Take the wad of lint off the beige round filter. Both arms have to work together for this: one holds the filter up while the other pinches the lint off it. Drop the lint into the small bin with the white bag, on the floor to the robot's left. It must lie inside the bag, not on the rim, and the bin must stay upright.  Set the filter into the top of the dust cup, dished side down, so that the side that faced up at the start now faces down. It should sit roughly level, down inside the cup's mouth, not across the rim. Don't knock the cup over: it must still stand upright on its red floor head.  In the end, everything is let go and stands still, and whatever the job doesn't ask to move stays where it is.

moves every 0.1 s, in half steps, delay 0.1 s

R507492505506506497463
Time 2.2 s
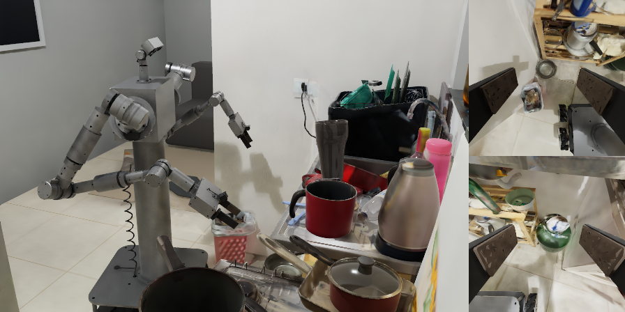C520 R501679570580560493490501400078e353658587 L520685790552585496488503401078e407673808

R511488513512512495462 L504496496
R514486517513514493480 L504498496
R512490515510512495500
R512488515510512495500
R514486517513514495500 L502498498
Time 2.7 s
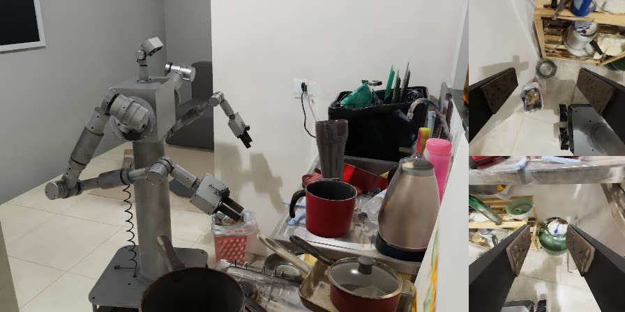C520 R504674572582556488479511403042e356660597 L520685790552585496488503401078e407673808

R514486517513516495500
R512488515512512495500
R514488517512512495500e512504521
R514488517512514495500e514506517
R516484518512514495500
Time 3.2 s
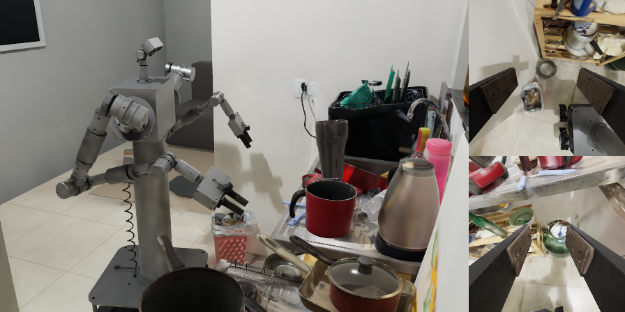C520 R508670576584552483467523408041e360662607 L520685790552585496488503401078e407673808

R512488515510512495500
R512488517512512495500e509504507
R514488517513512495500e512508499
R516484516509512493500
R514488515510512495500
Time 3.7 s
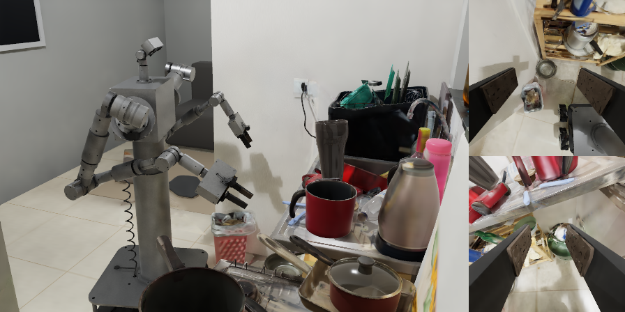C520 R511665579584548477458534416041e364663613 L520685790552585496488503401078e407673808

R514488517512512495500e517508504
R516486516513514493500e517514492
R516486518510512495500
R514490517510510495500
R507496511506506497500e510512479 Le502500500
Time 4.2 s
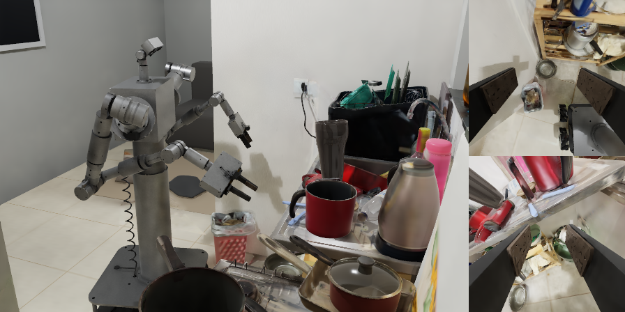C520 R515660582585545472451545425041e369664619 L520685790552585496488503401078e407673808

R507496509508508497500e515518472
R515490512508512495500
R511494513506508497500e518510498 Le502500500
R509494513508508497500e521516486
R511492511508508497500
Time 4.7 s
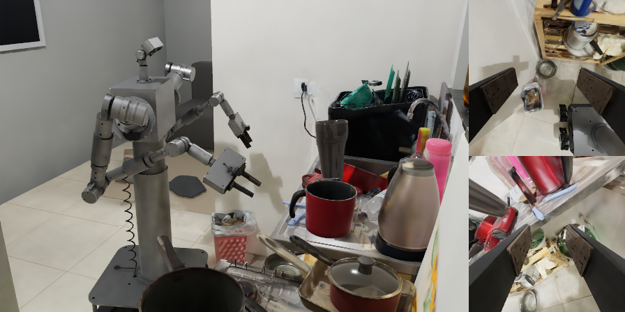C520 R517657584583544467446551433041e374666618 L520685790553585496488503401078e407673808

R516490514510510495500
R509496511508506497500e520516480 Le502500500
R511494513508508497500e527522469
R509496509504506498500e521518472 Le502500502
R511494513506508495500
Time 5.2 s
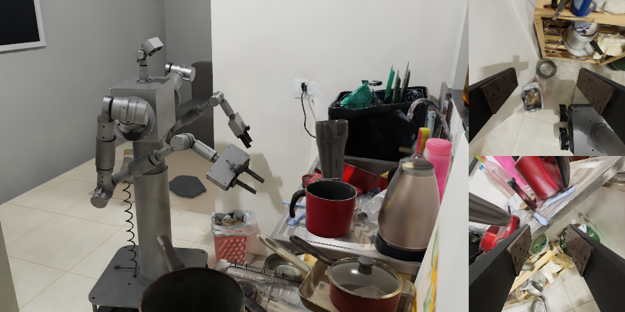C520 R521654587583543464445559441041e380669617 L520685790553585496488503401078e407673808

R511494511508508495500
R516490514512510495485e539516492
R520490514512514495485e550522483
R522486516510514495494
R516490516510510495500
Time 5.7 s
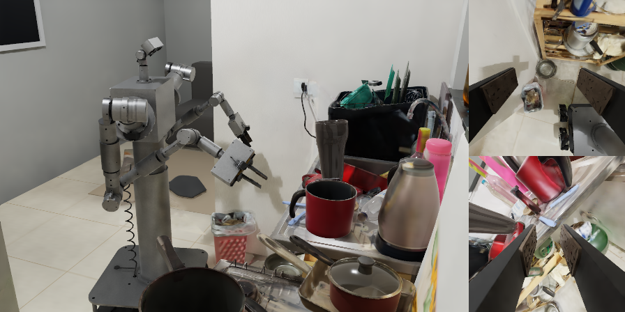C520 R525652589581541458442566453028e389672616 L520685790553585496488503401078e407673808

R516492516512512495500e543514485
R520492514512514495500e558520476
R524484514509514493500
R518490514510512495500
R518492516510510495500e550512481
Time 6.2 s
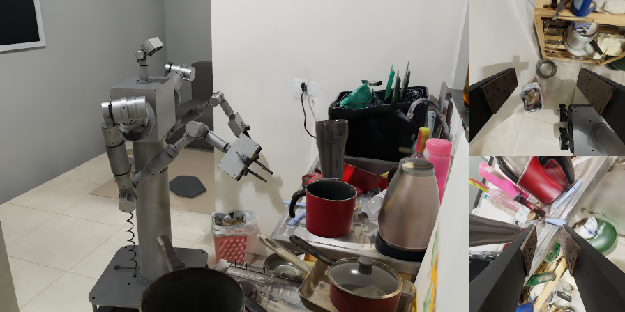C520 R529648592578541453441574467027e400674618 L520685790553585496488503401078e407673808

R520492514511512493500e563516467
R523488512509514493500
R517492512510512495500
R518492514510512495500e558504482
R522494514512514495500e571506468
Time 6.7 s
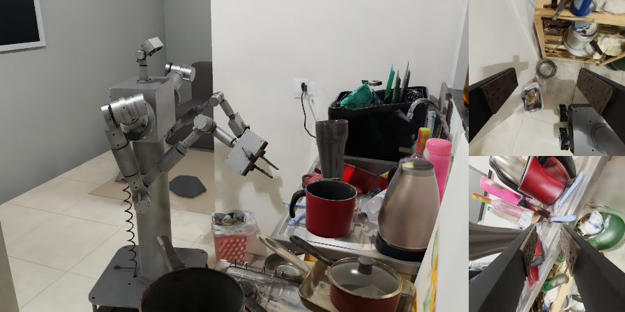C520 R534646595574542447443580484027e412674617 L520685790553585496488503401078e407673808

R526488513509514493500
R519492512508510495500
R519494512510512495500e557496484
R521492512512514495500e568494477
R525488511509514493500
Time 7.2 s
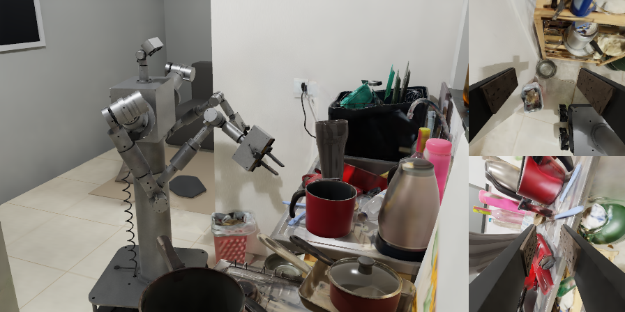C520 R540644597570543443447585498027e427673614 L520685790553585496488503401078e407673808

R519492512510512495500
R517494512510512495500e549488493
R521492512512514495500e557486488
R523490510510512495500
R519492512510512495500
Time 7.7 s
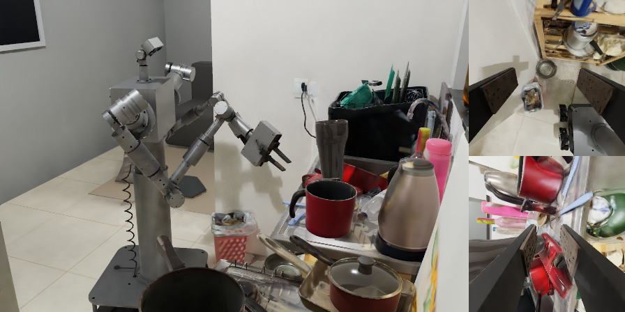C520 R546641600566544439453587513027e439670613 L520685790553585496488503401078e407673808

R517496510510512495500
R515494510508510495500e539486490
R513496509506508497500e540488484
R515494504506508497500
R513496507506508497500
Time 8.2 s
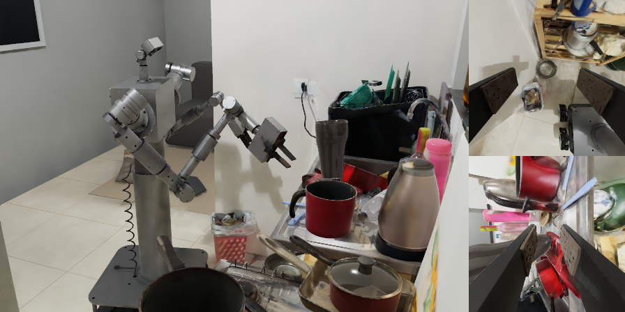C520 R550639603562547437458588524027e447666614 L520685790553585496488503401078e407673808

R511498507506506497500
R507500505504506498500e521492490
R507500505504506498500e523492487
R508498503
R506498503502504500500
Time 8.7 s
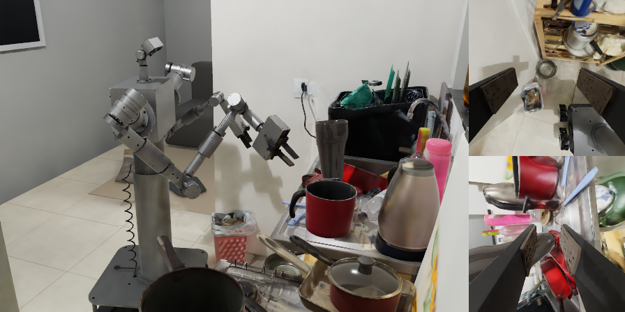C520 R552638604560547436462588529027e452664615 L520685790553585496488503401078e407673808

R504500504504506500500
R505500506
R504500504502504498500
R506500503504504498500e515494492
R506500503504504500500e517492492
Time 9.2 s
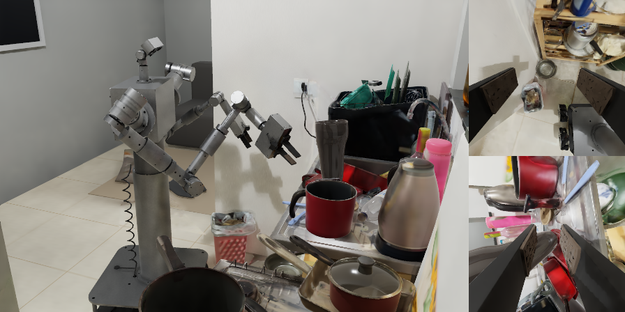C520 R553638605558548435465587534027e455662615 L520685790553585496488503401078e407673808

R506500503502504500500
R505500506502504500500
R504500504504504500500
R504500504504504498500
R504500504502504498500
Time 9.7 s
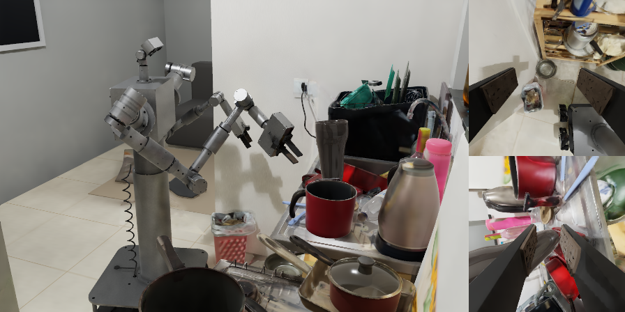C520 R555637605557549434468587537027e458660616 L520685790553585496488503401078e407673808

hold
hold
hold
hold
R505510491
R512516485500498502500
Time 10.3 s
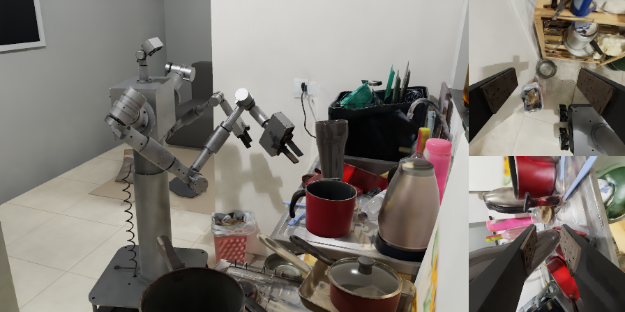C520 R556637605556549434469587538027e458660615 L520685790553585496488503401078e407673808

R512518483500496502500
R512516481
R512518481500496500500
R514518480
R512518479500496500500
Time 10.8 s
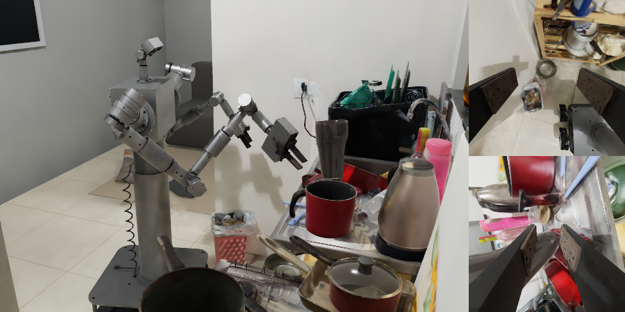C520 R559642600558550436467587537027e456662612 L520685790553585496488503401078e407673808

R512518479
R514518480500498502500
R514516480500496502500
R514516480
R514518480500496500500
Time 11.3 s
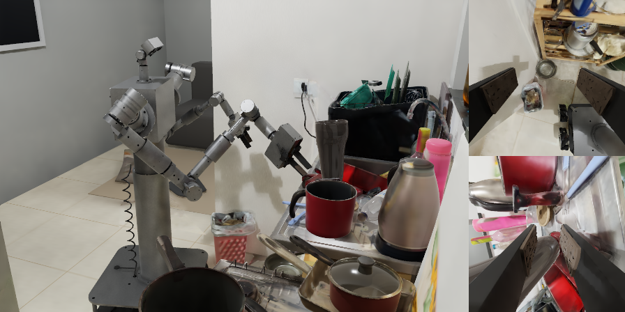C520 R563646595560550438465587536027e455664608 L520685790553585496488503401078e407673808

R514518480
R512518481
R514516480500498500500
R516516480
R516516480
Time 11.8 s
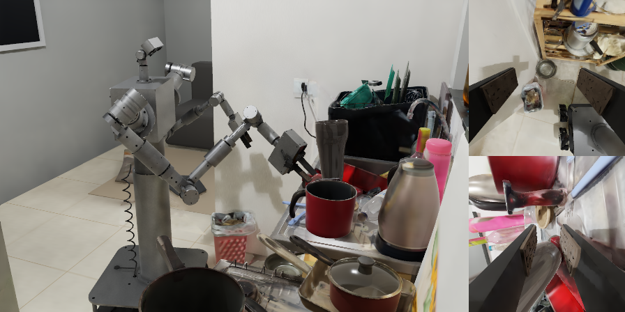C520 R567650590562550439465587536027e454665605 L520685790553585496488503401078e407673808

R516516482
R516516482
R514516482
R512514485
R509510489
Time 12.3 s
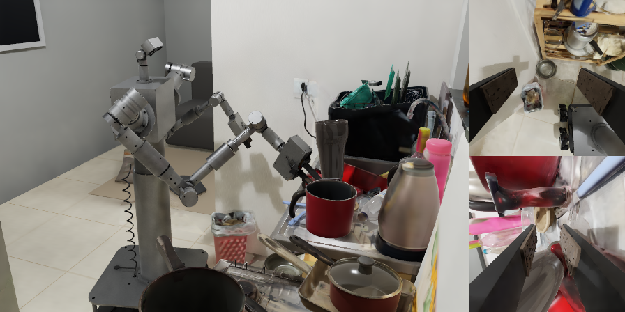C520 R571654586562550439465587535027e454665602 L520685790553585496488503401078e407673808

R509508489
R511510489
R511510489
R509510491
R509508491
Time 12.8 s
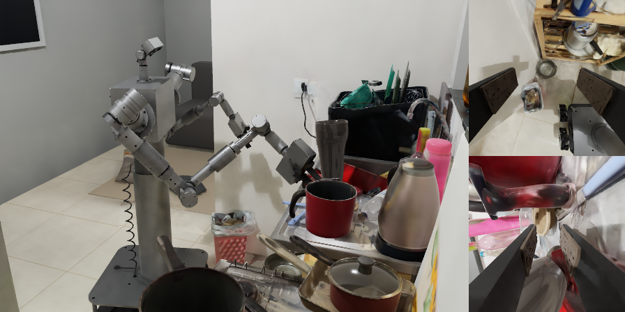C520 R573656583562550439465587535027e455665601 L520685790553585496488503401078e407673808

R507506491
R507506491
R505506493
R505506493
R506506495
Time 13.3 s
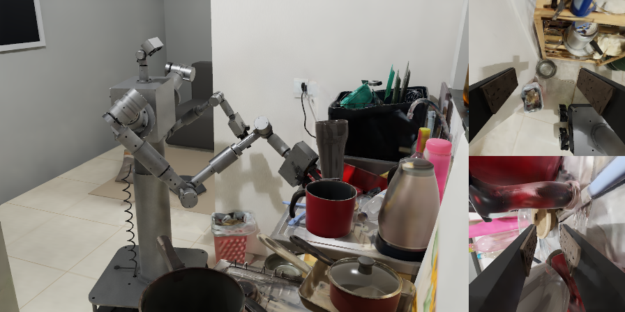C520 R575657582562550439465587535027e455665600 L520685790553585496488503401078e407673808

R506504495
R504504496
R504504496
R506506495
R506506495
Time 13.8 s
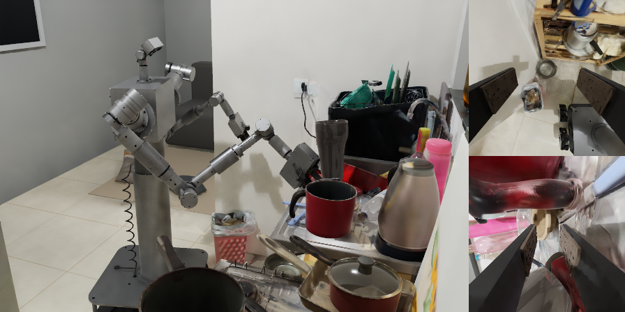C520 R576659580562550439465587535027e455665599 L520685790553585496488503401078e407673808

R504504496
R504504496
R505504493
R505504493
R502504496
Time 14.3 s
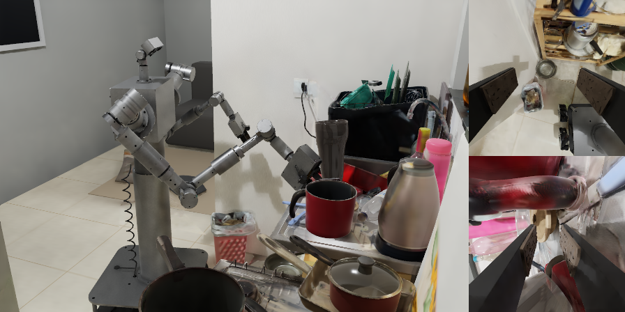C520 R578659579562550439465587535027e456665598 L520685790553585496488503401078e407673808

hold
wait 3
R508504495
R513506491
R511504491
R509504493
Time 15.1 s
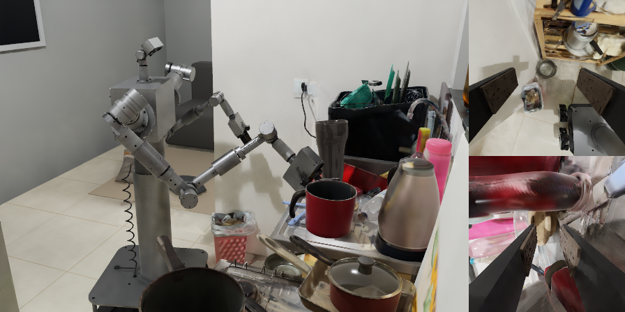C520 R579661577562550439464587535027e456665598 L520685790553585496488503401078e407673808

R509506493
R509504493
R509502493
R507504493
R505504493
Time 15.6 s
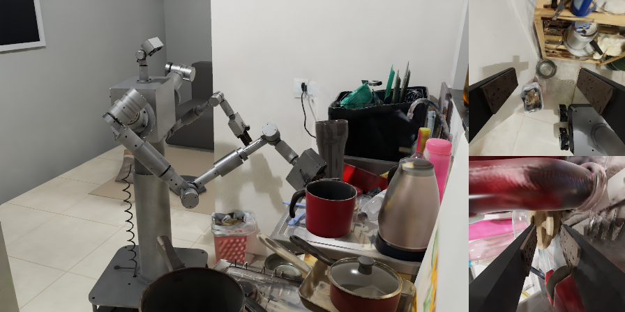C520 R582662576562550439465587535027e457664597 L520685790553585496488503401078e407673808

R506504495
R504504496
R504504496
R504502496
R504500496498498498500
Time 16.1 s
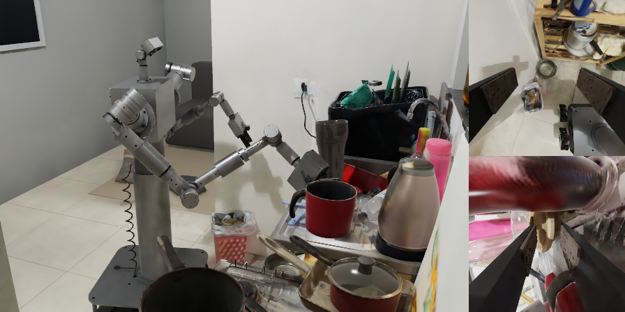C520 R583663574562550439464587535027e457664596 L520685790553585496488503401078e407673808

R504498498
R502494496496500496492
R502490498493500493492
R500492498491500493491
R500496500491500493493
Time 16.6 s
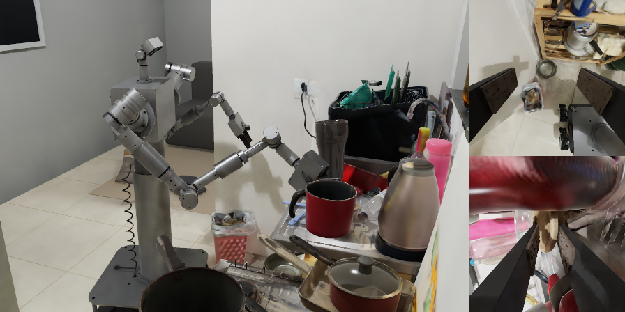C520 R583662574564544437468590531017e456665595 L520685790553585496488503401078e407673808

R500496500493500493493
R500496500493500493495
R500498500496500496495
R498500500496500498500
hold
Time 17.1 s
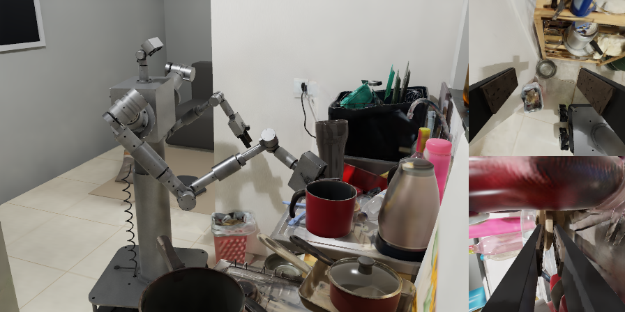C520 R583661574566538435473593526010e454666594 L520685790553585496488503401078e407673808

hold
hold
hold
R504488500491500491500
R506474499482500480500
R504476500484500482500
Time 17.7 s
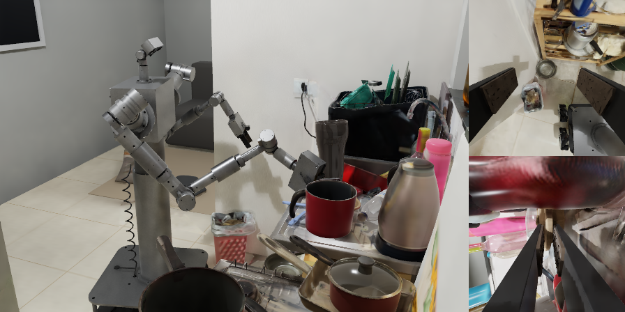C520 R584657574569528433480596520010e453667593 L520685790553585496488503401078e407673808

R508480501484496484500
R513476505482494482500
R510478503482494484500e484508498
R513476507484484482500e468516487
R515478508486476481500
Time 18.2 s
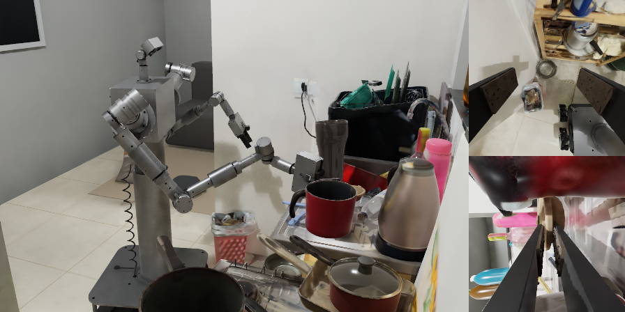C520 R587652575576507436496600505009e449669588 L520685790553585496488503401078e407673808

R513480507489474487500
R511478505491476493500
R509480505495480494500e472510487
R507478505498482498500e474510499
R503478506500482500500
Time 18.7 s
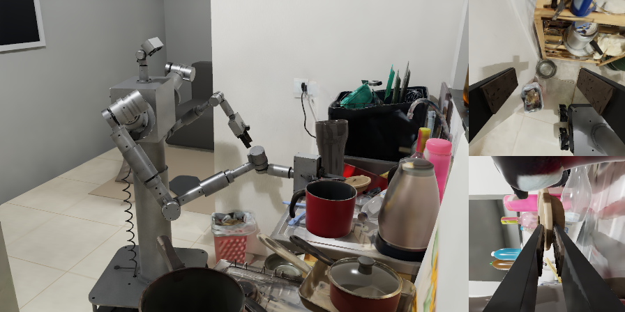C520 R590646578588497453503600498009e442672580 L520685790553585496488503401078e407673808

R503474506502482500500
R502478504502486502500
R498476502500488500500e492500483
R494474501500488500500e488500479
R492474499500488500500
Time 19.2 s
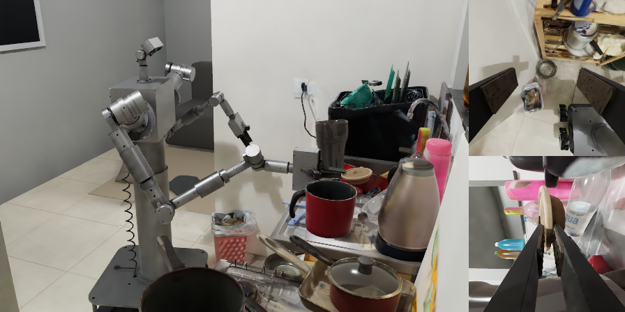C520 R590639579594498466502600500009e439672575 L520685790553585496488503401078e407673808

R494472499500488500500
R496482498500494500500
R494482497500494498500
R490480497500492500500
R485476494500492500500
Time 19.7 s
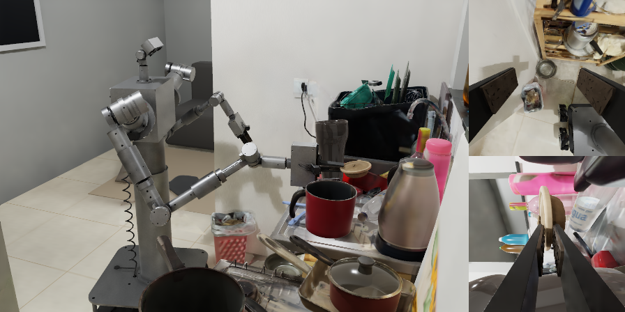C520 R588633579596497474503600500009e437671567 L520685790553585496488503401078e407673808

R485474494500492500500
R491486495
R489486495500494500500
R485482492500492500500
R483480490500492500500
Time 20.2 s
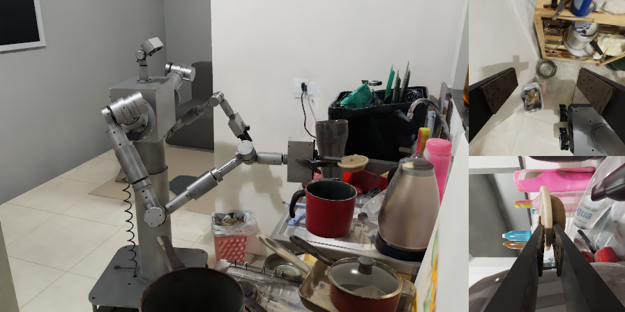C520 R585628577598497480503600500009e435669559 L520685790553585496488503401078e407673808

R483480490500492500500
R489488493
R484492498500496500500e485500492
R476494503
R472496501500496500500
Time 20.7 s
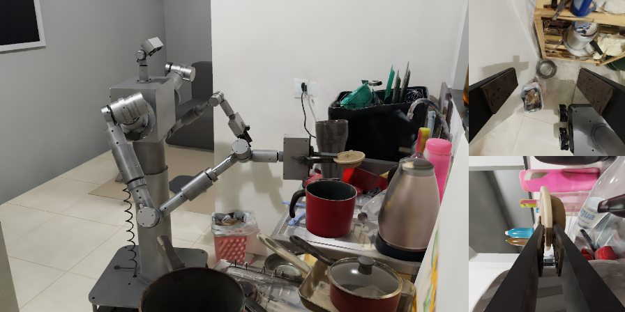C520 R580624576599497485503600500009e431667552 L520685790553585496488503401078e407673808

R472496501
R472496499500496500500
R474494501
R474498503498498500500
R473500507
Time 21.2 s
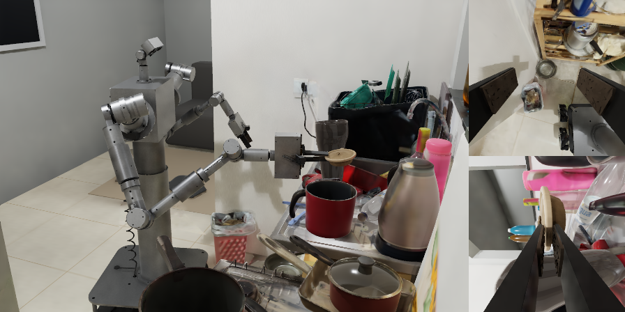C520 R573623577599497488503600500009e425667549 L520685790553585496488503401078e407673808

R473502507500498500500
R473504507
R473504507500498500500
R473502507
R473502507500498500500
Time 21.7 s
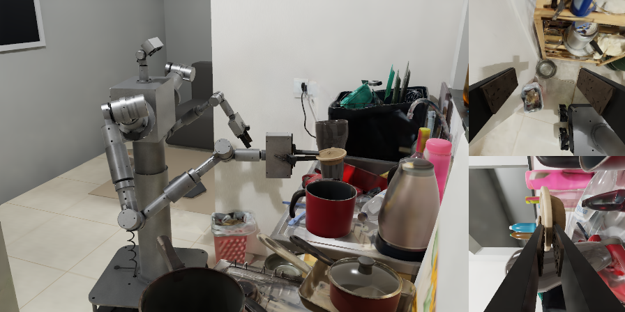C520 R566624579599497490503600500009e419668547 L520685790553585496488503401078e407673808

R475502507
R477504507500496500500
R475504511500494500500
R473504511500494500500e468502501
R473504511500494500500e468502503
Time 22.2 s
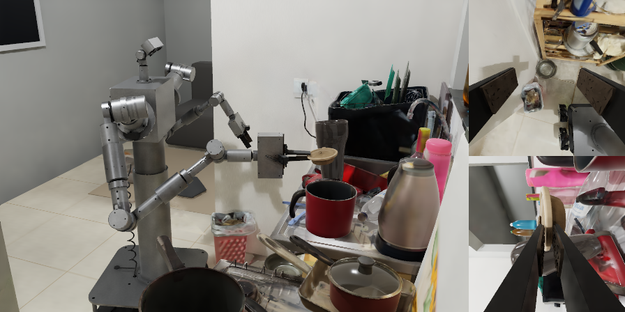C520 R559624581600497494503600500009e412667546 L520685790553585496488503401078e407673808

R475506511
R475506511500496500500
R473504513500494500500
R477504511500494500500
R479504512500496500500
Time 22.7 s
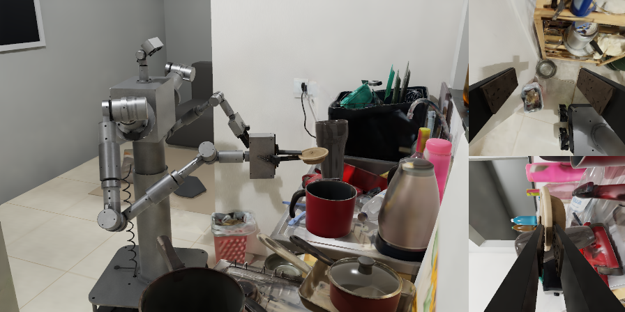C520 R553625584600496498504600500009e405667545 L520685790553585496488503401078e407673808

R480506518500496500500
R480506520500494500500
R480508518500494502500
R480508518500494502500
R480506520e477502509
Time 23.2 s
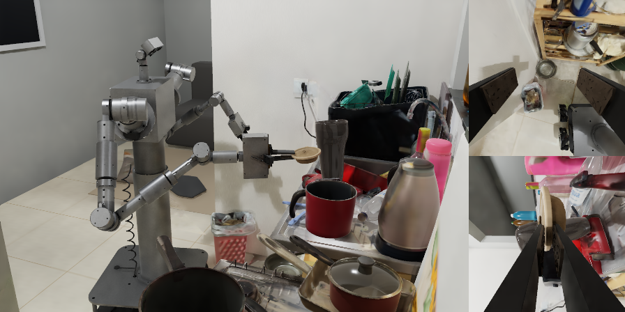C520 R548627589600497503503600500009e400666544 L520685790553585496488503401078e407673808

R480506520500496500500e475504513
R482506518500494500500
R484508518
R486508522500496500500
R487506526500494500500
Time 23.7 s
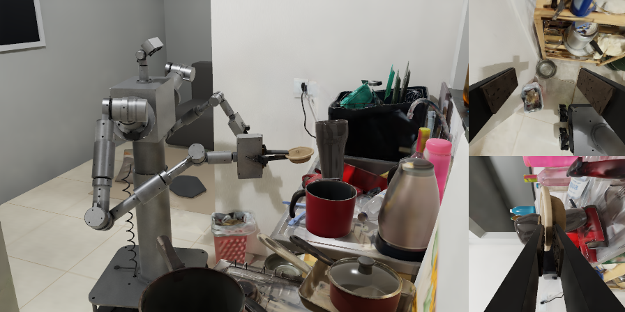C520 R543628594600497507503600501009e395665544 L520685790553585496488503401078e407673808

R486506524500494500500
R486508524500494500500
R486508524500494500500
R487508526500494500500
R488506521
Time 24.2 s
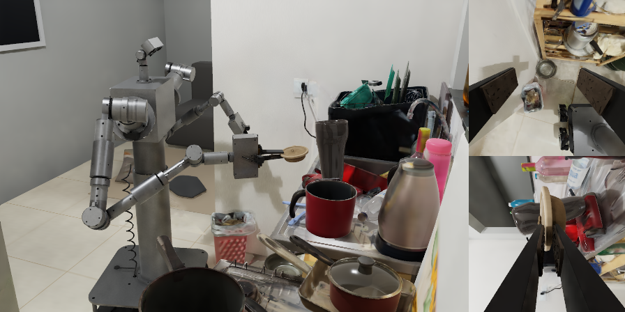C520 R540630600599497512503600501009e392665545 L520685790553585496488503401078e407673808

R488506521500496500500
R489506525500494500500
R489508525500494500500
R489508525e487506513
R489508525500496500500e488506515
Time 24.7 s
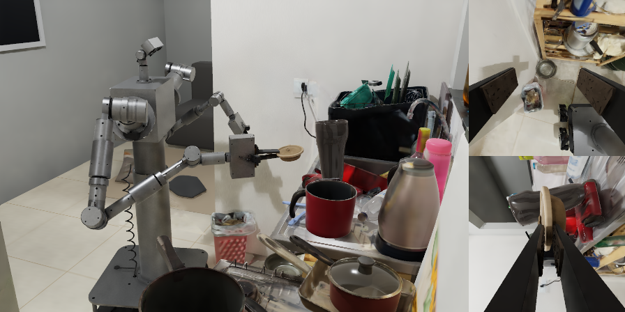C520 R537632606599497516503600501009e391665545 L520685790553585496488503401078e407673808

R489506527500494500500
R489506527500494500500
R490506523
R490506523500496500500
R488508523500494500500
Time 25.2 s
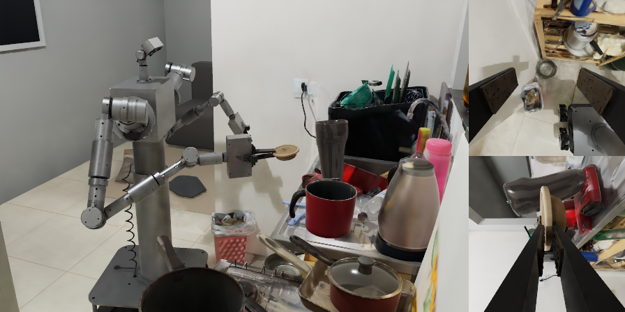C520 R534633613598497521503600501009e389666548 L520685790553585496488503401078e407673808

R489508525
R489508525500496500500
R489506525500494500500
R489506525
R489506527500494500500e492504515
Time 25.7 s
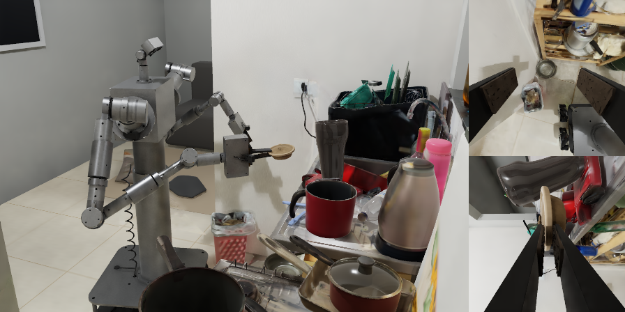C520 R531635620597497525503600501009e387667549 L520685790553585496488503401078e407673808

R490506523
R490506521500496500500
R489506525500496500500
R489508527500494500500
R489508525
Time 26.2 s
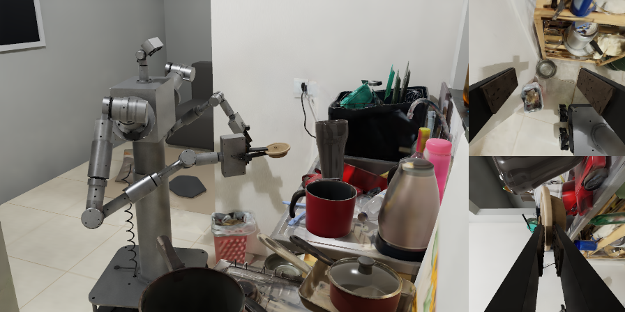C520 R528636627595497530503600502009e386667552 L520685790553585496488503401078e407673808

R489508525500496500500
R489506527500494500500
R489506525
R490506521500496500500
R492506521
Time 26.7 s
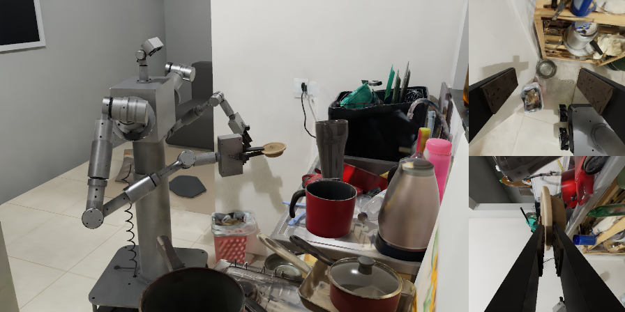C520 R525638633594497533503600502009e385668553 L520685790553585496488503401078e407673808

R492506519500496500500
R492504517
R494504515500496500500
R494504515
R493504513
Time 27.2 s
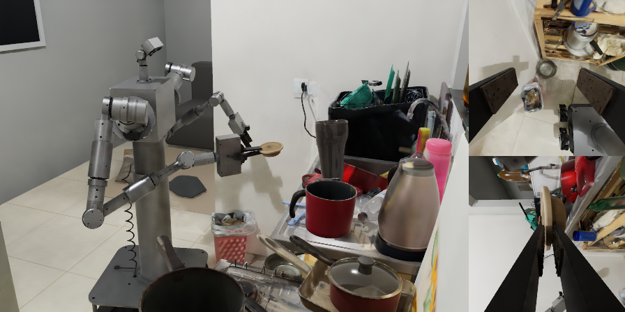C520 R523640637593497536503600502009e384668554 L520685790553585496488503401078e407673808

R495502513500498500500
R495502511
R495504509
R497502508500498500500
R497502508
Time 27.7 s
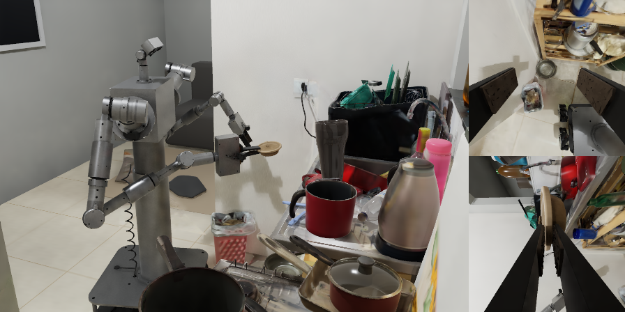C520 R522640640593497537503600502008e384669555 L520685790553585496488503401078e407673808

R497502508
R497502506500498500500
R497502506
R497502506
R497502508
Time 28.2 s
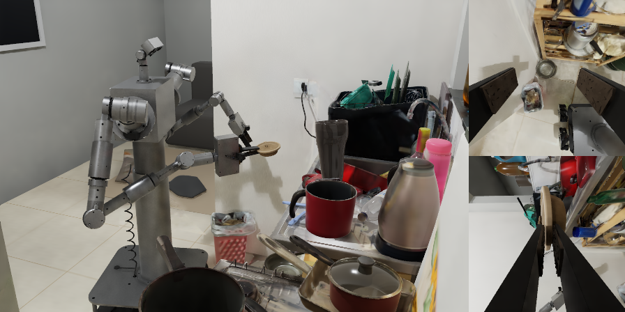C520 R521641642592497539503600502008e384669555 L520685790553585496488503401078e407673808

R497502508500498500500
R497502506
R499502506
R497502506500498500500
R498502504
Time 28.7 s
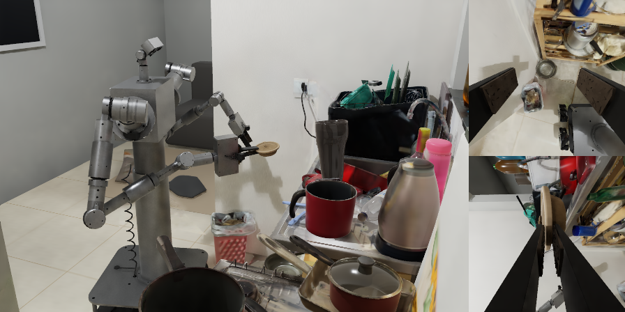C520 R521641643592497540503600502008e384669555 L520685790553585496488503401078e407673808

hold
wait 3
L503500494e506502499
L512504477498506502500e520506496
L523508453496512502500e537510492
L535510430494516503500e553514488
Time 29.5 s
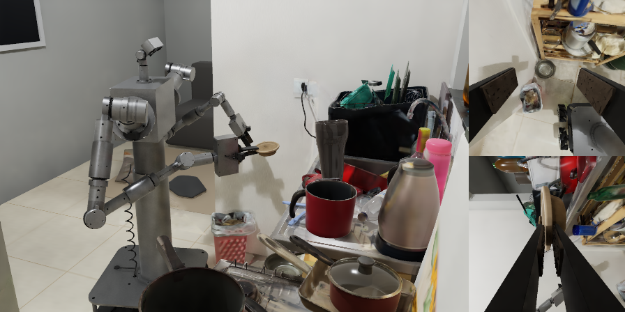C520 R521641644592497540503600502008e384669555 L522686785552585493485501401078e412674806

L542510407492522503500e573516484
L550506386490528505500e590514478
L552500370492532505500e605512471
L553490358494536505500e617506463
L550480346494538505500e626496456
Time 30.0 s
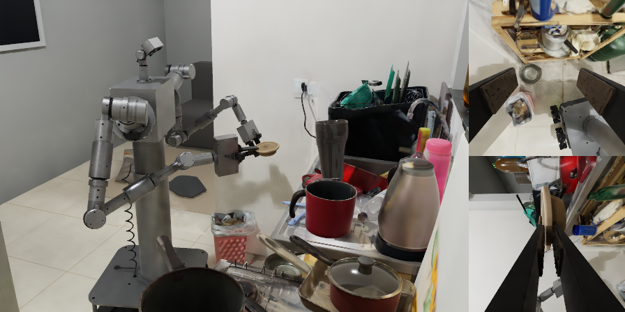C520 R521641644592497540503600502008e384669555 L534688755542587474460493409078e435676800

L547468340494540505500e631486448
L541458339498542504500e634474441
L533446340500544504500e636460435
L523434343502544502500e633446431
L516424351506542501500e627432428
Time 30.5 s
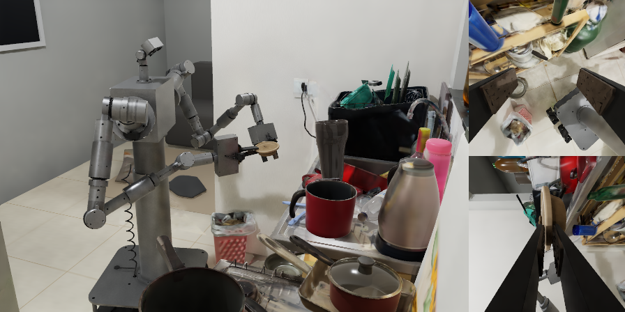C520 R521641644592497540503600502008e384669555 L543678713525588460429489431078e468669785

L507416362508540501500e620418423
L500408373510540499500e606408422
L494404386512538499500e594400421
L487402399512534499500e580394425
L482400411512530497500e567392428
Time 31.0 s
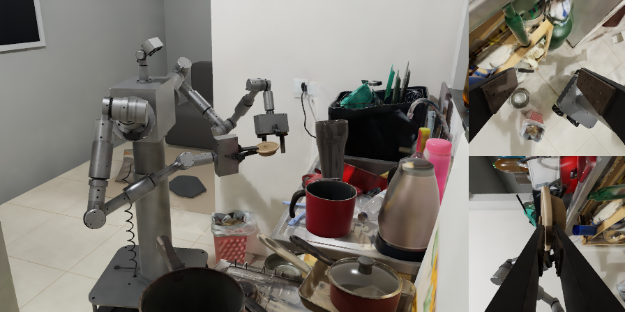C520 R521641644592497540503600502008e384669555 L542656681509592463409493459078e495646766

L478402424512526497500e553392434
L475406434512524497500e542394439
L474412446512522497500e530400444
L475418456510518497500e519410454
L476430466508514497500e512424462
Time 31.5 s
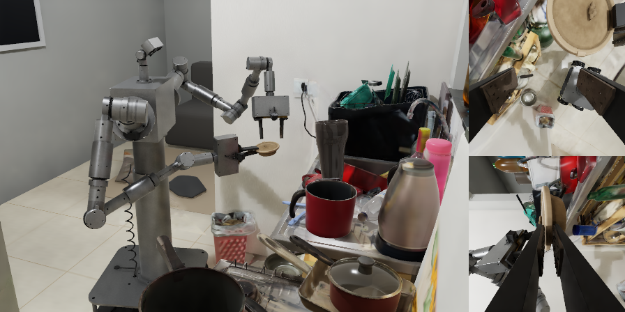C520 R521641644592497540503600502008e384669555 L536634665504596471402497479078e505622751

L479444476506510497500e507438471
L484460484504508500500e504456479
L491476491e500472486
L498490496e499488494
hold
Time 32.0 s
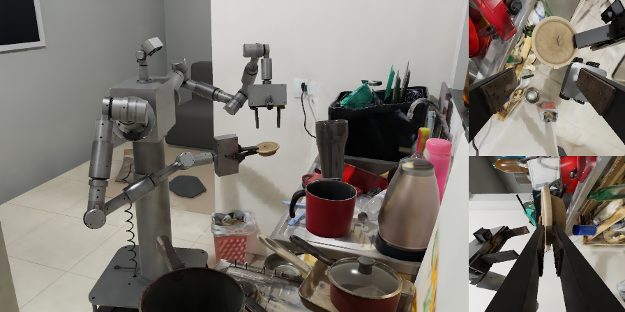C520 R521641644592497540503600502008e384669555 L532624661503597474401499485078e507610746

hold
hold
hold
R500498500 L499502488502500498460
R500498500498500502500 L495504476502500498460
R500498500496500504500 L493504473500500498469
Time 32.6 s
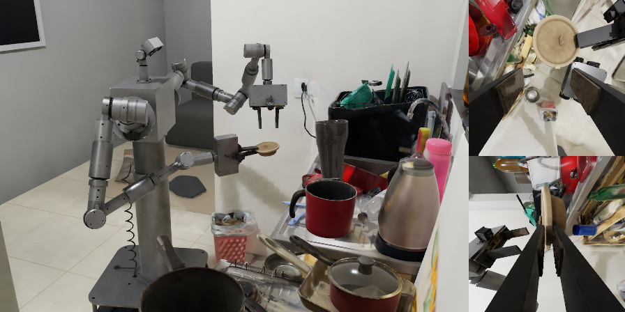C520 R521642643592498540502600501008e385669555 L533625660504597476401499484043e507610744

R500498500496500504500 L493504473500500498486
R498496500499500506500 L495504472502500500494
L495504472
R500498500498500504500 L495504472
R500498500 L495504476
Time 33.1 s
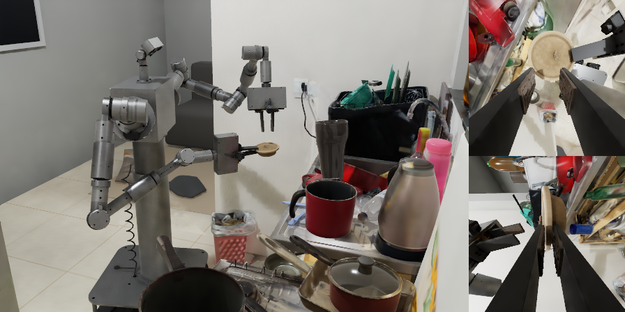C520 R521642644592502540497600500008e388669553 L531627653504597476401500484030e505607740

R500496502498500502500 L496502484500500498500
R500498500498500504500 L497506486
L497512488
R498498500498500504500 L497512488
L499512490
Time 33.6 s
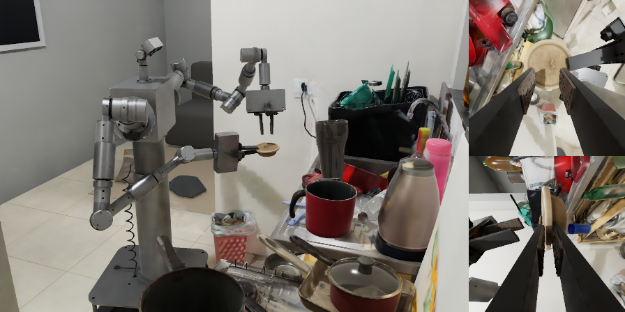C520 R520641644591505540495600499008e391669552 L530628649505597476401501484030e503607738

R500498500498500502500 L499510492
R500498500496500502500 L499510492
L497508492
R500498500498500504500 L497508494
L499506494502500498500
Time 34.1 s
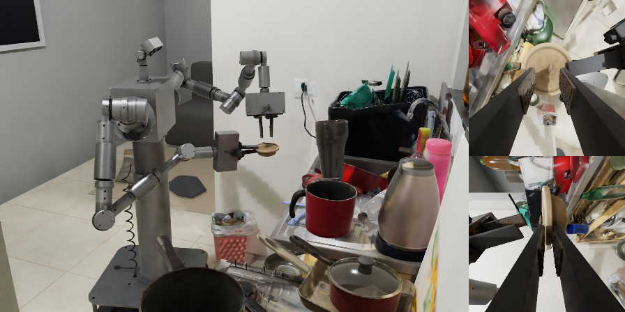C520 R521641644591508540492600498008e393669552 L530630647505597476401501484030e503607737

L499506494
L497506494
L500504496
R500500500498500504500 L500504496
L500504496
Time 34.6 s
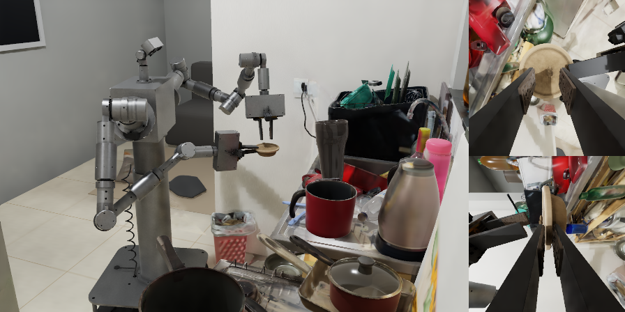C520 R520641644591510540491600497008e394669551 L530632646506597477401502484030e502607736

L500504496
L500504496
L498504496
L498502496
L500504498e505494506
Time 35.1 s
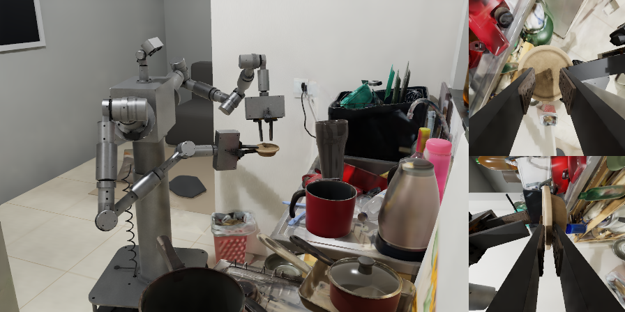C520 R521641644591510540491600497008e395669551 L530633645506597477401502484030e502608736

R500498500500500502500 L500504498e505494506
L502504498
L500504496
R500500500498500502500 L500502496
hold
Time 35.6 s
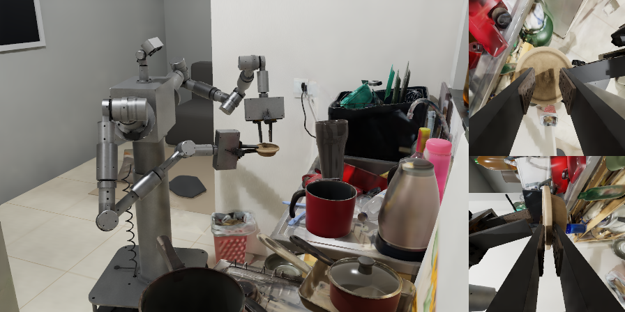C520 R521641644591511540489599496008e396670551 L529634644506597477401502484030e502607736

hold
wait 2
L500504500
L500508498
L500508498
L500508498500500502500
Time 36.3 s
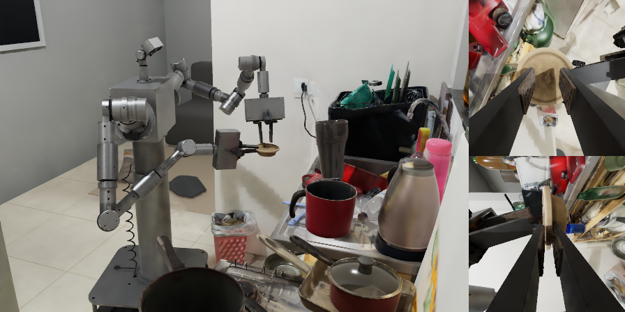C520 R521640644591512540489599496008e397670551 L529635644506597477401502484030e502607736

L500508500
L500506500
L500504500500500502500
L500504498
L500506498
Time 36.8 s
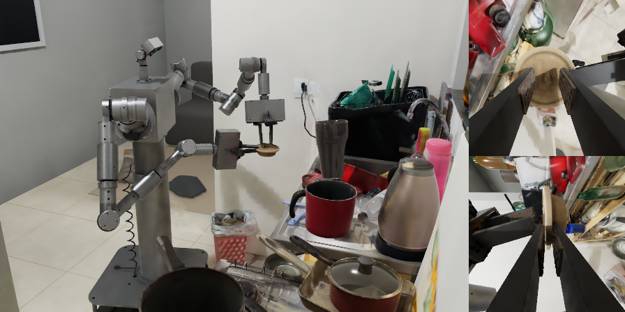C520 R521640644591512540489599496008e397670551 L530637644505597477401501484030e502608736

L500506500
L500504500500500502500
L500506500
L500506498
L500504498e505494506
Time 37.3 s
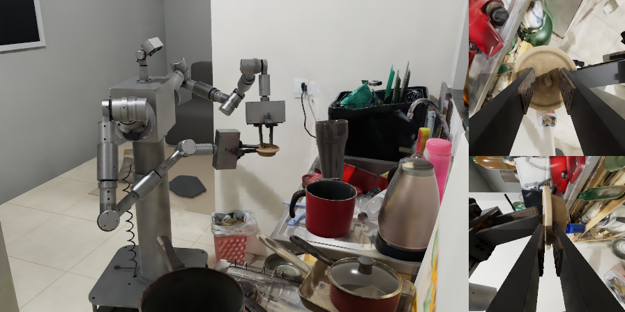C520 R521640644591512540489599496008e397670551 L530638644504597477401500484030e502608736

L500504500e507494507
L500504502
L500504502500500502476
L500502500500500502476
L500500500500500500493
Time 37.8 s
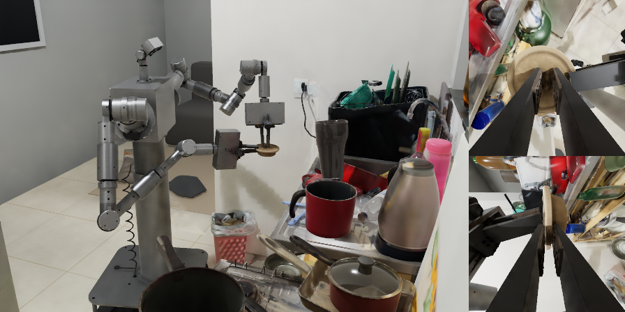C520 R521641644591512540489599496008e397670551 L529639643503597477401499484007e502608737

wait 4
L500500500500500500506
hold
hold
hold
L500488500
L500476500
L500470500
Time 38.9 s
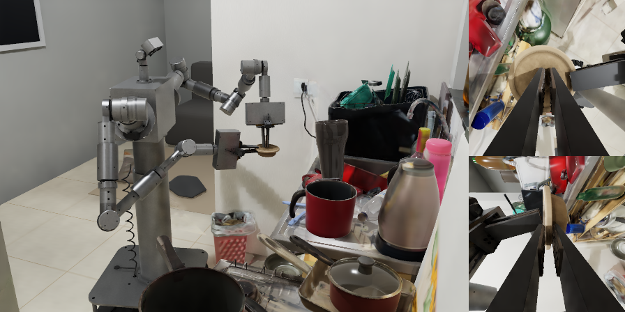C520 R521641644591512540489599496008e397670551 L529637643503597477401499484005e502607737

L500482500
L501488510
L502486520
L505482524
L505484524
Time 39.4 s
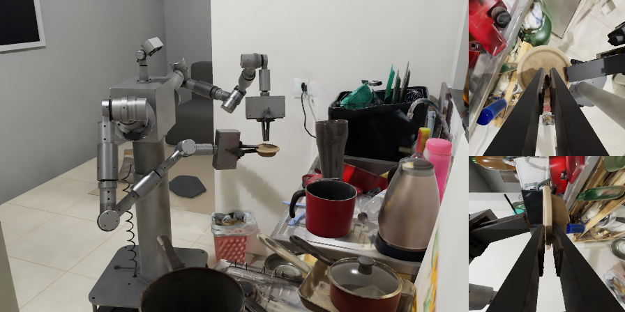C520 R521641644591512540489599496008e397670551 L530632646503597477401499484005e504605738

L506484521
L504486518
L504490518
L504492518
L504494516
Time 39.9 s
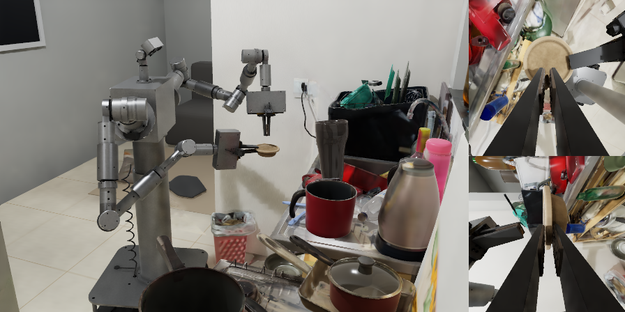C520 R521641644591512540489599496008e397670551 L531629651503597477401499484005e505605741

L501494514
L501494514
L503494514
L503494512
L501496510
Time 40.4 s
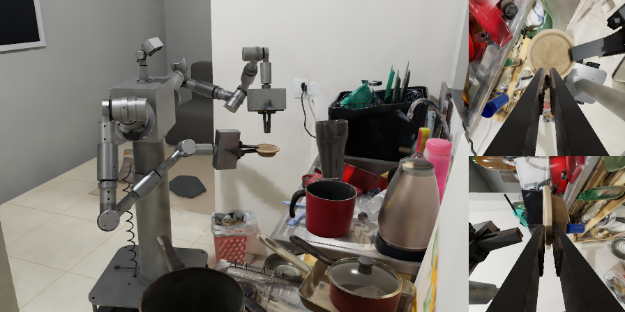C520 R521641644591512540489599496008e397670551 L531627655503597477401499484005e507606743

L501496508
L501496508
L503496508
L503498506
L501498506
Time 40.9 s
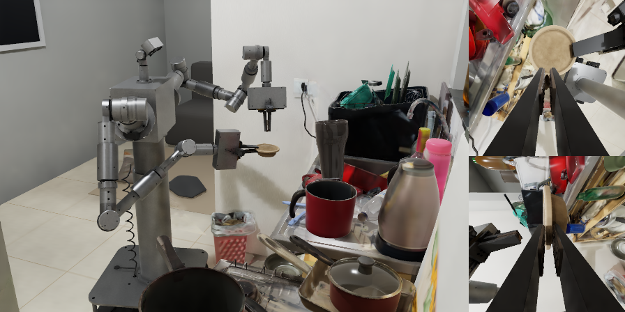C520 R521641644591512540489599496008e397670551 L532626657503597477401499484005e507606744

L501498506
L500498504
L500498504
L500498504
L500498504
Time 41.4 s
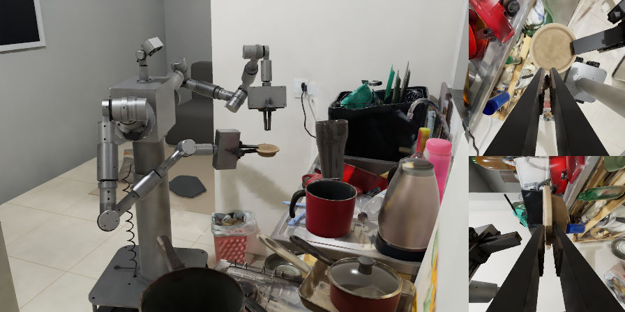C520 R521641644591512540489599496008e397670551 L532626658503597477401499484005e508606745

L500498504
L501498506
L501498506
L500498504
L502498504
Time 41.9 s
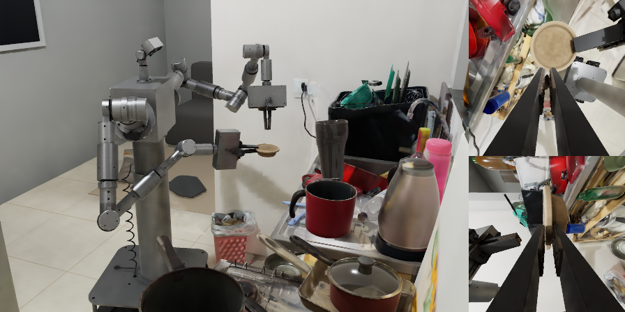C520 R521641644591512540489599496008e397670551 L532625659503597477401499484005e508606745

L502498504
hold
hold
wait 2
L504506502e500506504
L519526508498494504500e501520512
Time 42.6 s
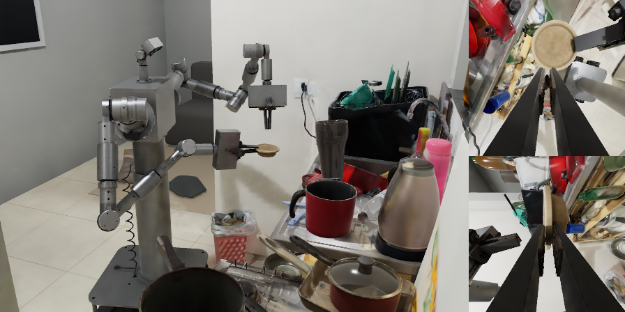C520 R521641644591512540489599496008e397670551 L532625660503597477401499484005e508609747

L538556516495484509500e503540526
L555588528493476513500e502558540
L569618543494470517500e500574552
L579646558494462519500e493588563
L583672578494456521500e484598574
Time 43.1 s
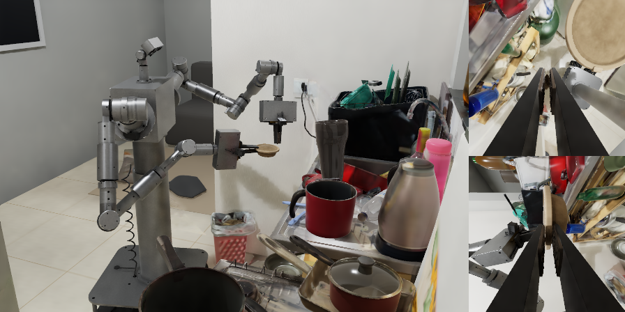C520 R521641644591512540489599496008e397670551 L547650668498596471408487462005e507623758

L579698602496452521500e471608586
L568720629498448520500e458612595
L551740655502446520500e443612603
L530754682506446519500e427606606
L500760707510446517500e411600610
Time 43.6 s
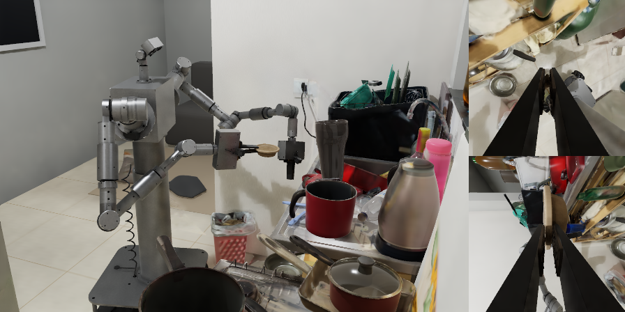C520 R521641644591512540489599496008e397670551 L563707703496595469439473425005e495649781

L490654628507468511500e443556566
L469652640509468511500e435550565
L447698699511456509500e401562591
L446648653511470509500e427544566
L432634654513472509500e426532558
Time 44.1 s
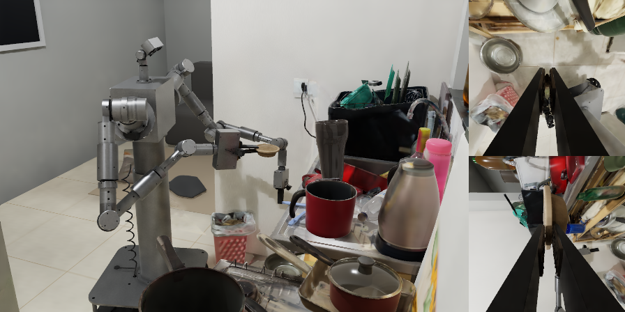C520 R521641644591512540489599496008e397670551 L554753747496597477471477407005e475665802

L400666708519464508500e395534576
L412620654515476508500e423522554
L407598645515480506500e425514550
L372618693519472506500e398512563
L327626726523470512500e381506569
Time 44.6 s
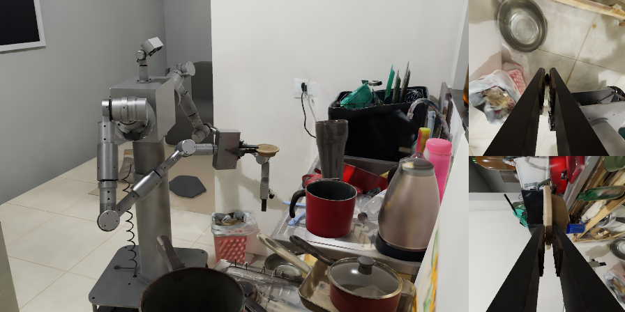C520 R521641644591512540489599496008e397670551 L529786791495599490496490401005e454670816

L338594698521476508500e394498560
L355568666519480506500e409492548
L374548634517486506500e425490536
L406530595511490505500e446490526
L444516556506494501500e467494516
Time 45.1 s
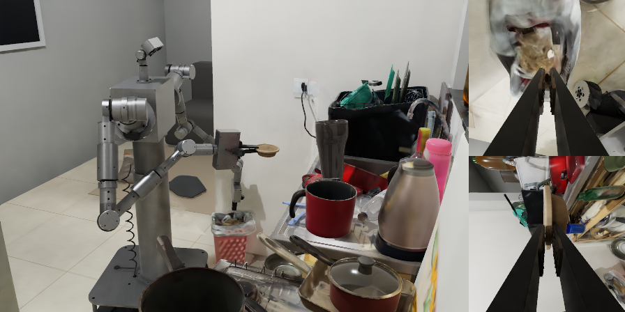C520 R521641644591512540489599496008e397670551 L494802831490599505512506401005e433669828

L480504522e487498505
L494502505
hold
hold
hold
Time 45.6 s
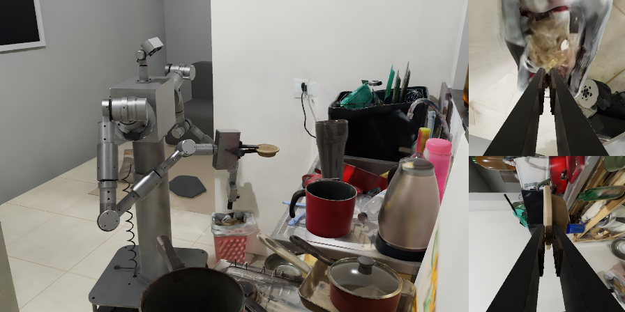C520 R521641644591512540489599496008e397670551 L492803833490599506513507401005e429668829

hold
L500500500500500500540
L500500500500500500540
L500500500500500500523
hold
hold
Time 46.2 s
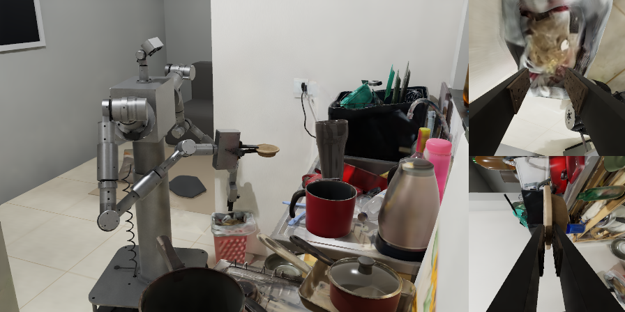C520 R521641644591512540489599496008e398669549 L492803833490599506513507401044e429668829

hold
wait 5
R500500500460494482500
R500500500418488465500
R500498500407488458500
R500498500407488456500e572462440
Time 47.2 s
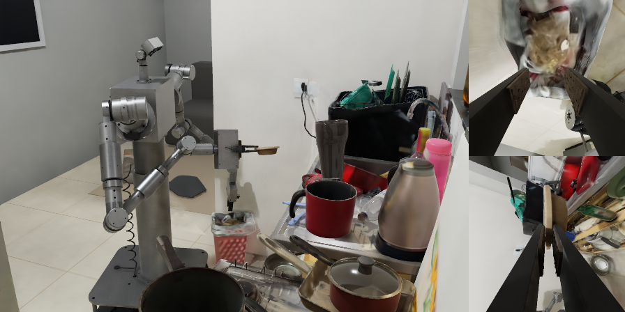C520 R521640644591512540511586451008e408664541 L492803833490599506513507401044e429668829

R500498500405486458500e573458446
R502498500407488460500
R502498500407488460500
R500498500407488458500
R500496500407486458500
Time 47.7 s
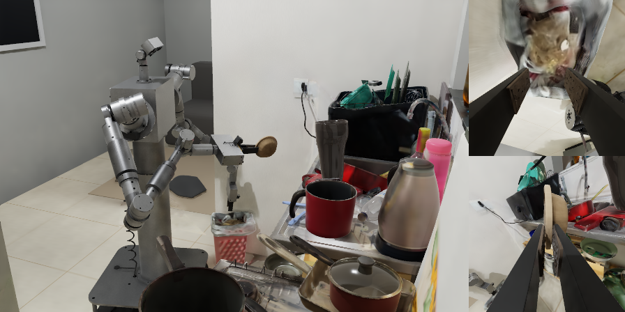C520 R520641644591512540540506408008e428652528 L492803833490599506513507401044e429668829

R502496500407488458500
R502496500407488458500e559454484
R502496500407488460500e551456488
R500498500409488459500
R500498500409486459500
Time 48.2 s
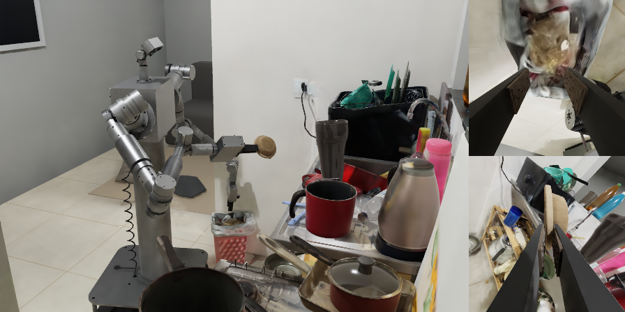C520 R520641644591512540533421448008e445639523 L492803833490599506513507401044e429668829

R502498500407488460500
R502496500407488458500
R500496502449492475500e522478500
R502496500489498495500e498502500
hold
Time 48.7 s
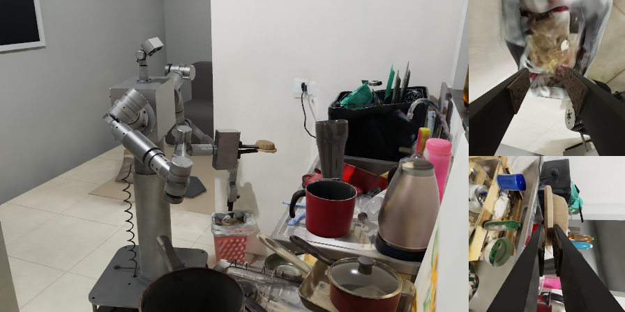C520 R520640644591512540511401505008e456630522 L492803833490599506513507401044e429668829

hold
hold
hold
R502500498e498504500
R513496491498504500500e492504499
R526490479494506503500e488506497
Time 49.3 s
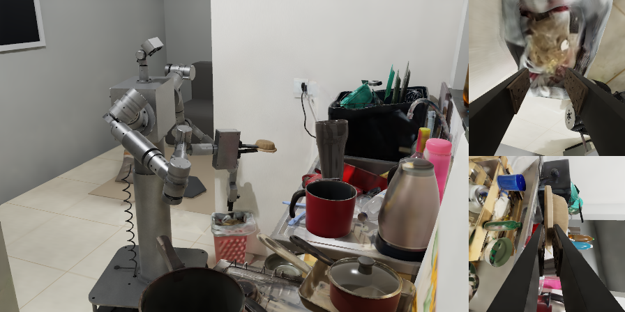C520 R521640644591512540511401505008e454631522 L492803833490599506513507401044e429668829

R537482466492508505500e481504492
R544474457490510505500e477504490
R549466448491510507500e473506489
R550458440491510507500e468504487
R549450432491508507500e466500486
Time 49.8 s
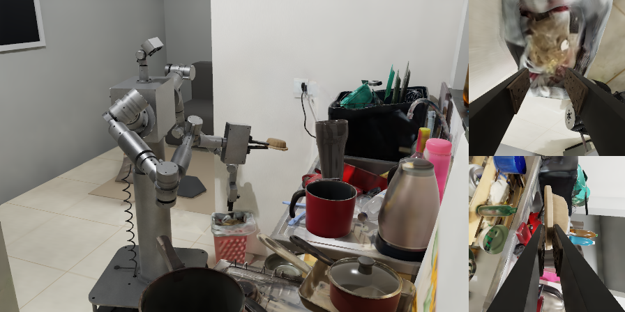C520 R533632632593520531516402513008e448632519 L492803833490599506513507401044e429668829

R543440431491504507500e464498484
R536430428492502505500e464496484
R531420428496500502500e464494484
R523412429496498500500e466492484
R513408432496496496500e468490483
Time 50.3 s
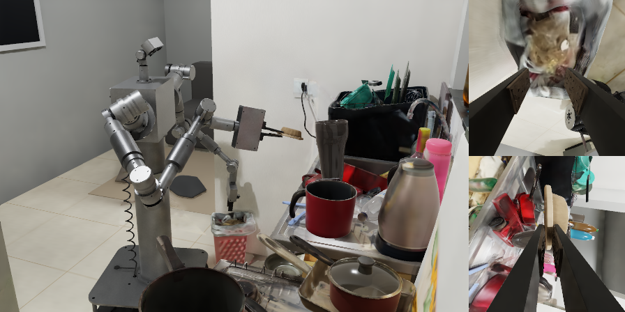C520 R542612614593525529519404521008e439631515 L492803833490599506513507401044e429668829

R505406437497496494500e468488485
R500408442497496494500e472486487
R495416450499494492500e475488489
R492428461499494492500e477490490
R491448471499496494500e485492494
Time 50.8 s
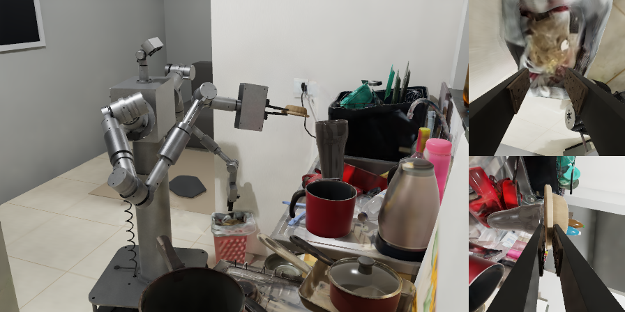C520 R542590600593519533511404525008e433628512 L492803833490599506513507401044e429668829

R494468483e491494495
R497490494e498498498
hold
hold
hold
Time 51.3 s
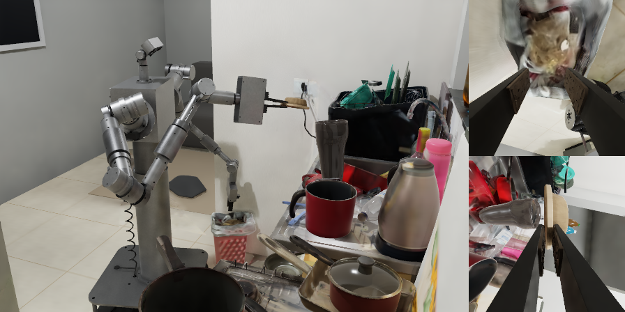C520 R541585598593518533510404525008e432627512 L492803833490599506513507401044e429668829

hold
R510502503
R523506508
R527506509500498498500
R525506509
R525508507
R525506509500500498500
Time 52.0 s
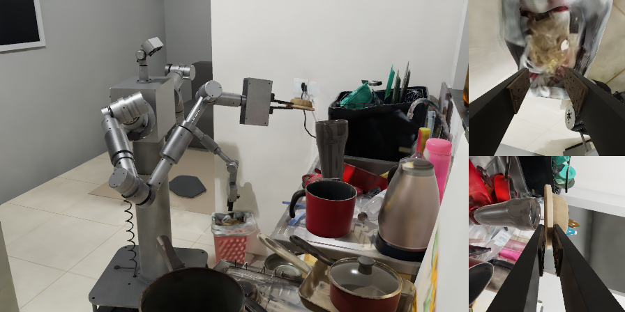C520 R547587599592518534509404525008e435628513 L492803833490599506513507401044e429668829

R523506508
R523506508
R525506509502500498500
R527506509
R527508509
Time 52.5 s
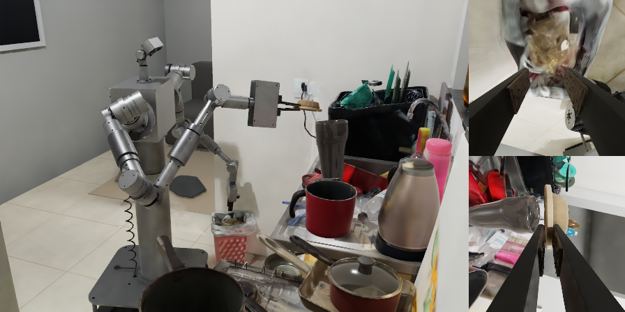C520 R554589602593516534508403524008e440631516 L492803833490599506513507401044e429668829

R525506509
R523506508500498498500
R521504508
R515504504
R513502505
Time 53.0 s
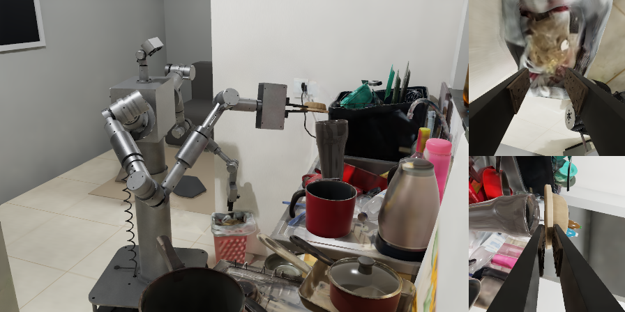C520 R559591603593515534507403525008e443632518 L492803833490599506513507401044e429668829

R515504504502500498500
R515504506
R515504504
R513502505
R511504505
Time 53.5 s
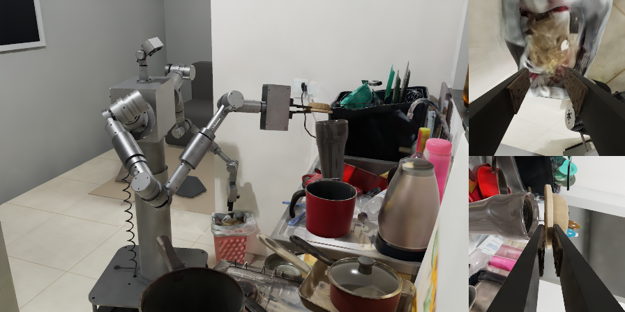C520 R563592604593514534506403524008e445634520 L492803833490599506513507401044e429668829

R510502503
R510502503
R508502503
R506502503
R506502503
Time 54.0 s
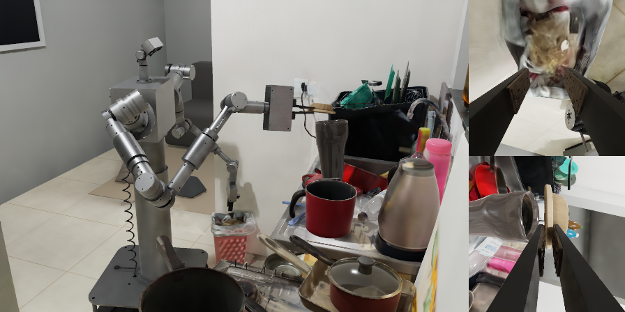C520 R565592605593514535506403524008e447634521 L492803833490599506513507401044e429668829

R508502501
R508502501
R506500503500500498500
R506500503
R506502501
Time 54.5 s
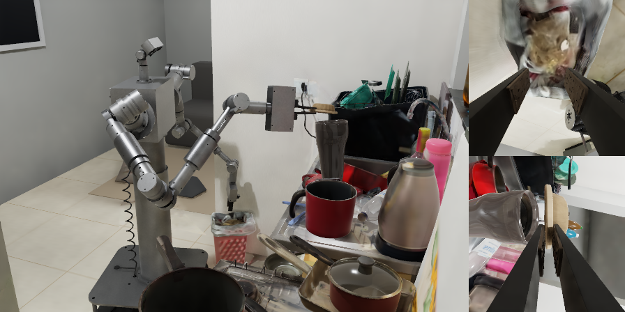C520 R567593606593513535505403524008e448635522 L492803833490599506513507401044e429668829

R506502501
R508502503
R508502503
R504500502
hold
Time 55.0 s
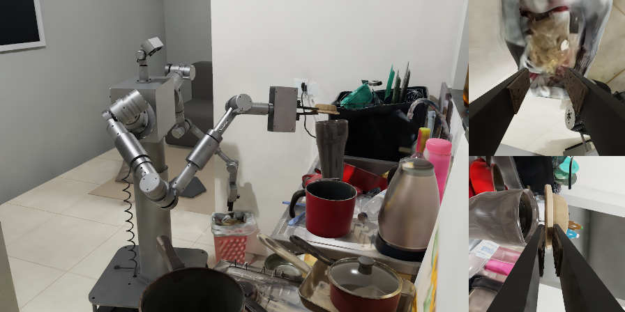C520 R569593606593513534505403524008e449635523 L492803833490599506513507401044e429668829

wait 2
R504504502
R508508503
R510510503
R510510503502500500500
R510508503
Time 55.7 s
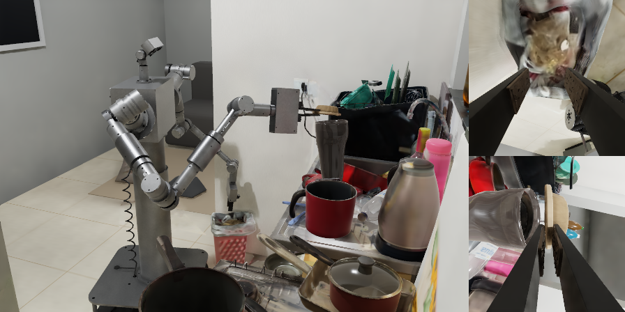C520 R571595607593513535504403524008e449636524 L492803833490599506513507401044e429668829

R508506503
R506506501
R506506501
R506506501
R504504502
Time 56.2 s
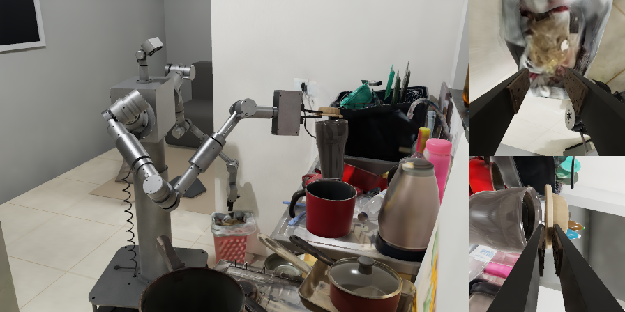C520 R573596607593513535505403523008e450637525 L492803833490599506513507401044e429668829

R504504500
R504506500
R502506500
R502506502
R502504500
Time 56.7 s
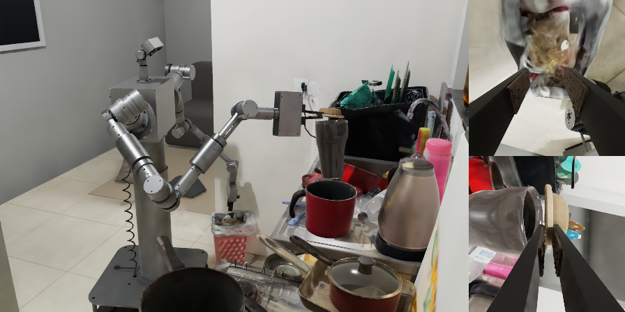C520 R573597608593512535504403523008e450638525 L492803833490599506513507401044e429668829

R502506500
R504506500
R504506500
R502506500
R502504500
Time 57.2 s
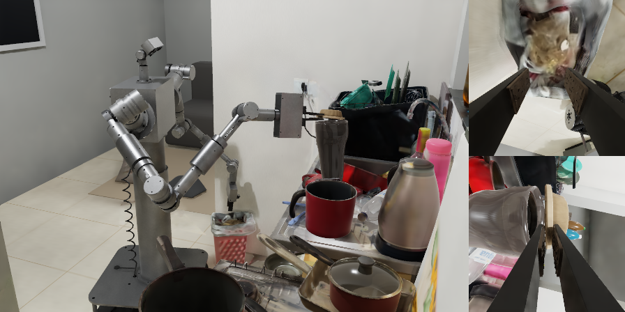C520 R574599608593512535504403523008e450638526 L492803833490599506513507401044e429668829

hold
hold
hold
hold
R498502500495504513506
R498502498489506529506
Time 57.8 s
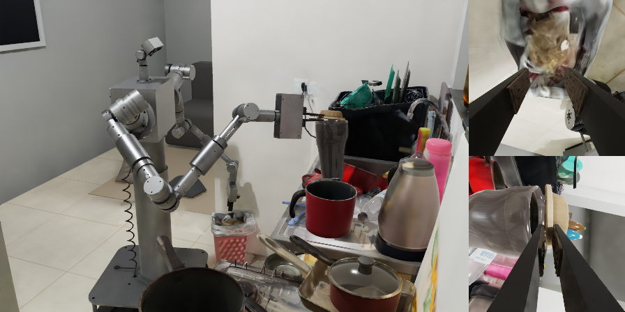C520 R574600607593516533508403525010e453636527 L492803833490599506513507401044e429668829

R498494500486506534508
R498492500486508534506
R496492500488508534508
R496490500488508534506
R494490501486508534508
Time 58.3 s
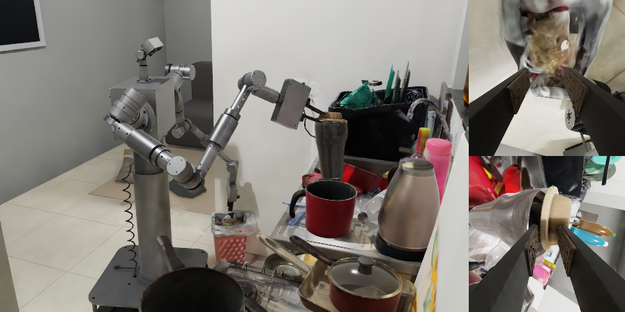C520 R574599607584549523540415535024e470623532 L492803833490599506513507401044e429668829

R494490503486506534506
R494490503492504519510e543480546
R492490503498500504508e517510530
R486492500
R479490494
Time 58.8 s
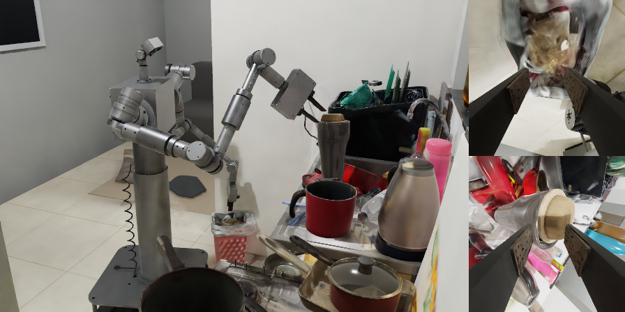C520 R572598607576562517553425538038e480615541 L492803833490599506513507401044e429668829

R479490494
R481490494e501510508
R483492494e503514514
R484494498
R481492496502500498500
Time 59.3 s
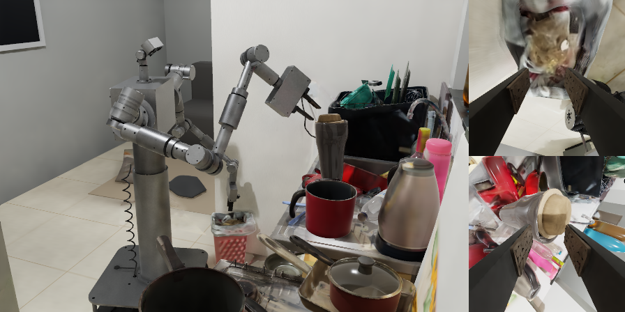C520 R567595605576562517553425538038e480617541 L492803833490599506513507401044e429668829

R479486494503500494500
R477486492503500494500
R477486492501498494500e492514499
R477486492501498494500e492516501
R483490496
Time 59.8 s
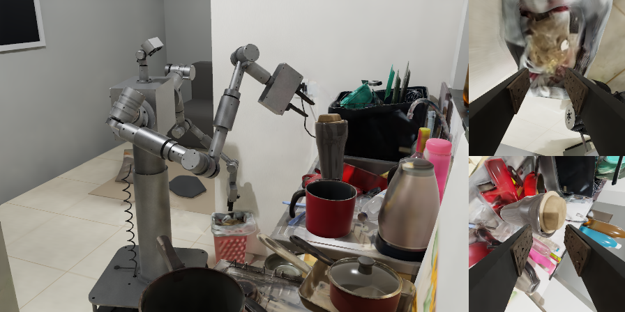C520 R561591603580557519548421537038e478619539 L492803833490599506513507401044e429668829

R492496497
R498500500
hold
hold
hold
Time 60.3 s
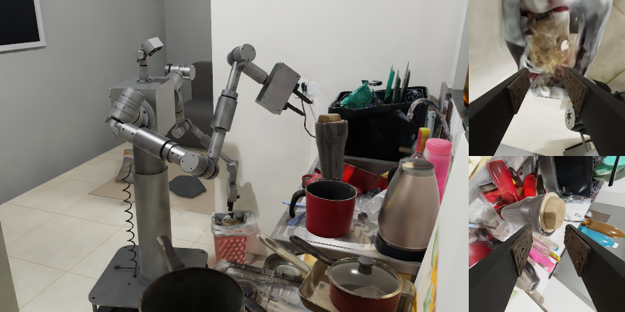C520 R560591603580557519548421537038e477620539 L492803833490599506513507401044e429668829

hold
hold
hold
hold
hold
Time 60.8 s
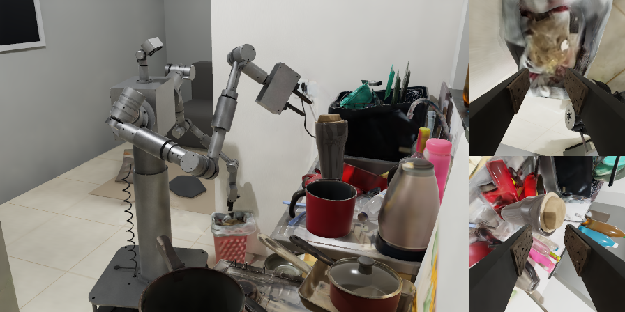C520 R560591603580557519548421537038e477620539 L492803833490599506513507401044e429668829

hold
hold
hold
hold
hold
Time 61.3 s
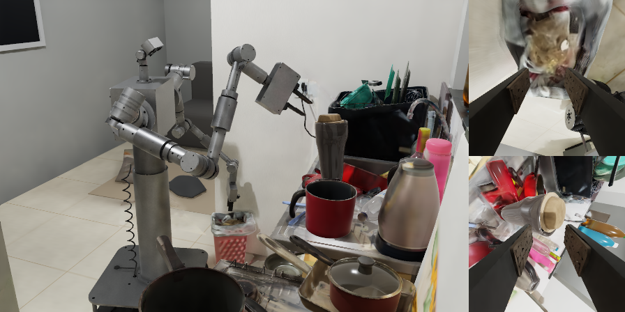C520 R560591603580557519548421537038e477620539 L492803833490599506513507401044e429668829

done
